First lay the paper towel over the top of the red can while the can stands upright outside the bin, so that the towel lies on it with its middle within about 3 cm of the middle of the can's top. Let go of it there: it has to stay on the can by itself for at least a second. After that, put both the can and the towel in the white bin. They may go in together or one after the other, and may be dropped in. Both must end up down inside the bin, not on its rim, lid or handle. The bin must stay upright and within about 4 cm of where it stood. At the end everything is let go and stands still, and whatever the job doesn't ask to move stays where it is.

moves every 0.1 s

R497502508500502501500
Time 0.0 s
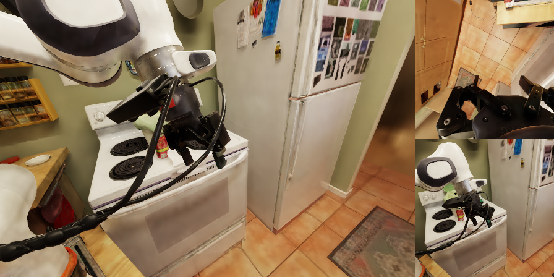C525 R494548314526596488423528557088e374472261

R494503516501504502500
R486507535502510504500
R479510553503514506500
R473512570503519509500
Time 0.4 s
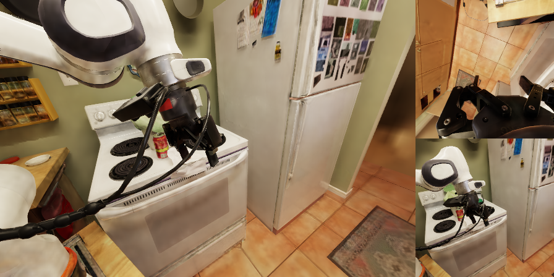C525 R490550321524596488427526563088e376471262

R471512580502522511500
R471512586502524512500
R471513588502524512500
R472513589502525512500
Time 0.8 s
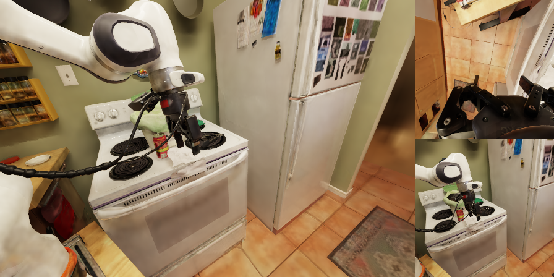C525 R478555347511599489442516580088e386465274

R471513589502525513500
R471513589503525513500
R471513590503525513500
R472512586502524512500
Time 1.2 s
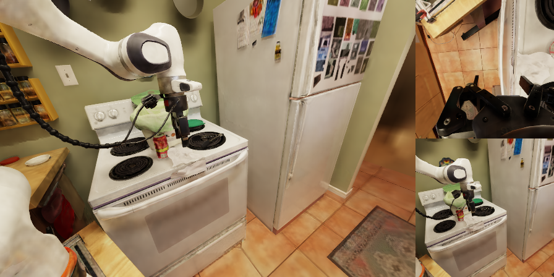C525 R468560372498600492462507592088e398462287

R473511583502523512500
R477509572502520511500
R480507563501517510500
R486504548501513507500
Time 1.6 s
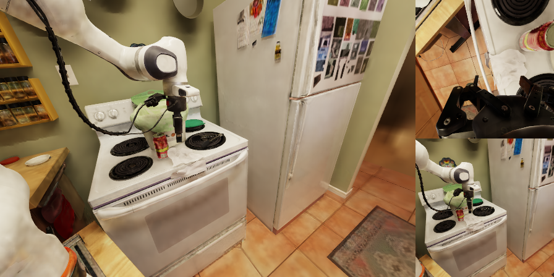C525 R461564392488599495479502598088e407462298

R490502537501511506500
R494499525501507504500
R496496516501505503500
R497495511501503502500
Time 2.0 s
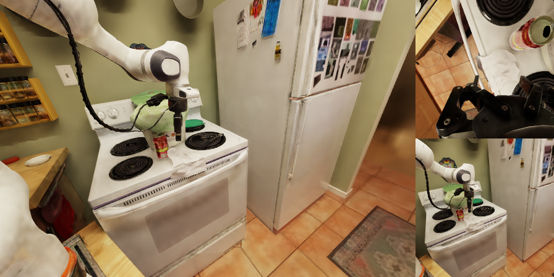C525 R460566398485599496484501599088e410463302

R497495508501502502500
R496495507
R496495507
R497496505
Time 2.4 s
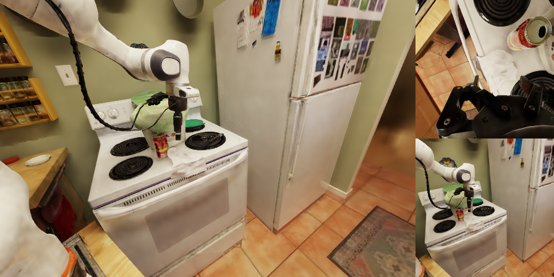C525 R459565399484599497485500599088e410463303

R498498503
hold
hold
hold
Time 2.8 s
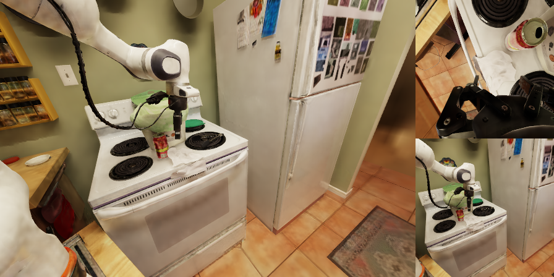C525 R459564400483598497486500599088e411463303

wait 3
R497499501501497499500
R494499502502493497500
R488498504505484494500
R483498506508476491500
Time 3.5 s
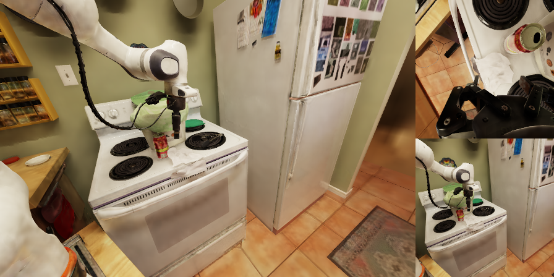C525 R456564402484599498479499598088e410463303

R478497506511468487500
R474498503513462484500
R473498500514458482500
R473498498514456481500
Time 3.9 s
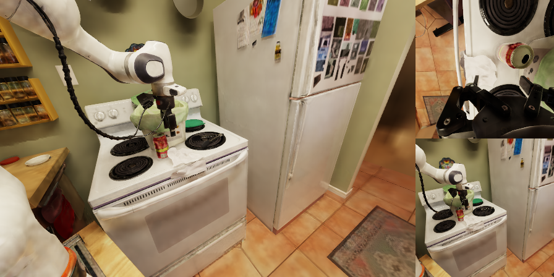C525 R447563408493600507446490584088e405462299

R474498497514456480500
R475498497515456480500
R477498496514459481500
R478498496513461482500
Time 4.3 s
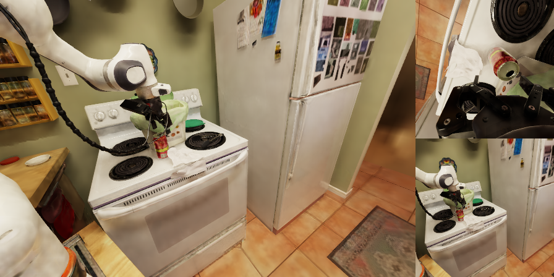C525 R438563411502598520416491553088e399462291

R483498495511467484500
R486498495510471486500
R492499494508478489500
R495499493507483491500
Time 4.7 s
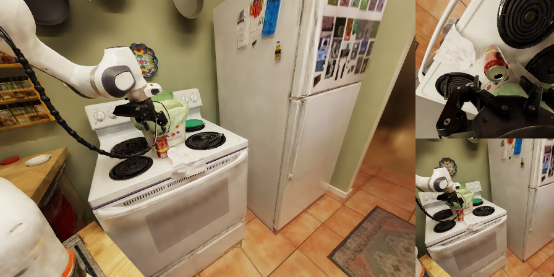C525 R432562412505596529404497529088e397462286

R500499492505489493500
R502499492504492495500
R503499492503495496500
R504499492503496497500
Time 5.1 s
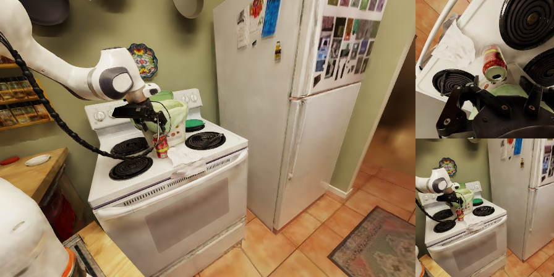C525 R431562412506595531403498524088e397462285

R503499493503496497500
R503499493503496497500
R502499493502497497500
R501499494
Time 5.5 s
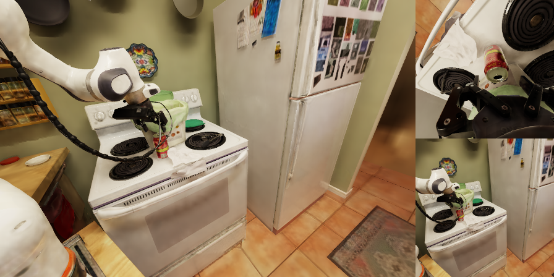C525 R432562411507594533402500522088e397462283

R500499496
hold
hold
R501501502
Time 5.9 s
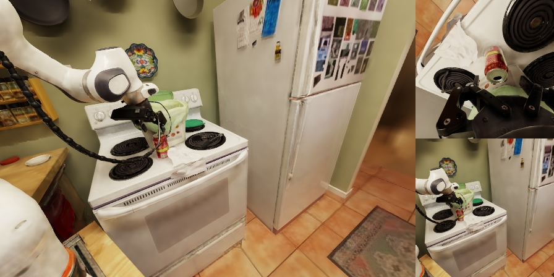C525 R432562410508594534402501521088e396462282

R501501502
R501501502
R501501502
R501501502
R501501502
R501501502
R501507504
R502513507
R502522510
R502529511
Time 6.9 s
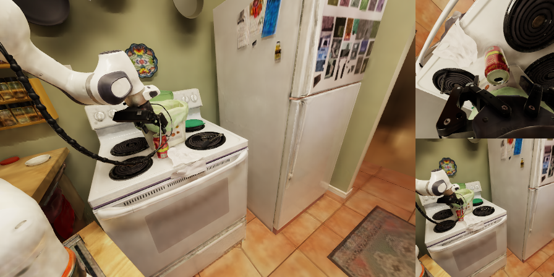C525 R433565411508594534402500521088e397462285

R502533512
R501534512
R500529511
R500523509
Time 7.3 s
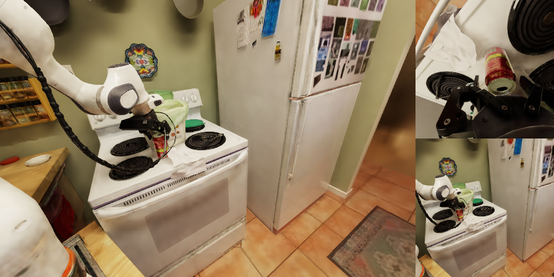C525 R433574414507594533402500520088e401462292

R500513506500501500460
R499506504500502500460
R499501503500502500460
R499498503500502500460
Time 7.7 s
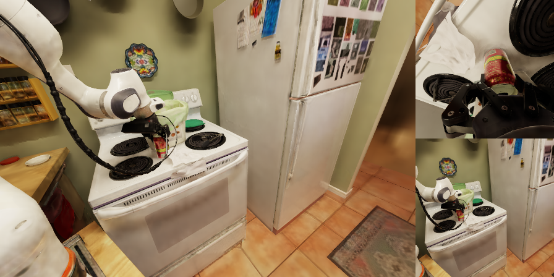C525 R433577415507594533402500520065e402462295

R499498502500502500460
R499498502500502500460
R500499502500502500460
R501499501500501500460
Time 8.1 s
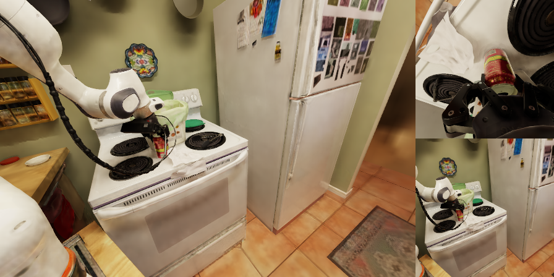C525 R433577415507594533402500521064e402462295

R502499501
R502499501
hold
hold
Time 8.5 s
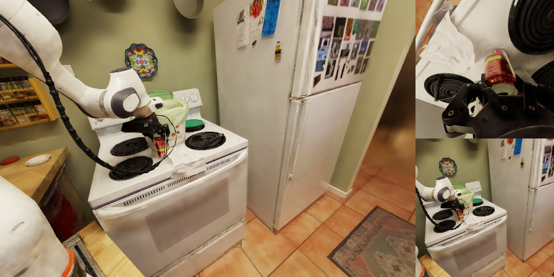C525 R433577415508594533402500521064e402462295

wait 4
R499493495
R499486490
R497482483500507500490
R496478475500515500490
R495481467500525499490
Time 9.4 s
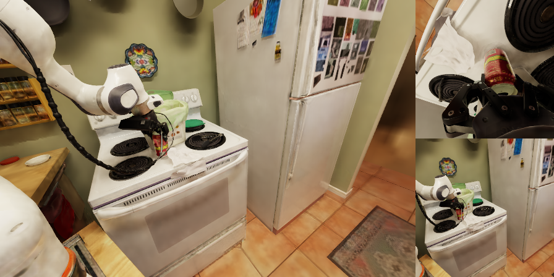C525 R433573414509594532404499529062e399462292

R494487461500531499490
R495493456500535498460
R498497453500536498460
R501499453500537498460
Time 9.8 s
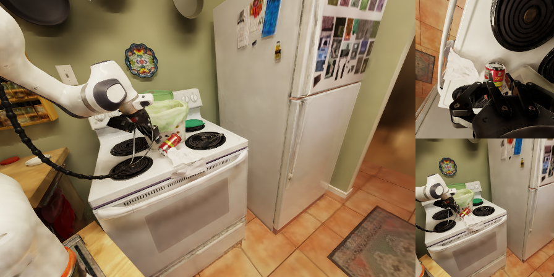C525 R430571406519595527420499559028e391462285

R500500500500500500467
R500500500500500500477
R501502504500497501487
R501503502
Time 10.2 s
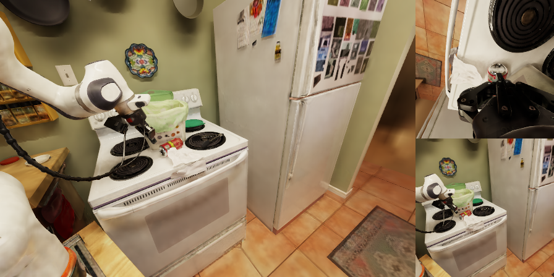C525 R430571404521595525423500564000e388463283

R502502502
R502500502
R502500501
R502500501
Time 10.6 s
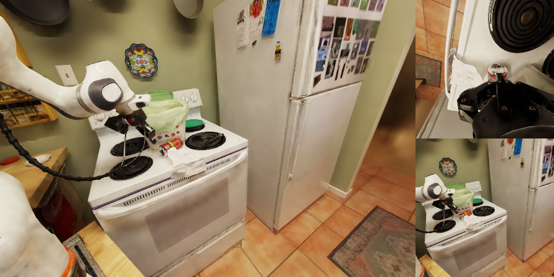C525 R430572404520595525423500564000e388463284

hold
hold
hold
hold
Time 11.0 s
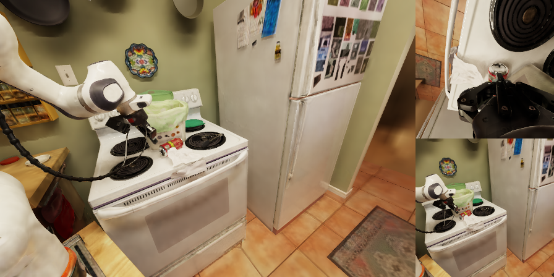C525 R431572404520595525423499564000e389463284

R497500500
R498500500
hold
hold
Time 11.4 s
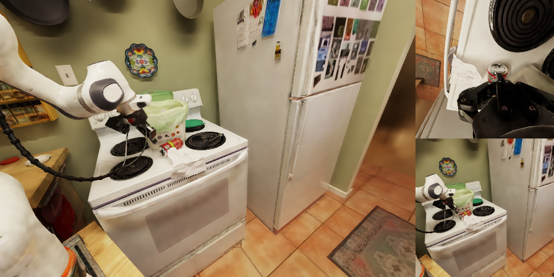C525 R430572404520595526422499563000e389463284

hold
R499503503500500498540
R499507507500500496540
R498512513499500493540
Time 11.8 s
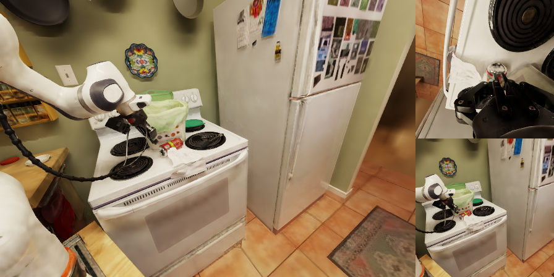C525 R430572405520594526422500562013e389463285

R498516517499502491540
R500516518499503491540
R501513517500503493540
R502508513500503496534
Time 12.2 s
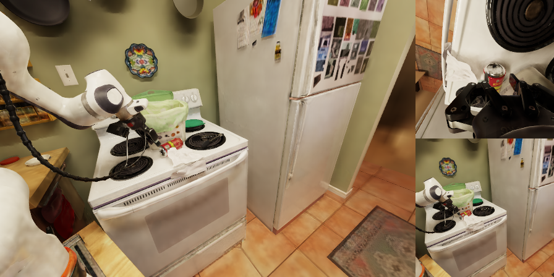C525 R429576409528593525421507561051e389463291

R503504508500503498525
R504501505500502498515
R503499504501502498505
R503499503
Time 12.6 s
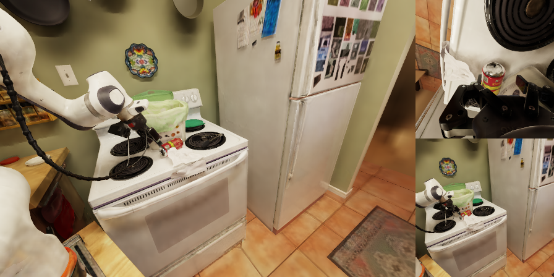C525 R429577410529592525422508562076e390463293

R502499502
R502500501
R502500501
hold
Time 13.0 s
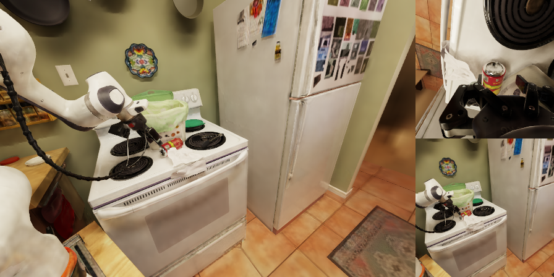C525 R429577411531592525423508563076e389463293

hold
hold
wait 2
R502504502
R504509504
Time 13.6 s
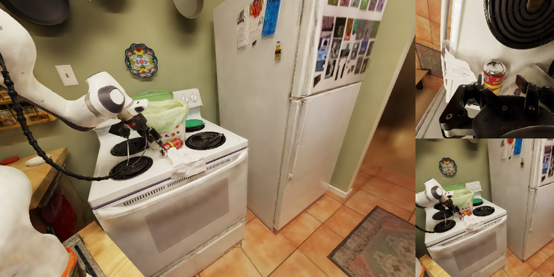C525 R430577411531591526423509563076e390463294

R507514506
R508519508
R509521510
R508521511
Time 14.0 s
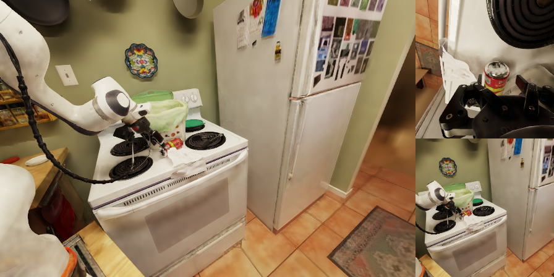C525 R433582413532591526423510563076e393463299

R508521512
R508521512
R508521512
R508521512
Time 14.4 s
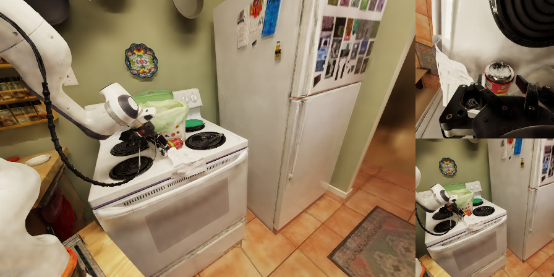C525 R436588415532591525423510563076e400463305

R506520511500499502500
R505518510
R502512508
R500507505
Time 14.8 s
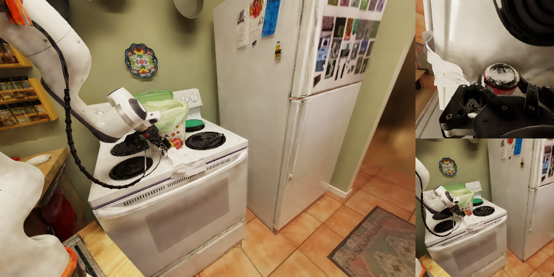C525 R438592418531591526422509563076e407464309

R499503503
R499501502
hold
hold
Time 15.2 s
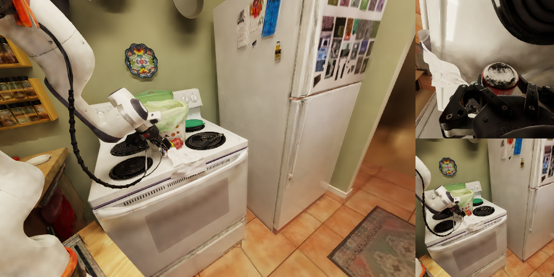C525 R437593419530592526422508562076e409464310

hold
hold
R500501499499500500460
R500501499499500500460
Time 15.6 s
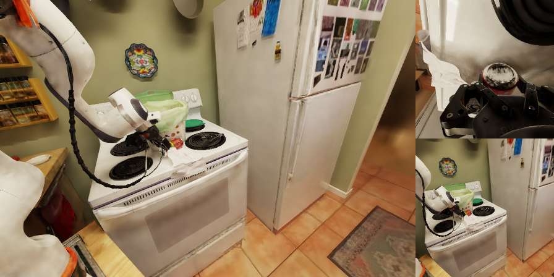C525 R437593419530592526422508562069e409464310

R500500499499500500460
R500500498499500500460
R500501498499500500460
R500501498499500500460
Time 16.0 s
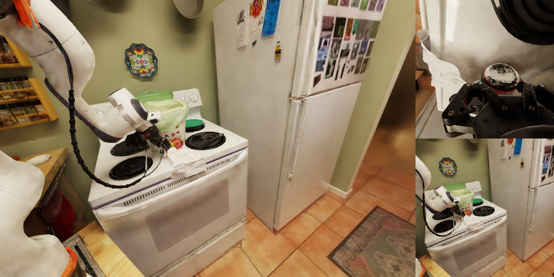C525 R437593419530592526422508562064e409465310

hold
hold
hold
hold
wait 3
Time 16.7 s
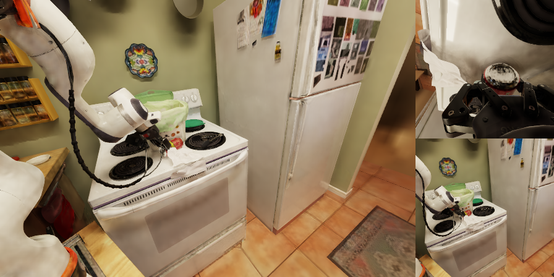C525 R438593419531592526422508562064e409465310

hold
R496498495
R493496491
R491494488500501500490
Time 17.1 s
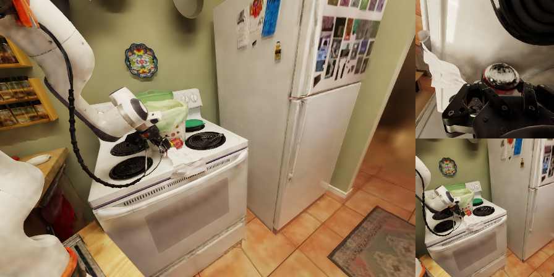C525 R437593418529592525422508562064e408464310

R489492485
R492492486
R497492489502500497490
R501492493502500497490
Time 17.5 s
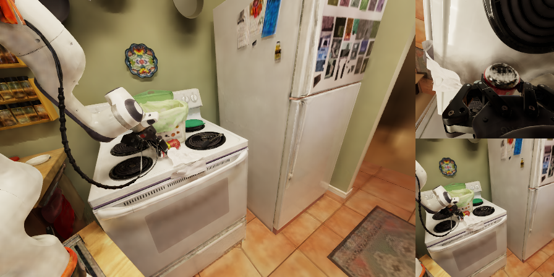C525 R434593415528593523423508563064e405464308

R503492496502500498490
R503492498503500498490
R503492499503500498490
R502493499503500498490
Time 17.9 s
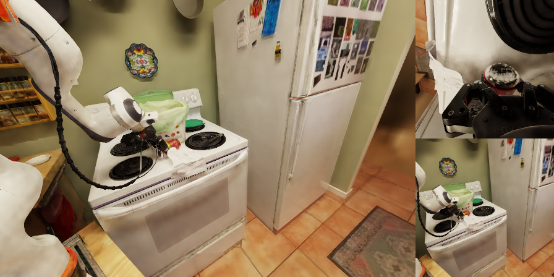C525 R434592415529593524423508563064e403464307

R501494499
R500496500
hold
hold
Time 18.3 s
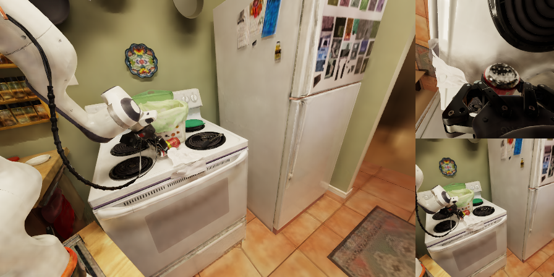C525 R435590414531592526423508563064e401463306

R499502501
R499502501
R499502501
R499502501
R499502501
R499502501
R499502501
R499502501
R494499496500501501490
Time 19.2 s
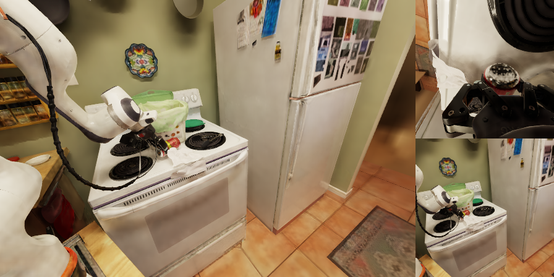C525 R435590414530592526423508563064e401463306

R489496490500502501490
R478488478500505500490
R471480467499506498490
R471475454499508496490
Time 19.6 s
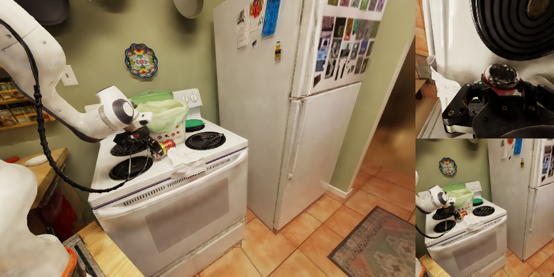C525 R427590410527593524427503568064e396463301

R474472445500511495490
R485477438501514495490
R495483434502517496490
R508491437504517497490
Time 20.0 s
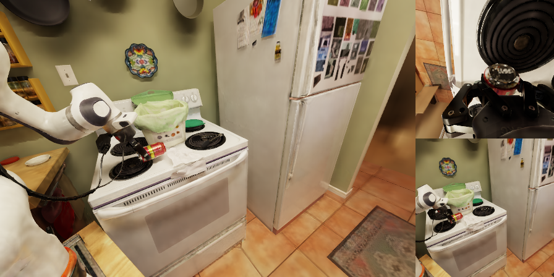C525 R419586396530593521437503578064e383464285

R517498441506516499490
R520504453505512500490
R519508465505509500490
R513511478504505499490
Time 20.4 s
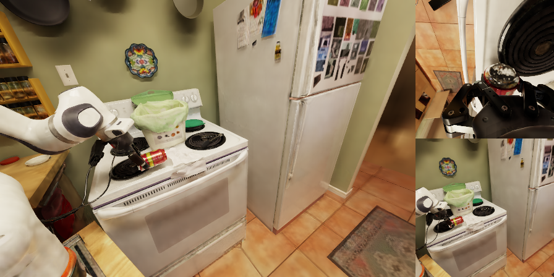C525 R424588383531593521447498585064e378467273

R508514486502503499490
R504515492
R503515495
R503511498
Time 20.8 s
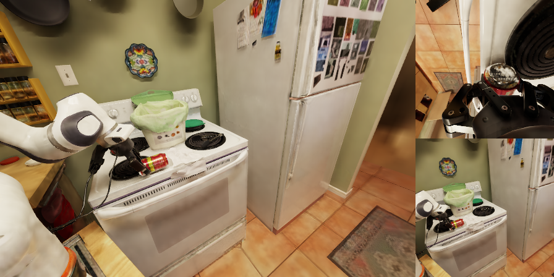C525 R425591380531592522449496586064e378467273

R503508499
R503505501
R502503501
R502503501
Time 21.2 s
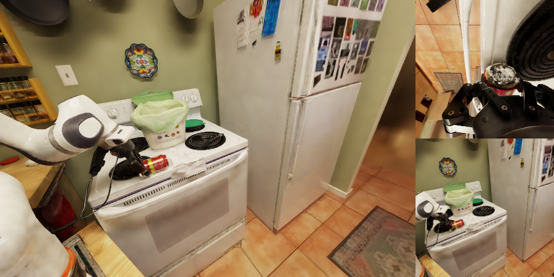C525 R425592380531592522449497586064e378467275

R502502501
R502501501
hold
hold
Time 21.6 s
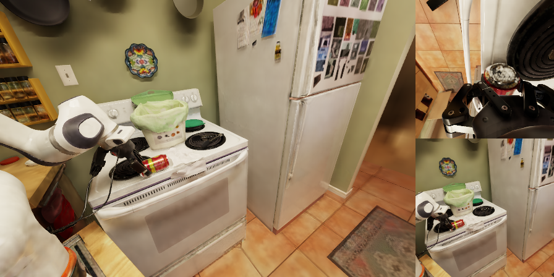C525 R426593380533592522449497586064e377467275

hold
hold
hold
hold
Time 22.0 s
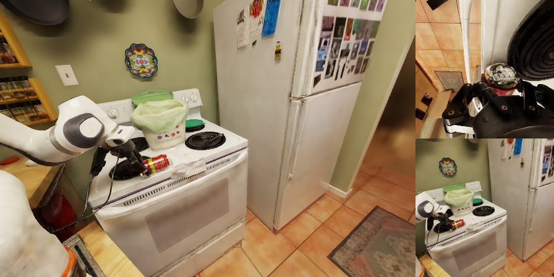C525 R426593380533592522449498586064e377467276

hold
hold
R499501499500500500516
R499501499500500500516
R499501499500500500516
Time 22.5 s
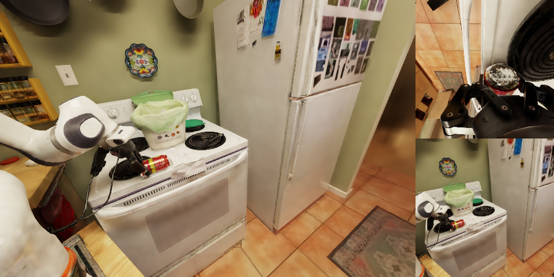C525 R426593380532592522449498586075e377467276

R499500499500500500509
R500497501
R501496501
R501496502
R501496502
R501496502
R501496501
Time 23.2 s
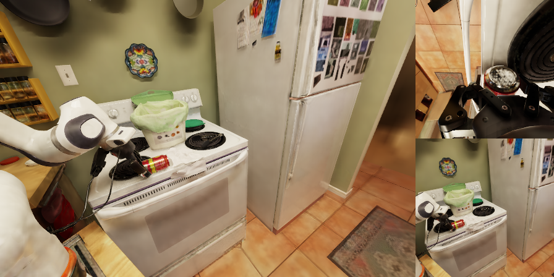C525 R425594380532592521449498586080e378467277

R501497501
R502497501499500503500
R503498501496500507500
R505497502490500516500
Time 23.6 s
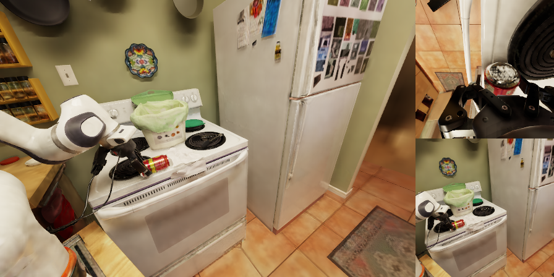C525 R427592380532592521450497586080e378467276

R506497504485499524500
R505499509480498534500
R504502512477498540500
R504506515476498544500
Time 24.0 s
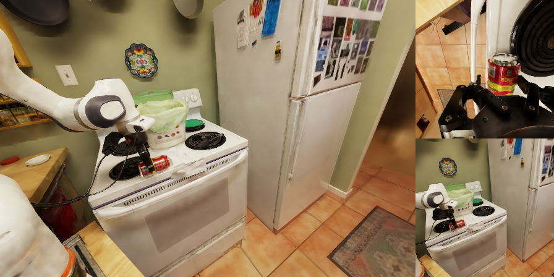C525 R431588379506600502451501587080e391463282

R504509518476498546500
R503513520477499545500
R504515521479499543500
R504516520482499537500
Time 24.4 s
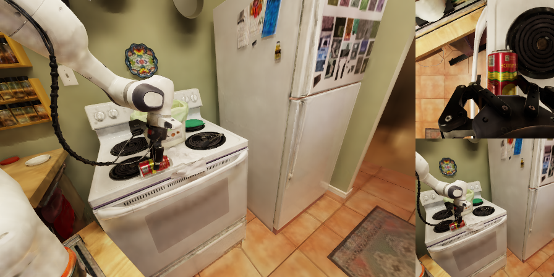C525 R433588380468592479451502587080e409463302

R503515519485499532500
R501512516490499525500
R499509515493500520500
R497505512496500514500
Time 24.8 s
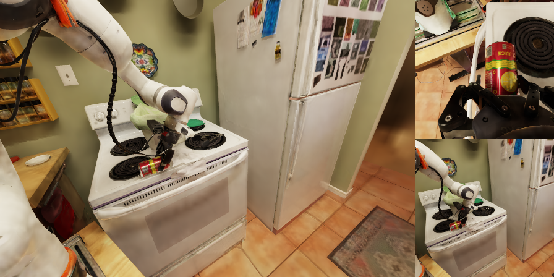C525 R435591383450581468450503587080e421468317

R496503509499500510500
R496501507501500508500
R495501505501500507500
R496501505501501506500
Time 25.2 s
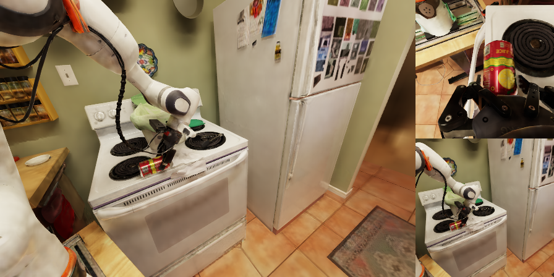C525 R435591384448579467449503586080e423470319

R496502504501501506500
R497503504501501505500
R499503502501500503500
R499502502
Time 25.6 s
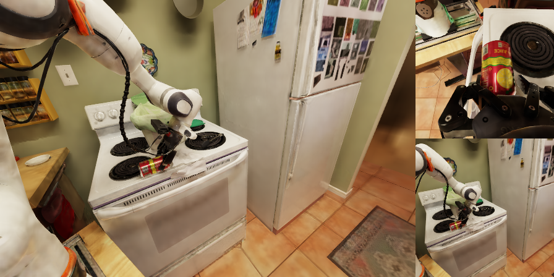C525 R434591385444577468450500587080e424470320

hold
hold
hold
hold
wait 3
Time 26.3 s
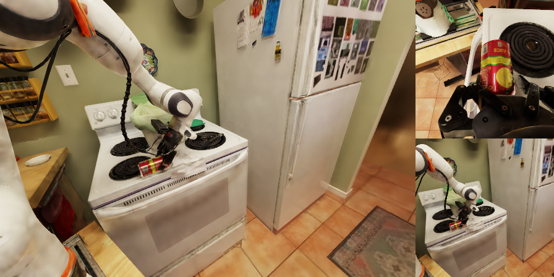C525 R434591385444576468449499586080e424471321

hold
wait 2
R499500496500501500460
R498500494500501500460
R498500494500501500460
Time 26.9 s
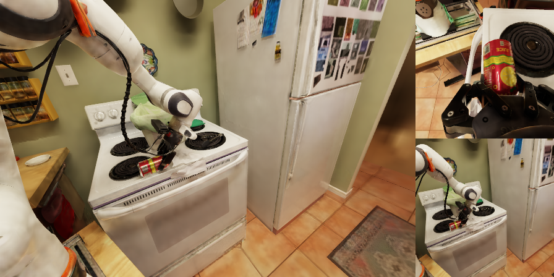C525 R434591385444576468450499586065e424471321

R498500494500500500460
R497500494500500500460
R497500494500500500460
R497500494500500500460
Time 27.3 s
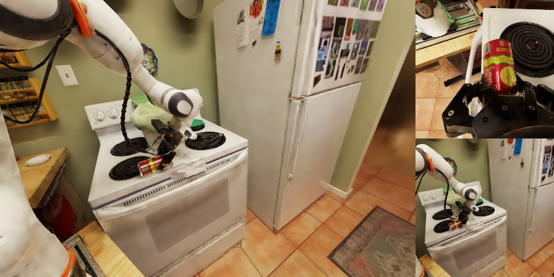C525 R434591385444576468450499586064e424471321

R497500494
R497500495
R498500497
hold
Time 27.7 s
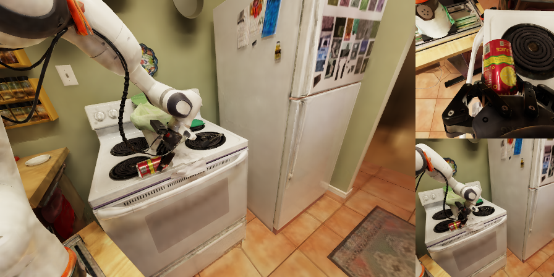C525 R433591384444576468450500586064e423470320

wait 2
R501501502
R501501502
R501501502
R501501502
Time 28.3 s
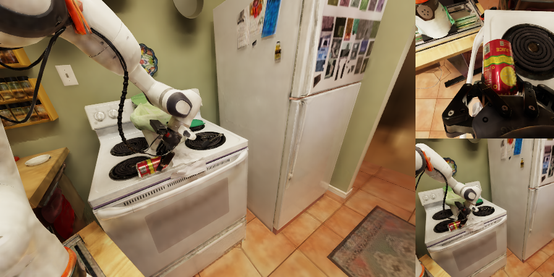C525 R433591383444576468450500586064e423470320

hold
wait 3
R500493500501501498490
R500485500503501496490
R499470501506503491490
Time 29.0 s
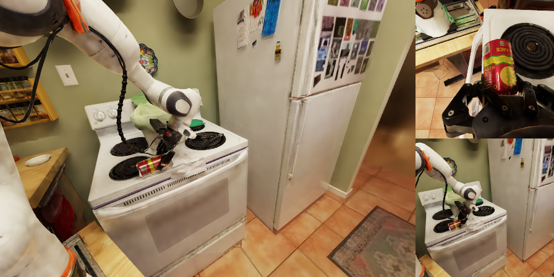C525 R434589384445578470450498587064e422469318

R497457502509504486490
R496459501510507480490
R494466499510509475490
R494477497510510473490
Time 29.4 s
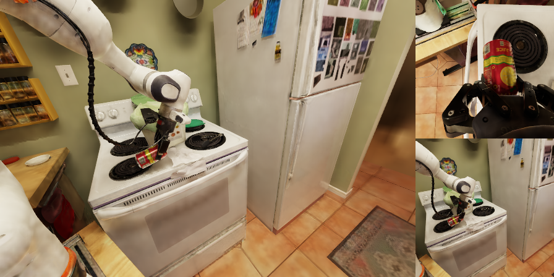C525 R434579388457589483455496589064e412464306

R496485494509510471490
R500489493508510470490
R502489493508510470490
R503489495509511470490
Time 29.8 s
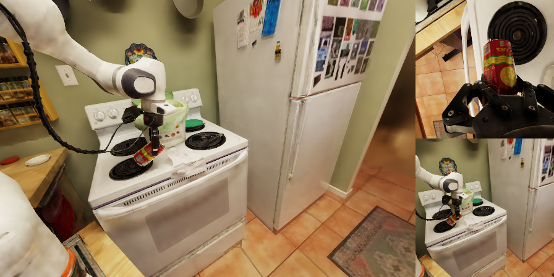C525 R433575389481598496463497593064e400462291

R503488496509511471490
R504490497508511470490
R504492497508510470490
R505495498506511469490
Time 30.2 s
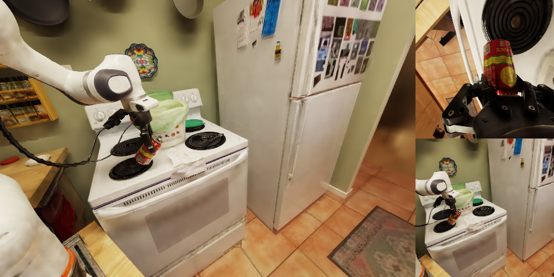C525 R432572390509599506472496596064e390463281

R507497498505511469490
R508498499504511469490
R509498501503511469490
R509498502503511469490
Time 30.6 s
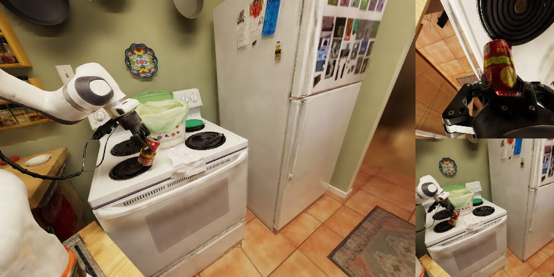C525 R433573390538592508482499598064e380466279

R509498504504511469490
R509498505504511469490
R508497505504510470490
R508496505504509473490
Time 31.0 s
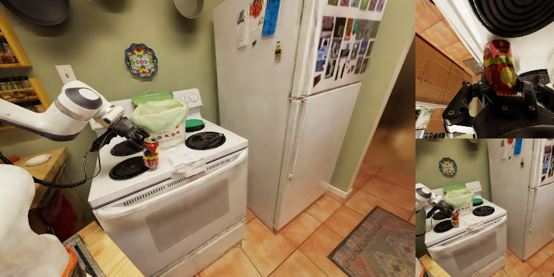C525 R433575391562578506492498600064e369470283

R507494505503508476490
R506494507502506482490
R504495509501504487490
R503498510500502492490
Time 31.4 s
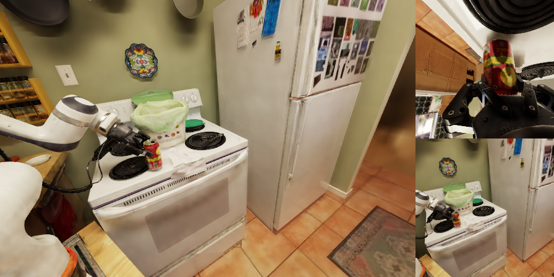C525 R435576390573568504497497600064e362473286

R502502510500501495490
R501504510500501496490
R500506510500500497490
R498503511
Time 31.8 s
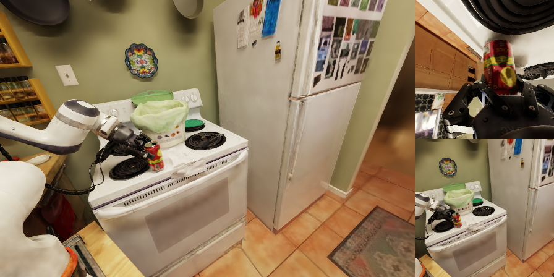C525 R436578389575566502499498600064e360474289

R497501512
R497499513
R497498513
R497498513
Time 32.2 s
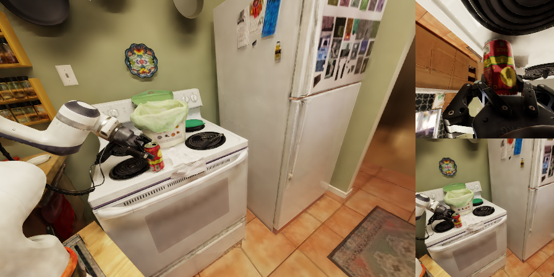C525 R436579390576565502499498600064e360474289

R497498513
R497499511
R498501507
R499501504
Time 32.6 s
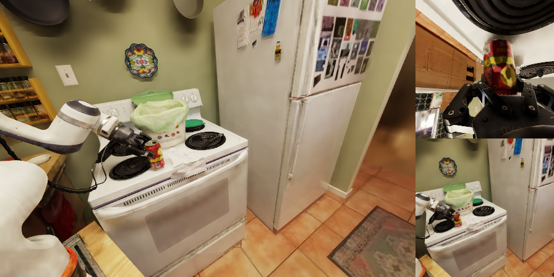C525 R435578393576565504497497600064e361474291

R499501501
hold
R500500498
R500499497
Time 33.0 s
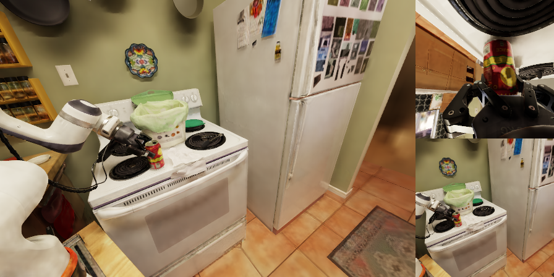C525 R435579393576565504498497600064e362473292

R500499497
R501498497
R500498498
R500498498
hold
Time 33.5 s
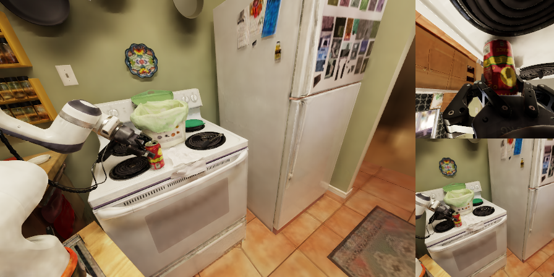C525 R435579393576565503498497600064e362473292

hold
hold
R500498499500500499524
R500499499501500499524
R500499500501500499524
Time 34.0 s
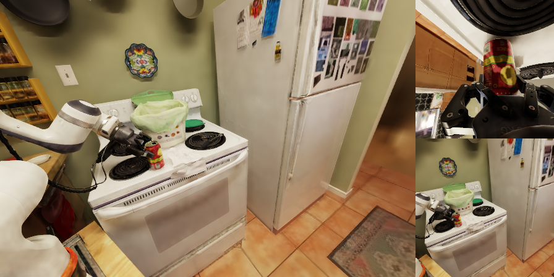C525 R435578393576565503498497600076e362473292

R500500500500500500517
R501501499500500500507
R500501499
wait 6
R498494500500500502500
R496487500500500504500
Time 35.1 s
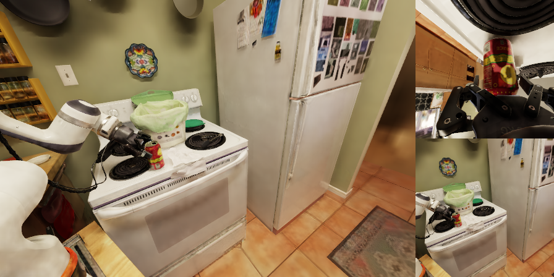C525 R435578393576565504498497600088e362473291

R495477500500500507500
R494470500499500510500
R494467500498499517500
R495466502497499523500
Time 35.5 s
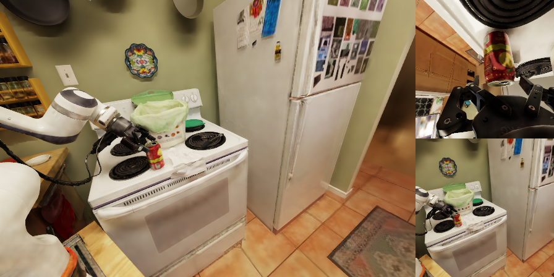C525 R434570392570572504499496600088e365472284

R498467503497498528500
R501469504496498531500
R510477505495494533500
R517484508494490534500
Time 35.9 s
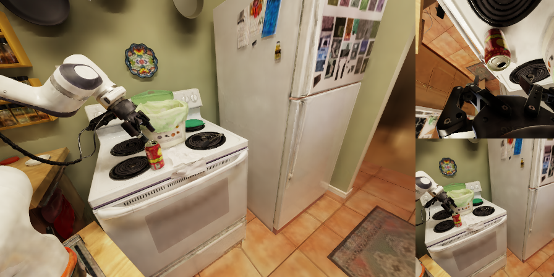C525 R435559392548588504497497600088e374468279

R533498511493484537500
R547509515492479540500
R554520517492478538500
R557527519491479535500
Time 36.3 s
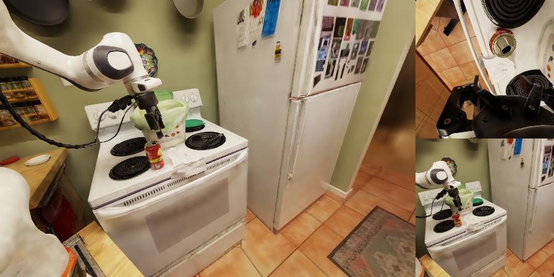C525 R448558392515599503479500598088e389463285

R550531521492482529500
R542532521493484524500
R532526519494488518500
R525520515495491514500
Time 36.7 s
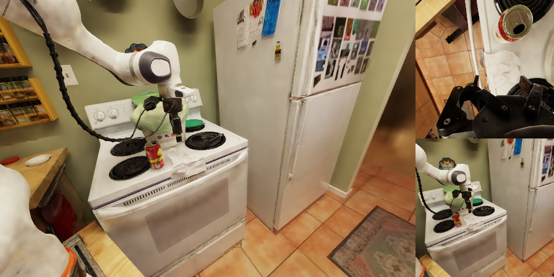C525 R460566395493600497464500593088e405462298

R517511511497495509500
R511505508499497506500
R508502505499499504500
R507501503500499504500
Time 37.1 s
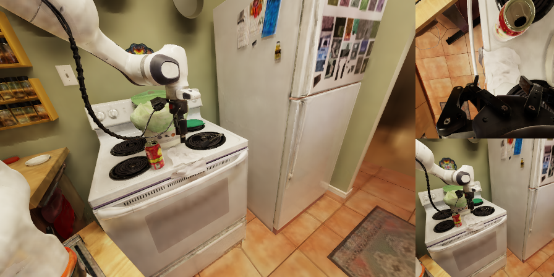C525 R462568397490599495461500592088e410463303

R506501502500500503500
R507502501500500503500
R507503501
R506503501
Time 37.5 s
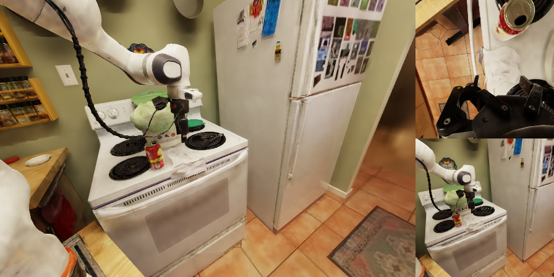C525 R463568398488599495461500592088e411463304

R503502501
hold
hold
hold
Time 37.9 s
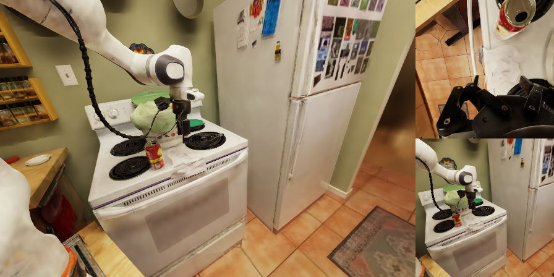C525 R464569398487599495461499592088e412463305

hold
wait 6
R499506499499499500474
R499513498499499500474
R500529497499498500477
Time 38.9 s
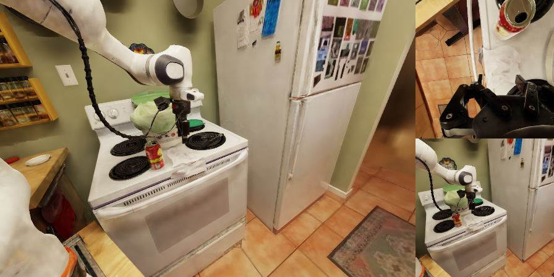C525 R463569398486599495461500592069e413464305

R502544496499497499488
R503552498499497499500
R504553499499497498500
R504549501499497498500
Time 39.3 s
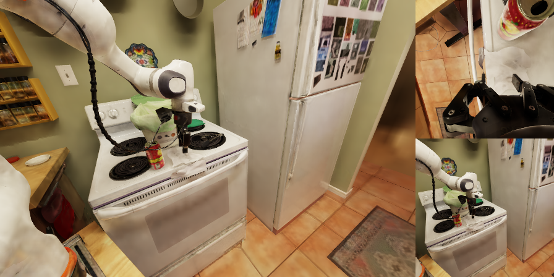C525 R462581397485599494460500591062e416465308

R505545501500497497500
R505537501500498497500
R505531501500498497500
R505521501500498497460
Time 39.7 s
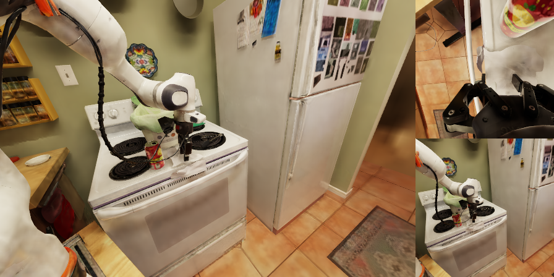C525 R462590397484599494459499591062e419466312

R506514500500498496460
R506509500500498496460
R505507499500498496460
R505507499500498496461
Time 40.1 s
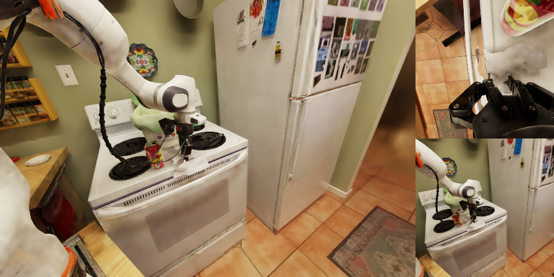C525 R462592397484599494459499591036e419466312

R505507499499498496464
R503507499499499497464
R502505500499500499465
R501503500
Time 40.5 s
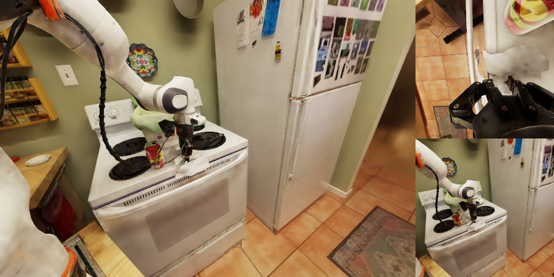C525 R463593397487599493457501590036e420467313

R501502501
R501502501
R501502501
hold
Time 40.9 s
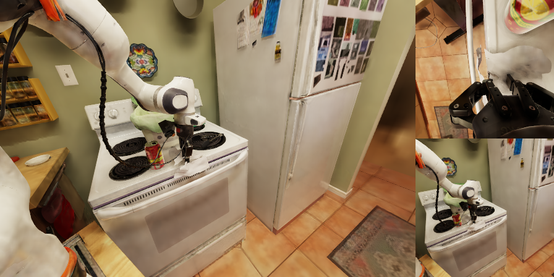C525 R464593397487599493458501591032e420467313

hold
R501498501501500500471
R501498501501500500471
R500498501501500500471
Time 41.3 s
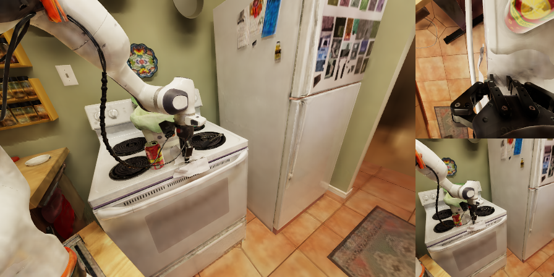C525 R464594397488599493458501591029e420467313

hold
hold
hold
hold
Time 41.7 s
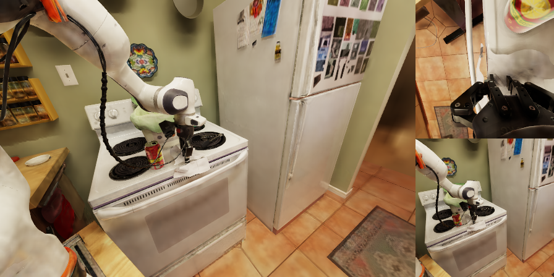C525 R464594397488599493458501591029e420467313

hold
hold
hold
hold
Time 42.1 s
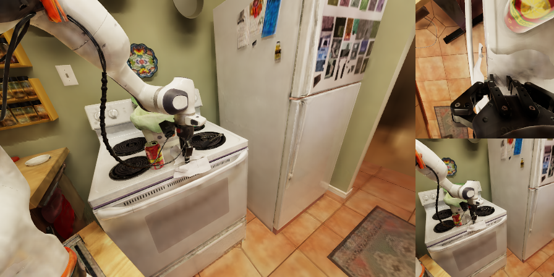C525 R464594397488599493458501591029e420467313

hold
hold
hold
hold
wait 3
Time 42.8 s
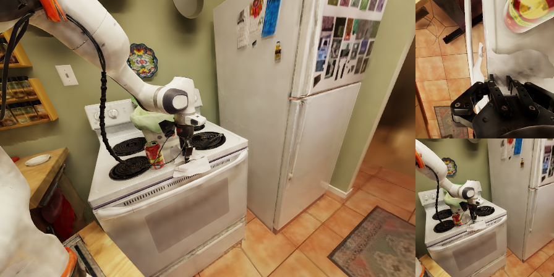C525 R464593397488599494458501591029e420467313

hold
hold
hold
R500493499
R499486499
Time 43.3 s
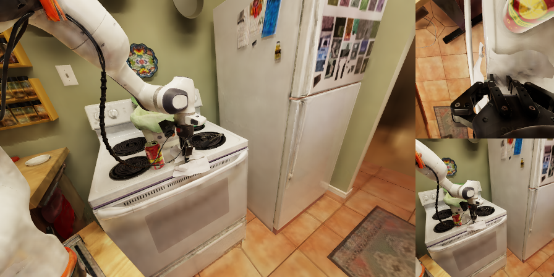C525 R464593398488599494458500591029e419466312

R499469500
R498454500
R499441502
R500433502501500501490
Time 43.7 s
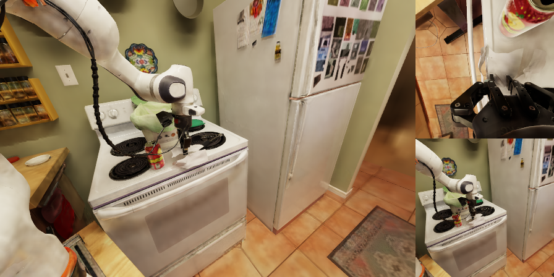C525 R463581398488599494458500591029e415465308

R500426502502500502490
R502420501503500502490
R504422500503500502490
R504425499503500502490
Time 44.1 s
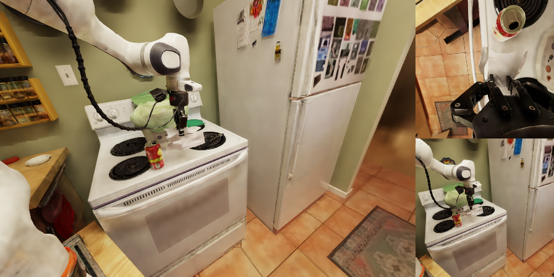C525 R462558398487599498458496590029e409463301

R504438499502500503490
R505448500502500503490
R505464501
R506474501
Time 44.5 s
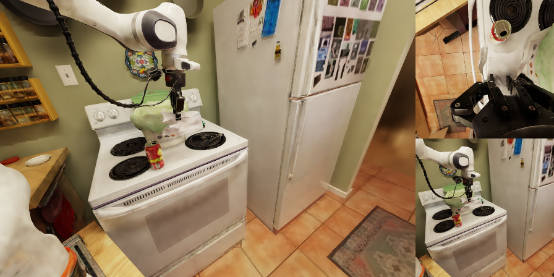C525 R462542398485599502457492590029e406462298

R506486501
R506493501
R505498501
R505499501
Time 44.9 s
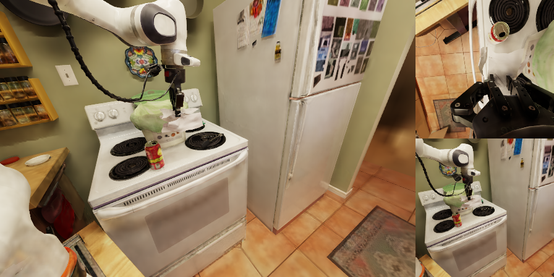C525 R462539398485599501457492590029e406462298

R506500502
R505501502
R504502502
R502501502
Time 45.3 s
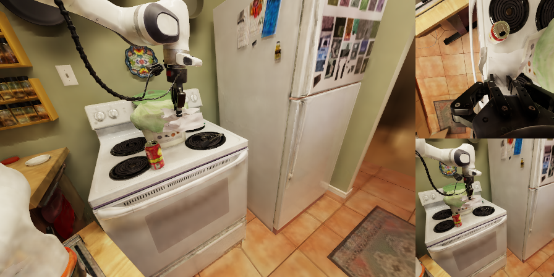C525 R464539398484599501458492590029e408462299

hold
hold
hold
hold
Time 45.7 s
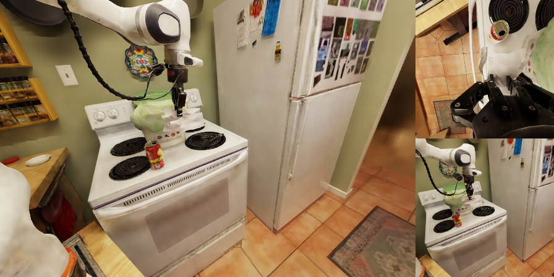C525 R464539399483599501458492590029e408462299

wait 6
R492501495502500501490
R485501491503500502490
R469503483507500505490
R455504475510499507490
R445505469513499509490
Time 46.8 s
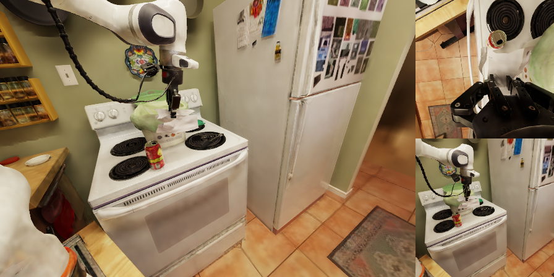C525 R456539396478597504457487589029e403462294

R442505465515500509490
R443506465516501508490
R445507465516501508490
R454511474514501506490
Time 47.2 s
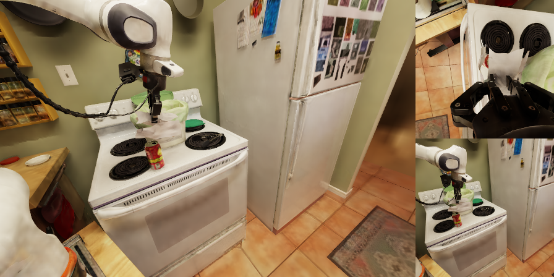C525 R440539386468594514458473587029e392463281

R462516483512502505490
R474522497509502502490
R483526508506502501490
R489526513505502501490
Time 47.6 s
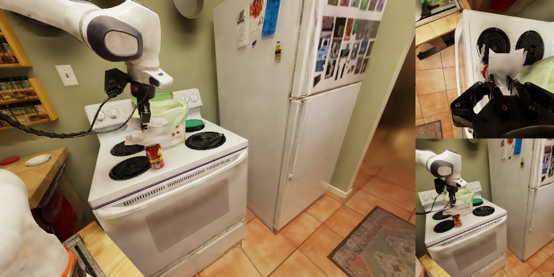C525 R432543384465592520459466585029e387465273

R492525516504502501490
R494523516503501500490
R495523517
R495522517
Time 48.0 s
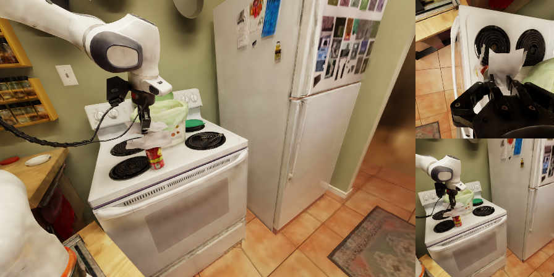C525 R430549387466592521459465584029e388464274

R495522518
R496522515501502501490
R497522513500502500490
R500521509498502499490
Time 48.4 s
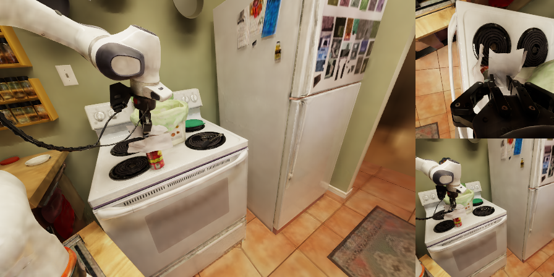C525 R428553390466592520459466585029e390463277

R501520505496502498490
R503518502495502497490
R505516499493503496490
R508515498492503495490
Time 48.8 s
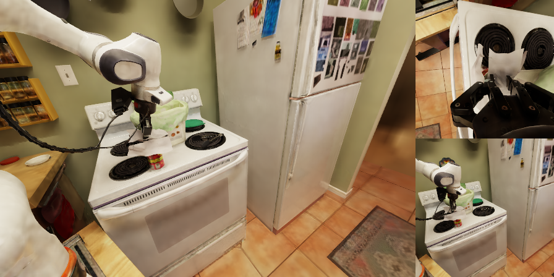C525 R427558390467593515458471586029e391463280

R509513497492503494490
R509511498492503494490
R510510499492503495490
R509507501494503496490
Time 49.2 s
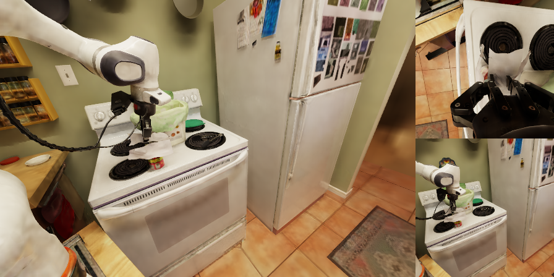C525 R428561388471595509457478588029e391463281

R508505502496502498490
R507503502497502498490
R507502502497502499490
R506502502498502499490
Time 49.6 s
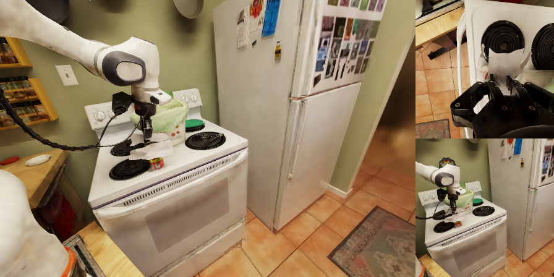C525 R429561388472596508457480588029e392463282

R506502501498502499490
R504502501
R503501501
hold
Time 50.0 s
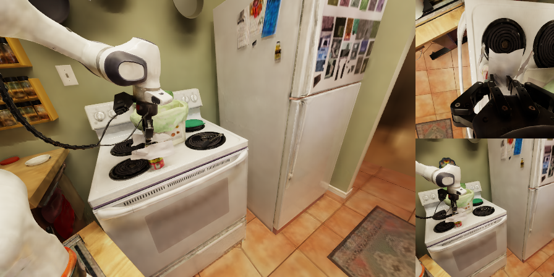C525 R430562389473596507458482589029e392462283

hold
hold
hold
hold
R499500499500500500524
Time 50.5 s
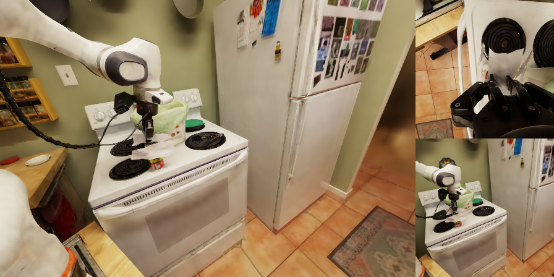C525 R430562389473596507458482589029e393462284

R500501499500500500524
R500501499500500500524
R500501499500500500515
R500493499500500500505
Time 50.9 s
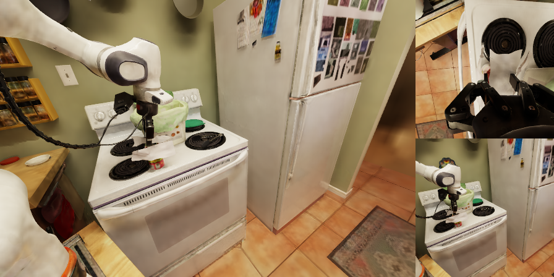C525 R430562389473596507458482589053e393462284

R500486499
R502476503498502493536
R504468506496504487536
R504468508495505481535
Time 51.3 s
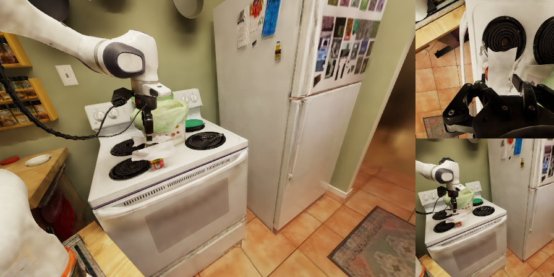C525 R431556390480598504459488590067e391463283

R503471509494506479526
R502479506495505482516
R503486504496504486506
R503492501498503492500
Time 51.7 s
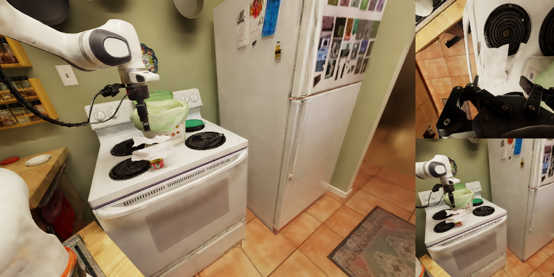C525 R431551392497600500461499592088e388463283

R504496500499502496500
R503497499
R502498499
R500498499
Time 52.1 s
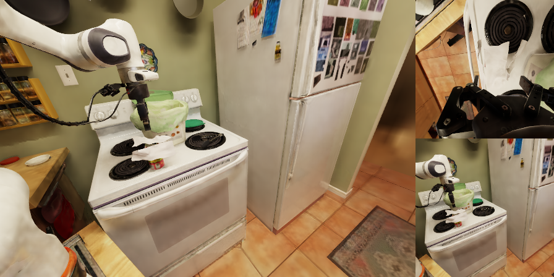C525 R432550392500600499463501593088e387463283

R499498499
R499498499
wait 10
R500508500
R500514500
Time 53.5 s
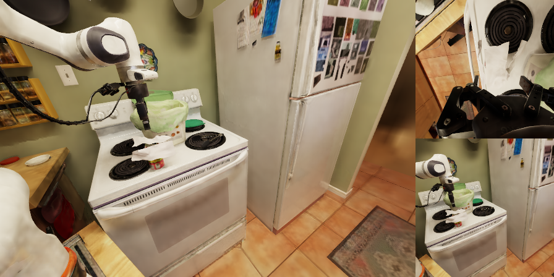C525 R432550392500600498463502593088e387463283

R500528500
R500540502
R500544504
R500544505
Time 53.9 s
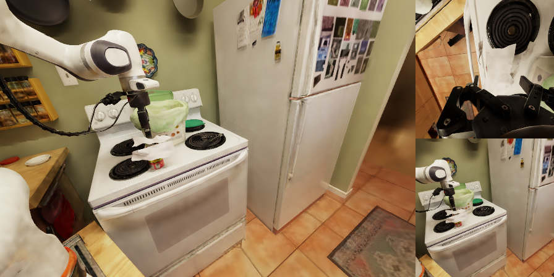C525 R432558391501600497463503593088e388463284

R501539505
R501534505
R501532505
R501531505
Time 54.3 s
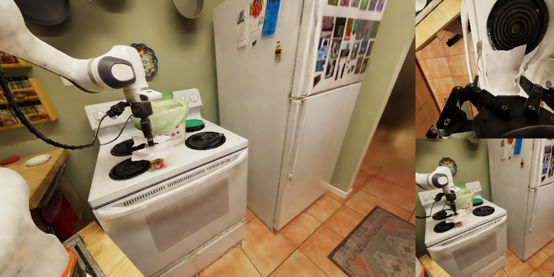C525 R432568391500600497462503593088e390463287

R500528505
R500525505
R500518505502500500460
R501512505502500500460
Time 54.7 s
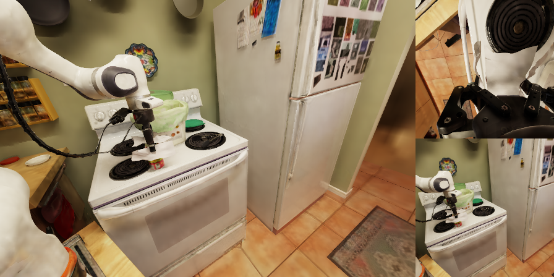C525 R432573391500600497462502593085e391462289

R501508505502500500460
R501506504502500500460
R501506504501500500460
R501506504501500500460
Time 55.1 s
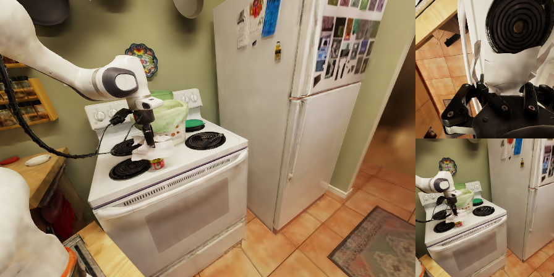C525 R432573392500600498462502593068e391462289

R500506503501500500460
R500506503
R500506502
R499506501
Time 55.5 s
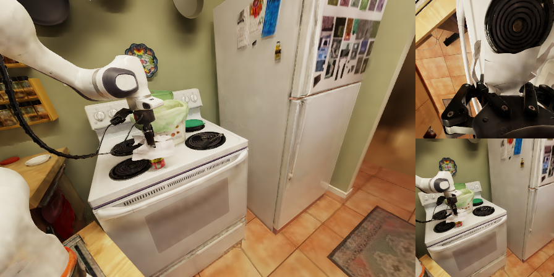C525 R432573392501600499462501593068e391462289

R499506500
R499506500
R499506500
R499506500
R499506500
R499506500
R499506500
R499506500
R499506500
R499506500
R499506500
R499506500
R499506500
R499506500
R499499500
R499492500
R499487501
R499482501
R499482501
R499483500
R499484499
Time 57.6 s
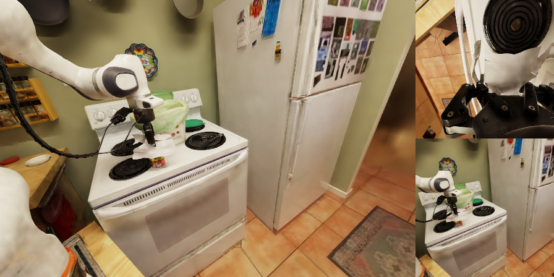C525 R432572393501600500462500593068e391462289

R499485498
R499486497
R499486497
R499487498
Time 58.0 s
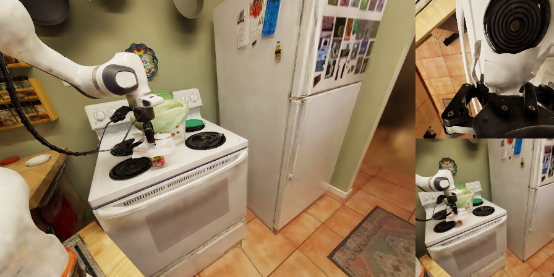C525 R432571393500600499463501593067e391462289

R499491498
R498495498
R498499499
R498501499
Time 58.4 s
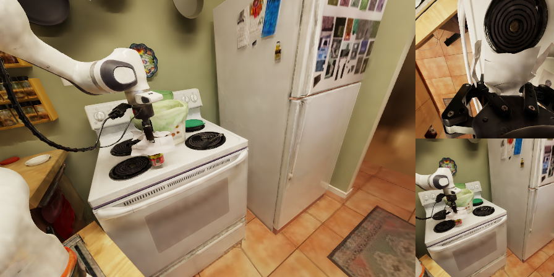C525 R432568393501600499463501593066e390463288

R499502500
R500502500
R500502500
R500502500
R500502500
R500502500
R500502500
R500502500
R500494500
R500486501
R500465503
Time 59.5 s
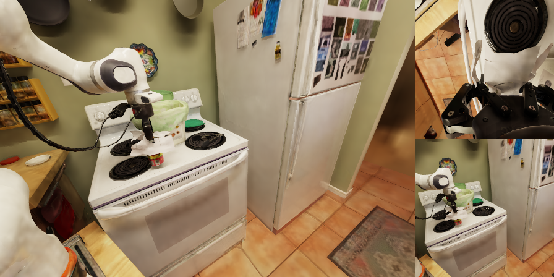C525 R432568393500600499463501593066e391463288

R500445506
R500424508
R500412509
R500406510
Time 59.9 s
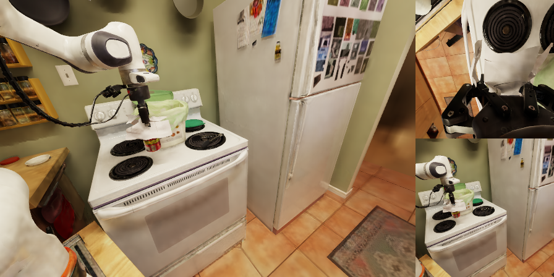C525 R432548395499600499463501593066e389463285

R500405510
R501408517
R502411524
R502423543500502499490
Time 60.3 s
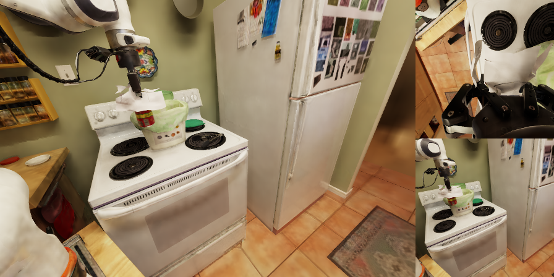C525 R430520398501600501462500592066e390463285

R502435561501503500490
R502457580502505501490
R501475593502505501490
R501491600502506502490
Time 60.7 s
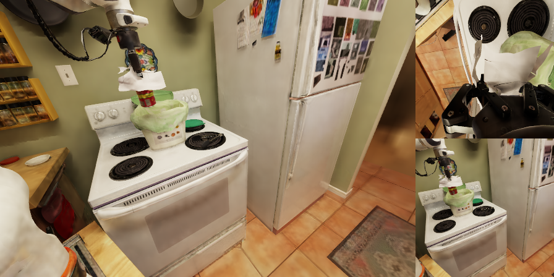C525 R429507416504600505465497594066e400463299

R499500602503506503490
R498510598504506503490
R497517594505506503490
R498532575504505503490
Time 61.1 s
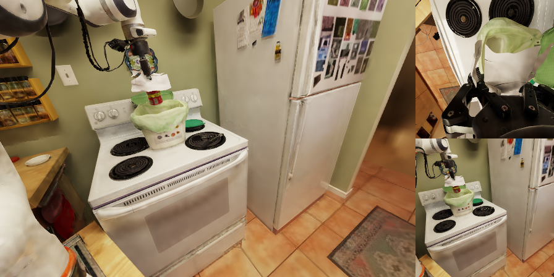C525 R428512441504600507469495595066e413468319

R498543558503503503490
R500553538503502502490
R500557523503502501490
R500559512503502500490
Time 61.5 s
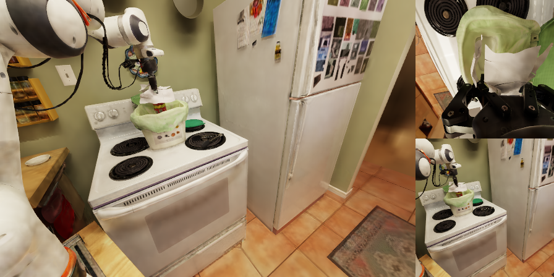C525 R427530453501600508470493595066e418473328

R501561504
R503555500
R504550498
R505536498
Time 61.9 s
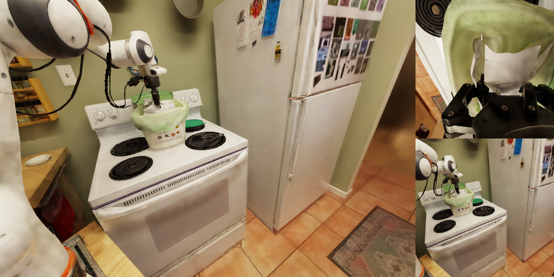C525 R426548454500600508470493595066e418473329

R505526499
R505512500
R504504501
R504499502
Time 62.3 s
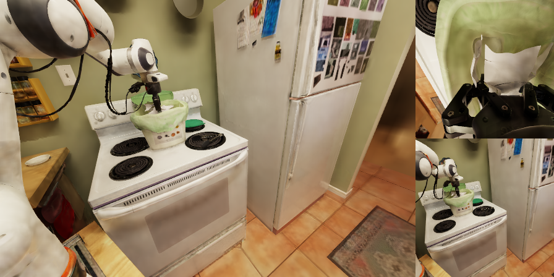C525 R426553453501600507470493595066e418473329

R505497502
R505497502
R505497502
R504497500
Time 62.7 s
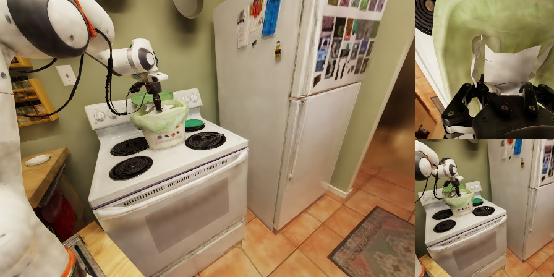C525 R427553454501600509471492595066e419473329

R502498499
R500498498
R498498498
R498498498
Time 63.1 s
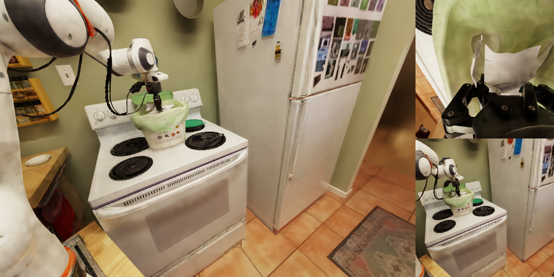C525 R428553454502600510472491596066e419473328

hold
hold
hold
hold
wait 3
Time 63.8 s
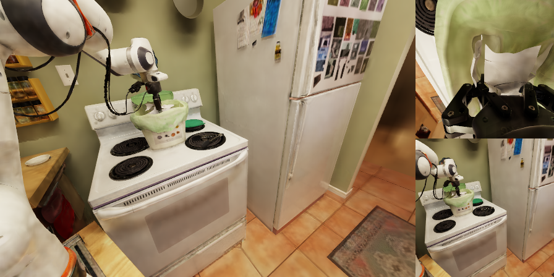C525 R428552453502600510472491596066e418473327

R500501501500499501523
R500501501500499501523
R500501501500499501523
R499501501500499501515
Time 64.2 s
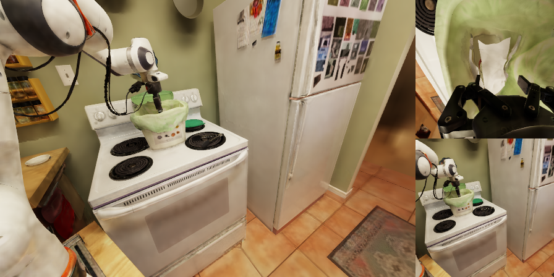C525 R428552453502600510472491596085e418473327

R499501501500499501505
hold
hold
hold
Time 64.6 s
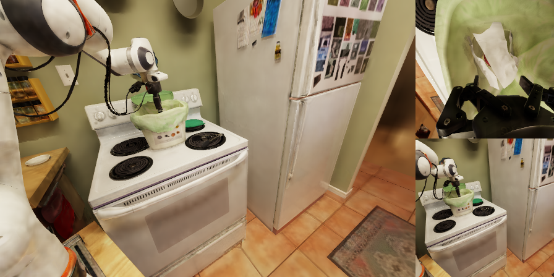C525 R428552453502600510472491595088e418473327

hold
hold
R499501501
R498500501
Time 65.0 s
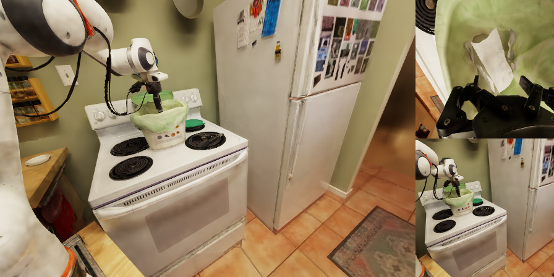C525 R428553453502600510471491595088e418473327

hold
hold
R499491501
R500483502
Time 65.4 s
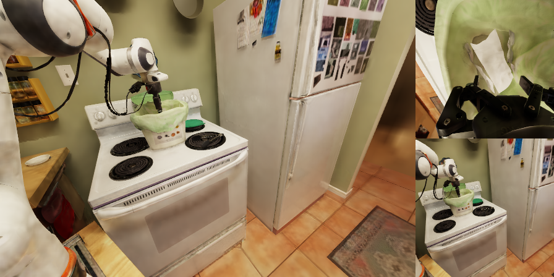C525 R428552454501600510471491595088e418473328

R501463503
R501444502
R505430498
R508423495
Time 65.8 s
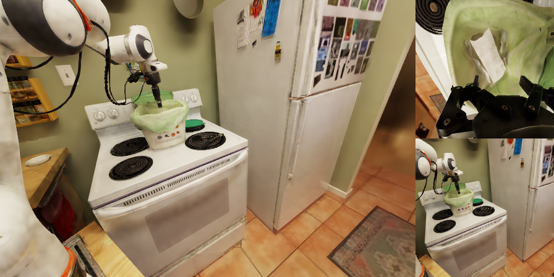C525 R429539455501599511471490595088e418473327

R515434490
R521447486
R521466485
R521479485
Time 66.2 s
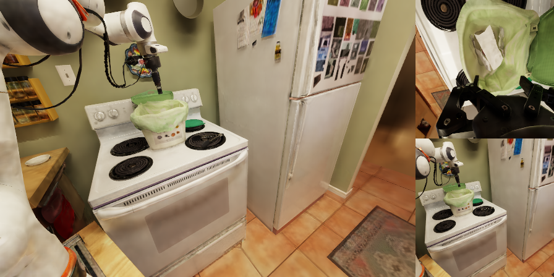C525 R434524453501599512471489595088e418472327

R514488488
R507493490
R503494492
R501494493
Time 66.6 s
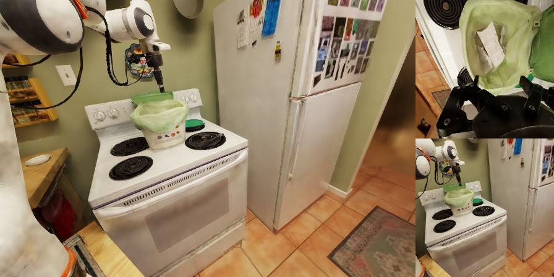C525 R436523452501599511471489595088e419472326

R501494493
R501494493
R501494494
R500496496
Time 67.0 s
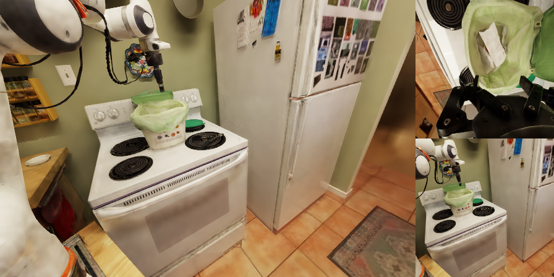C525 R437521450501600510471491595088e419472326

R499498498
hold
hold
hold
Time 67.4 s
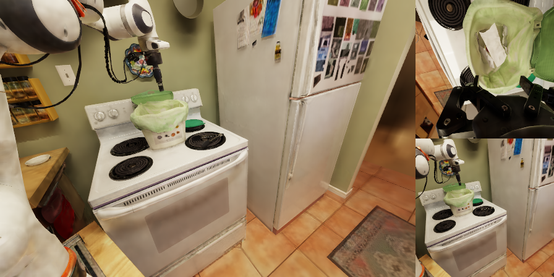C525 R436521450501600510471491595088e418472326

hold
hold
hold
hold
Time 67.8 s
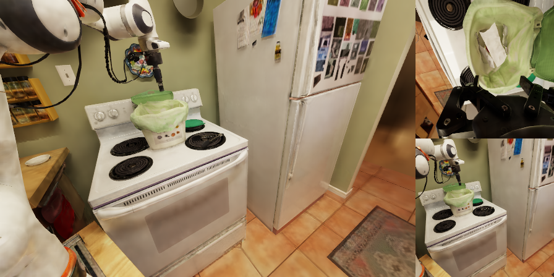C525 R437521450501600510471491595088e418472326

hold
hold
hold
hold
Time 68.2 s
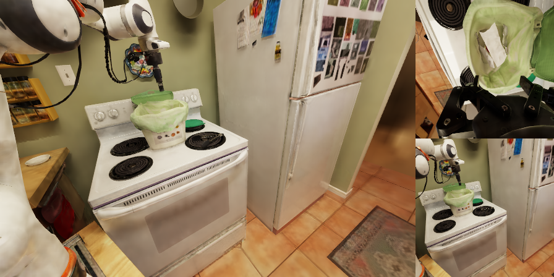C525 R437521450501600510471491595088e418472326

hold
hold
hold
hold
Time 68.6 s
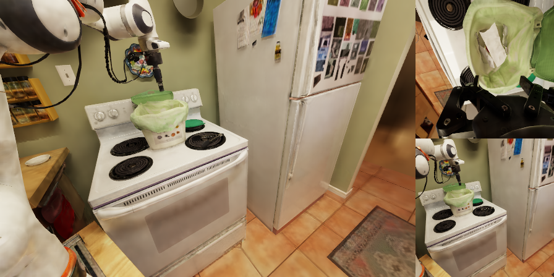C525 R437521450501600510471491595088e418472326

done
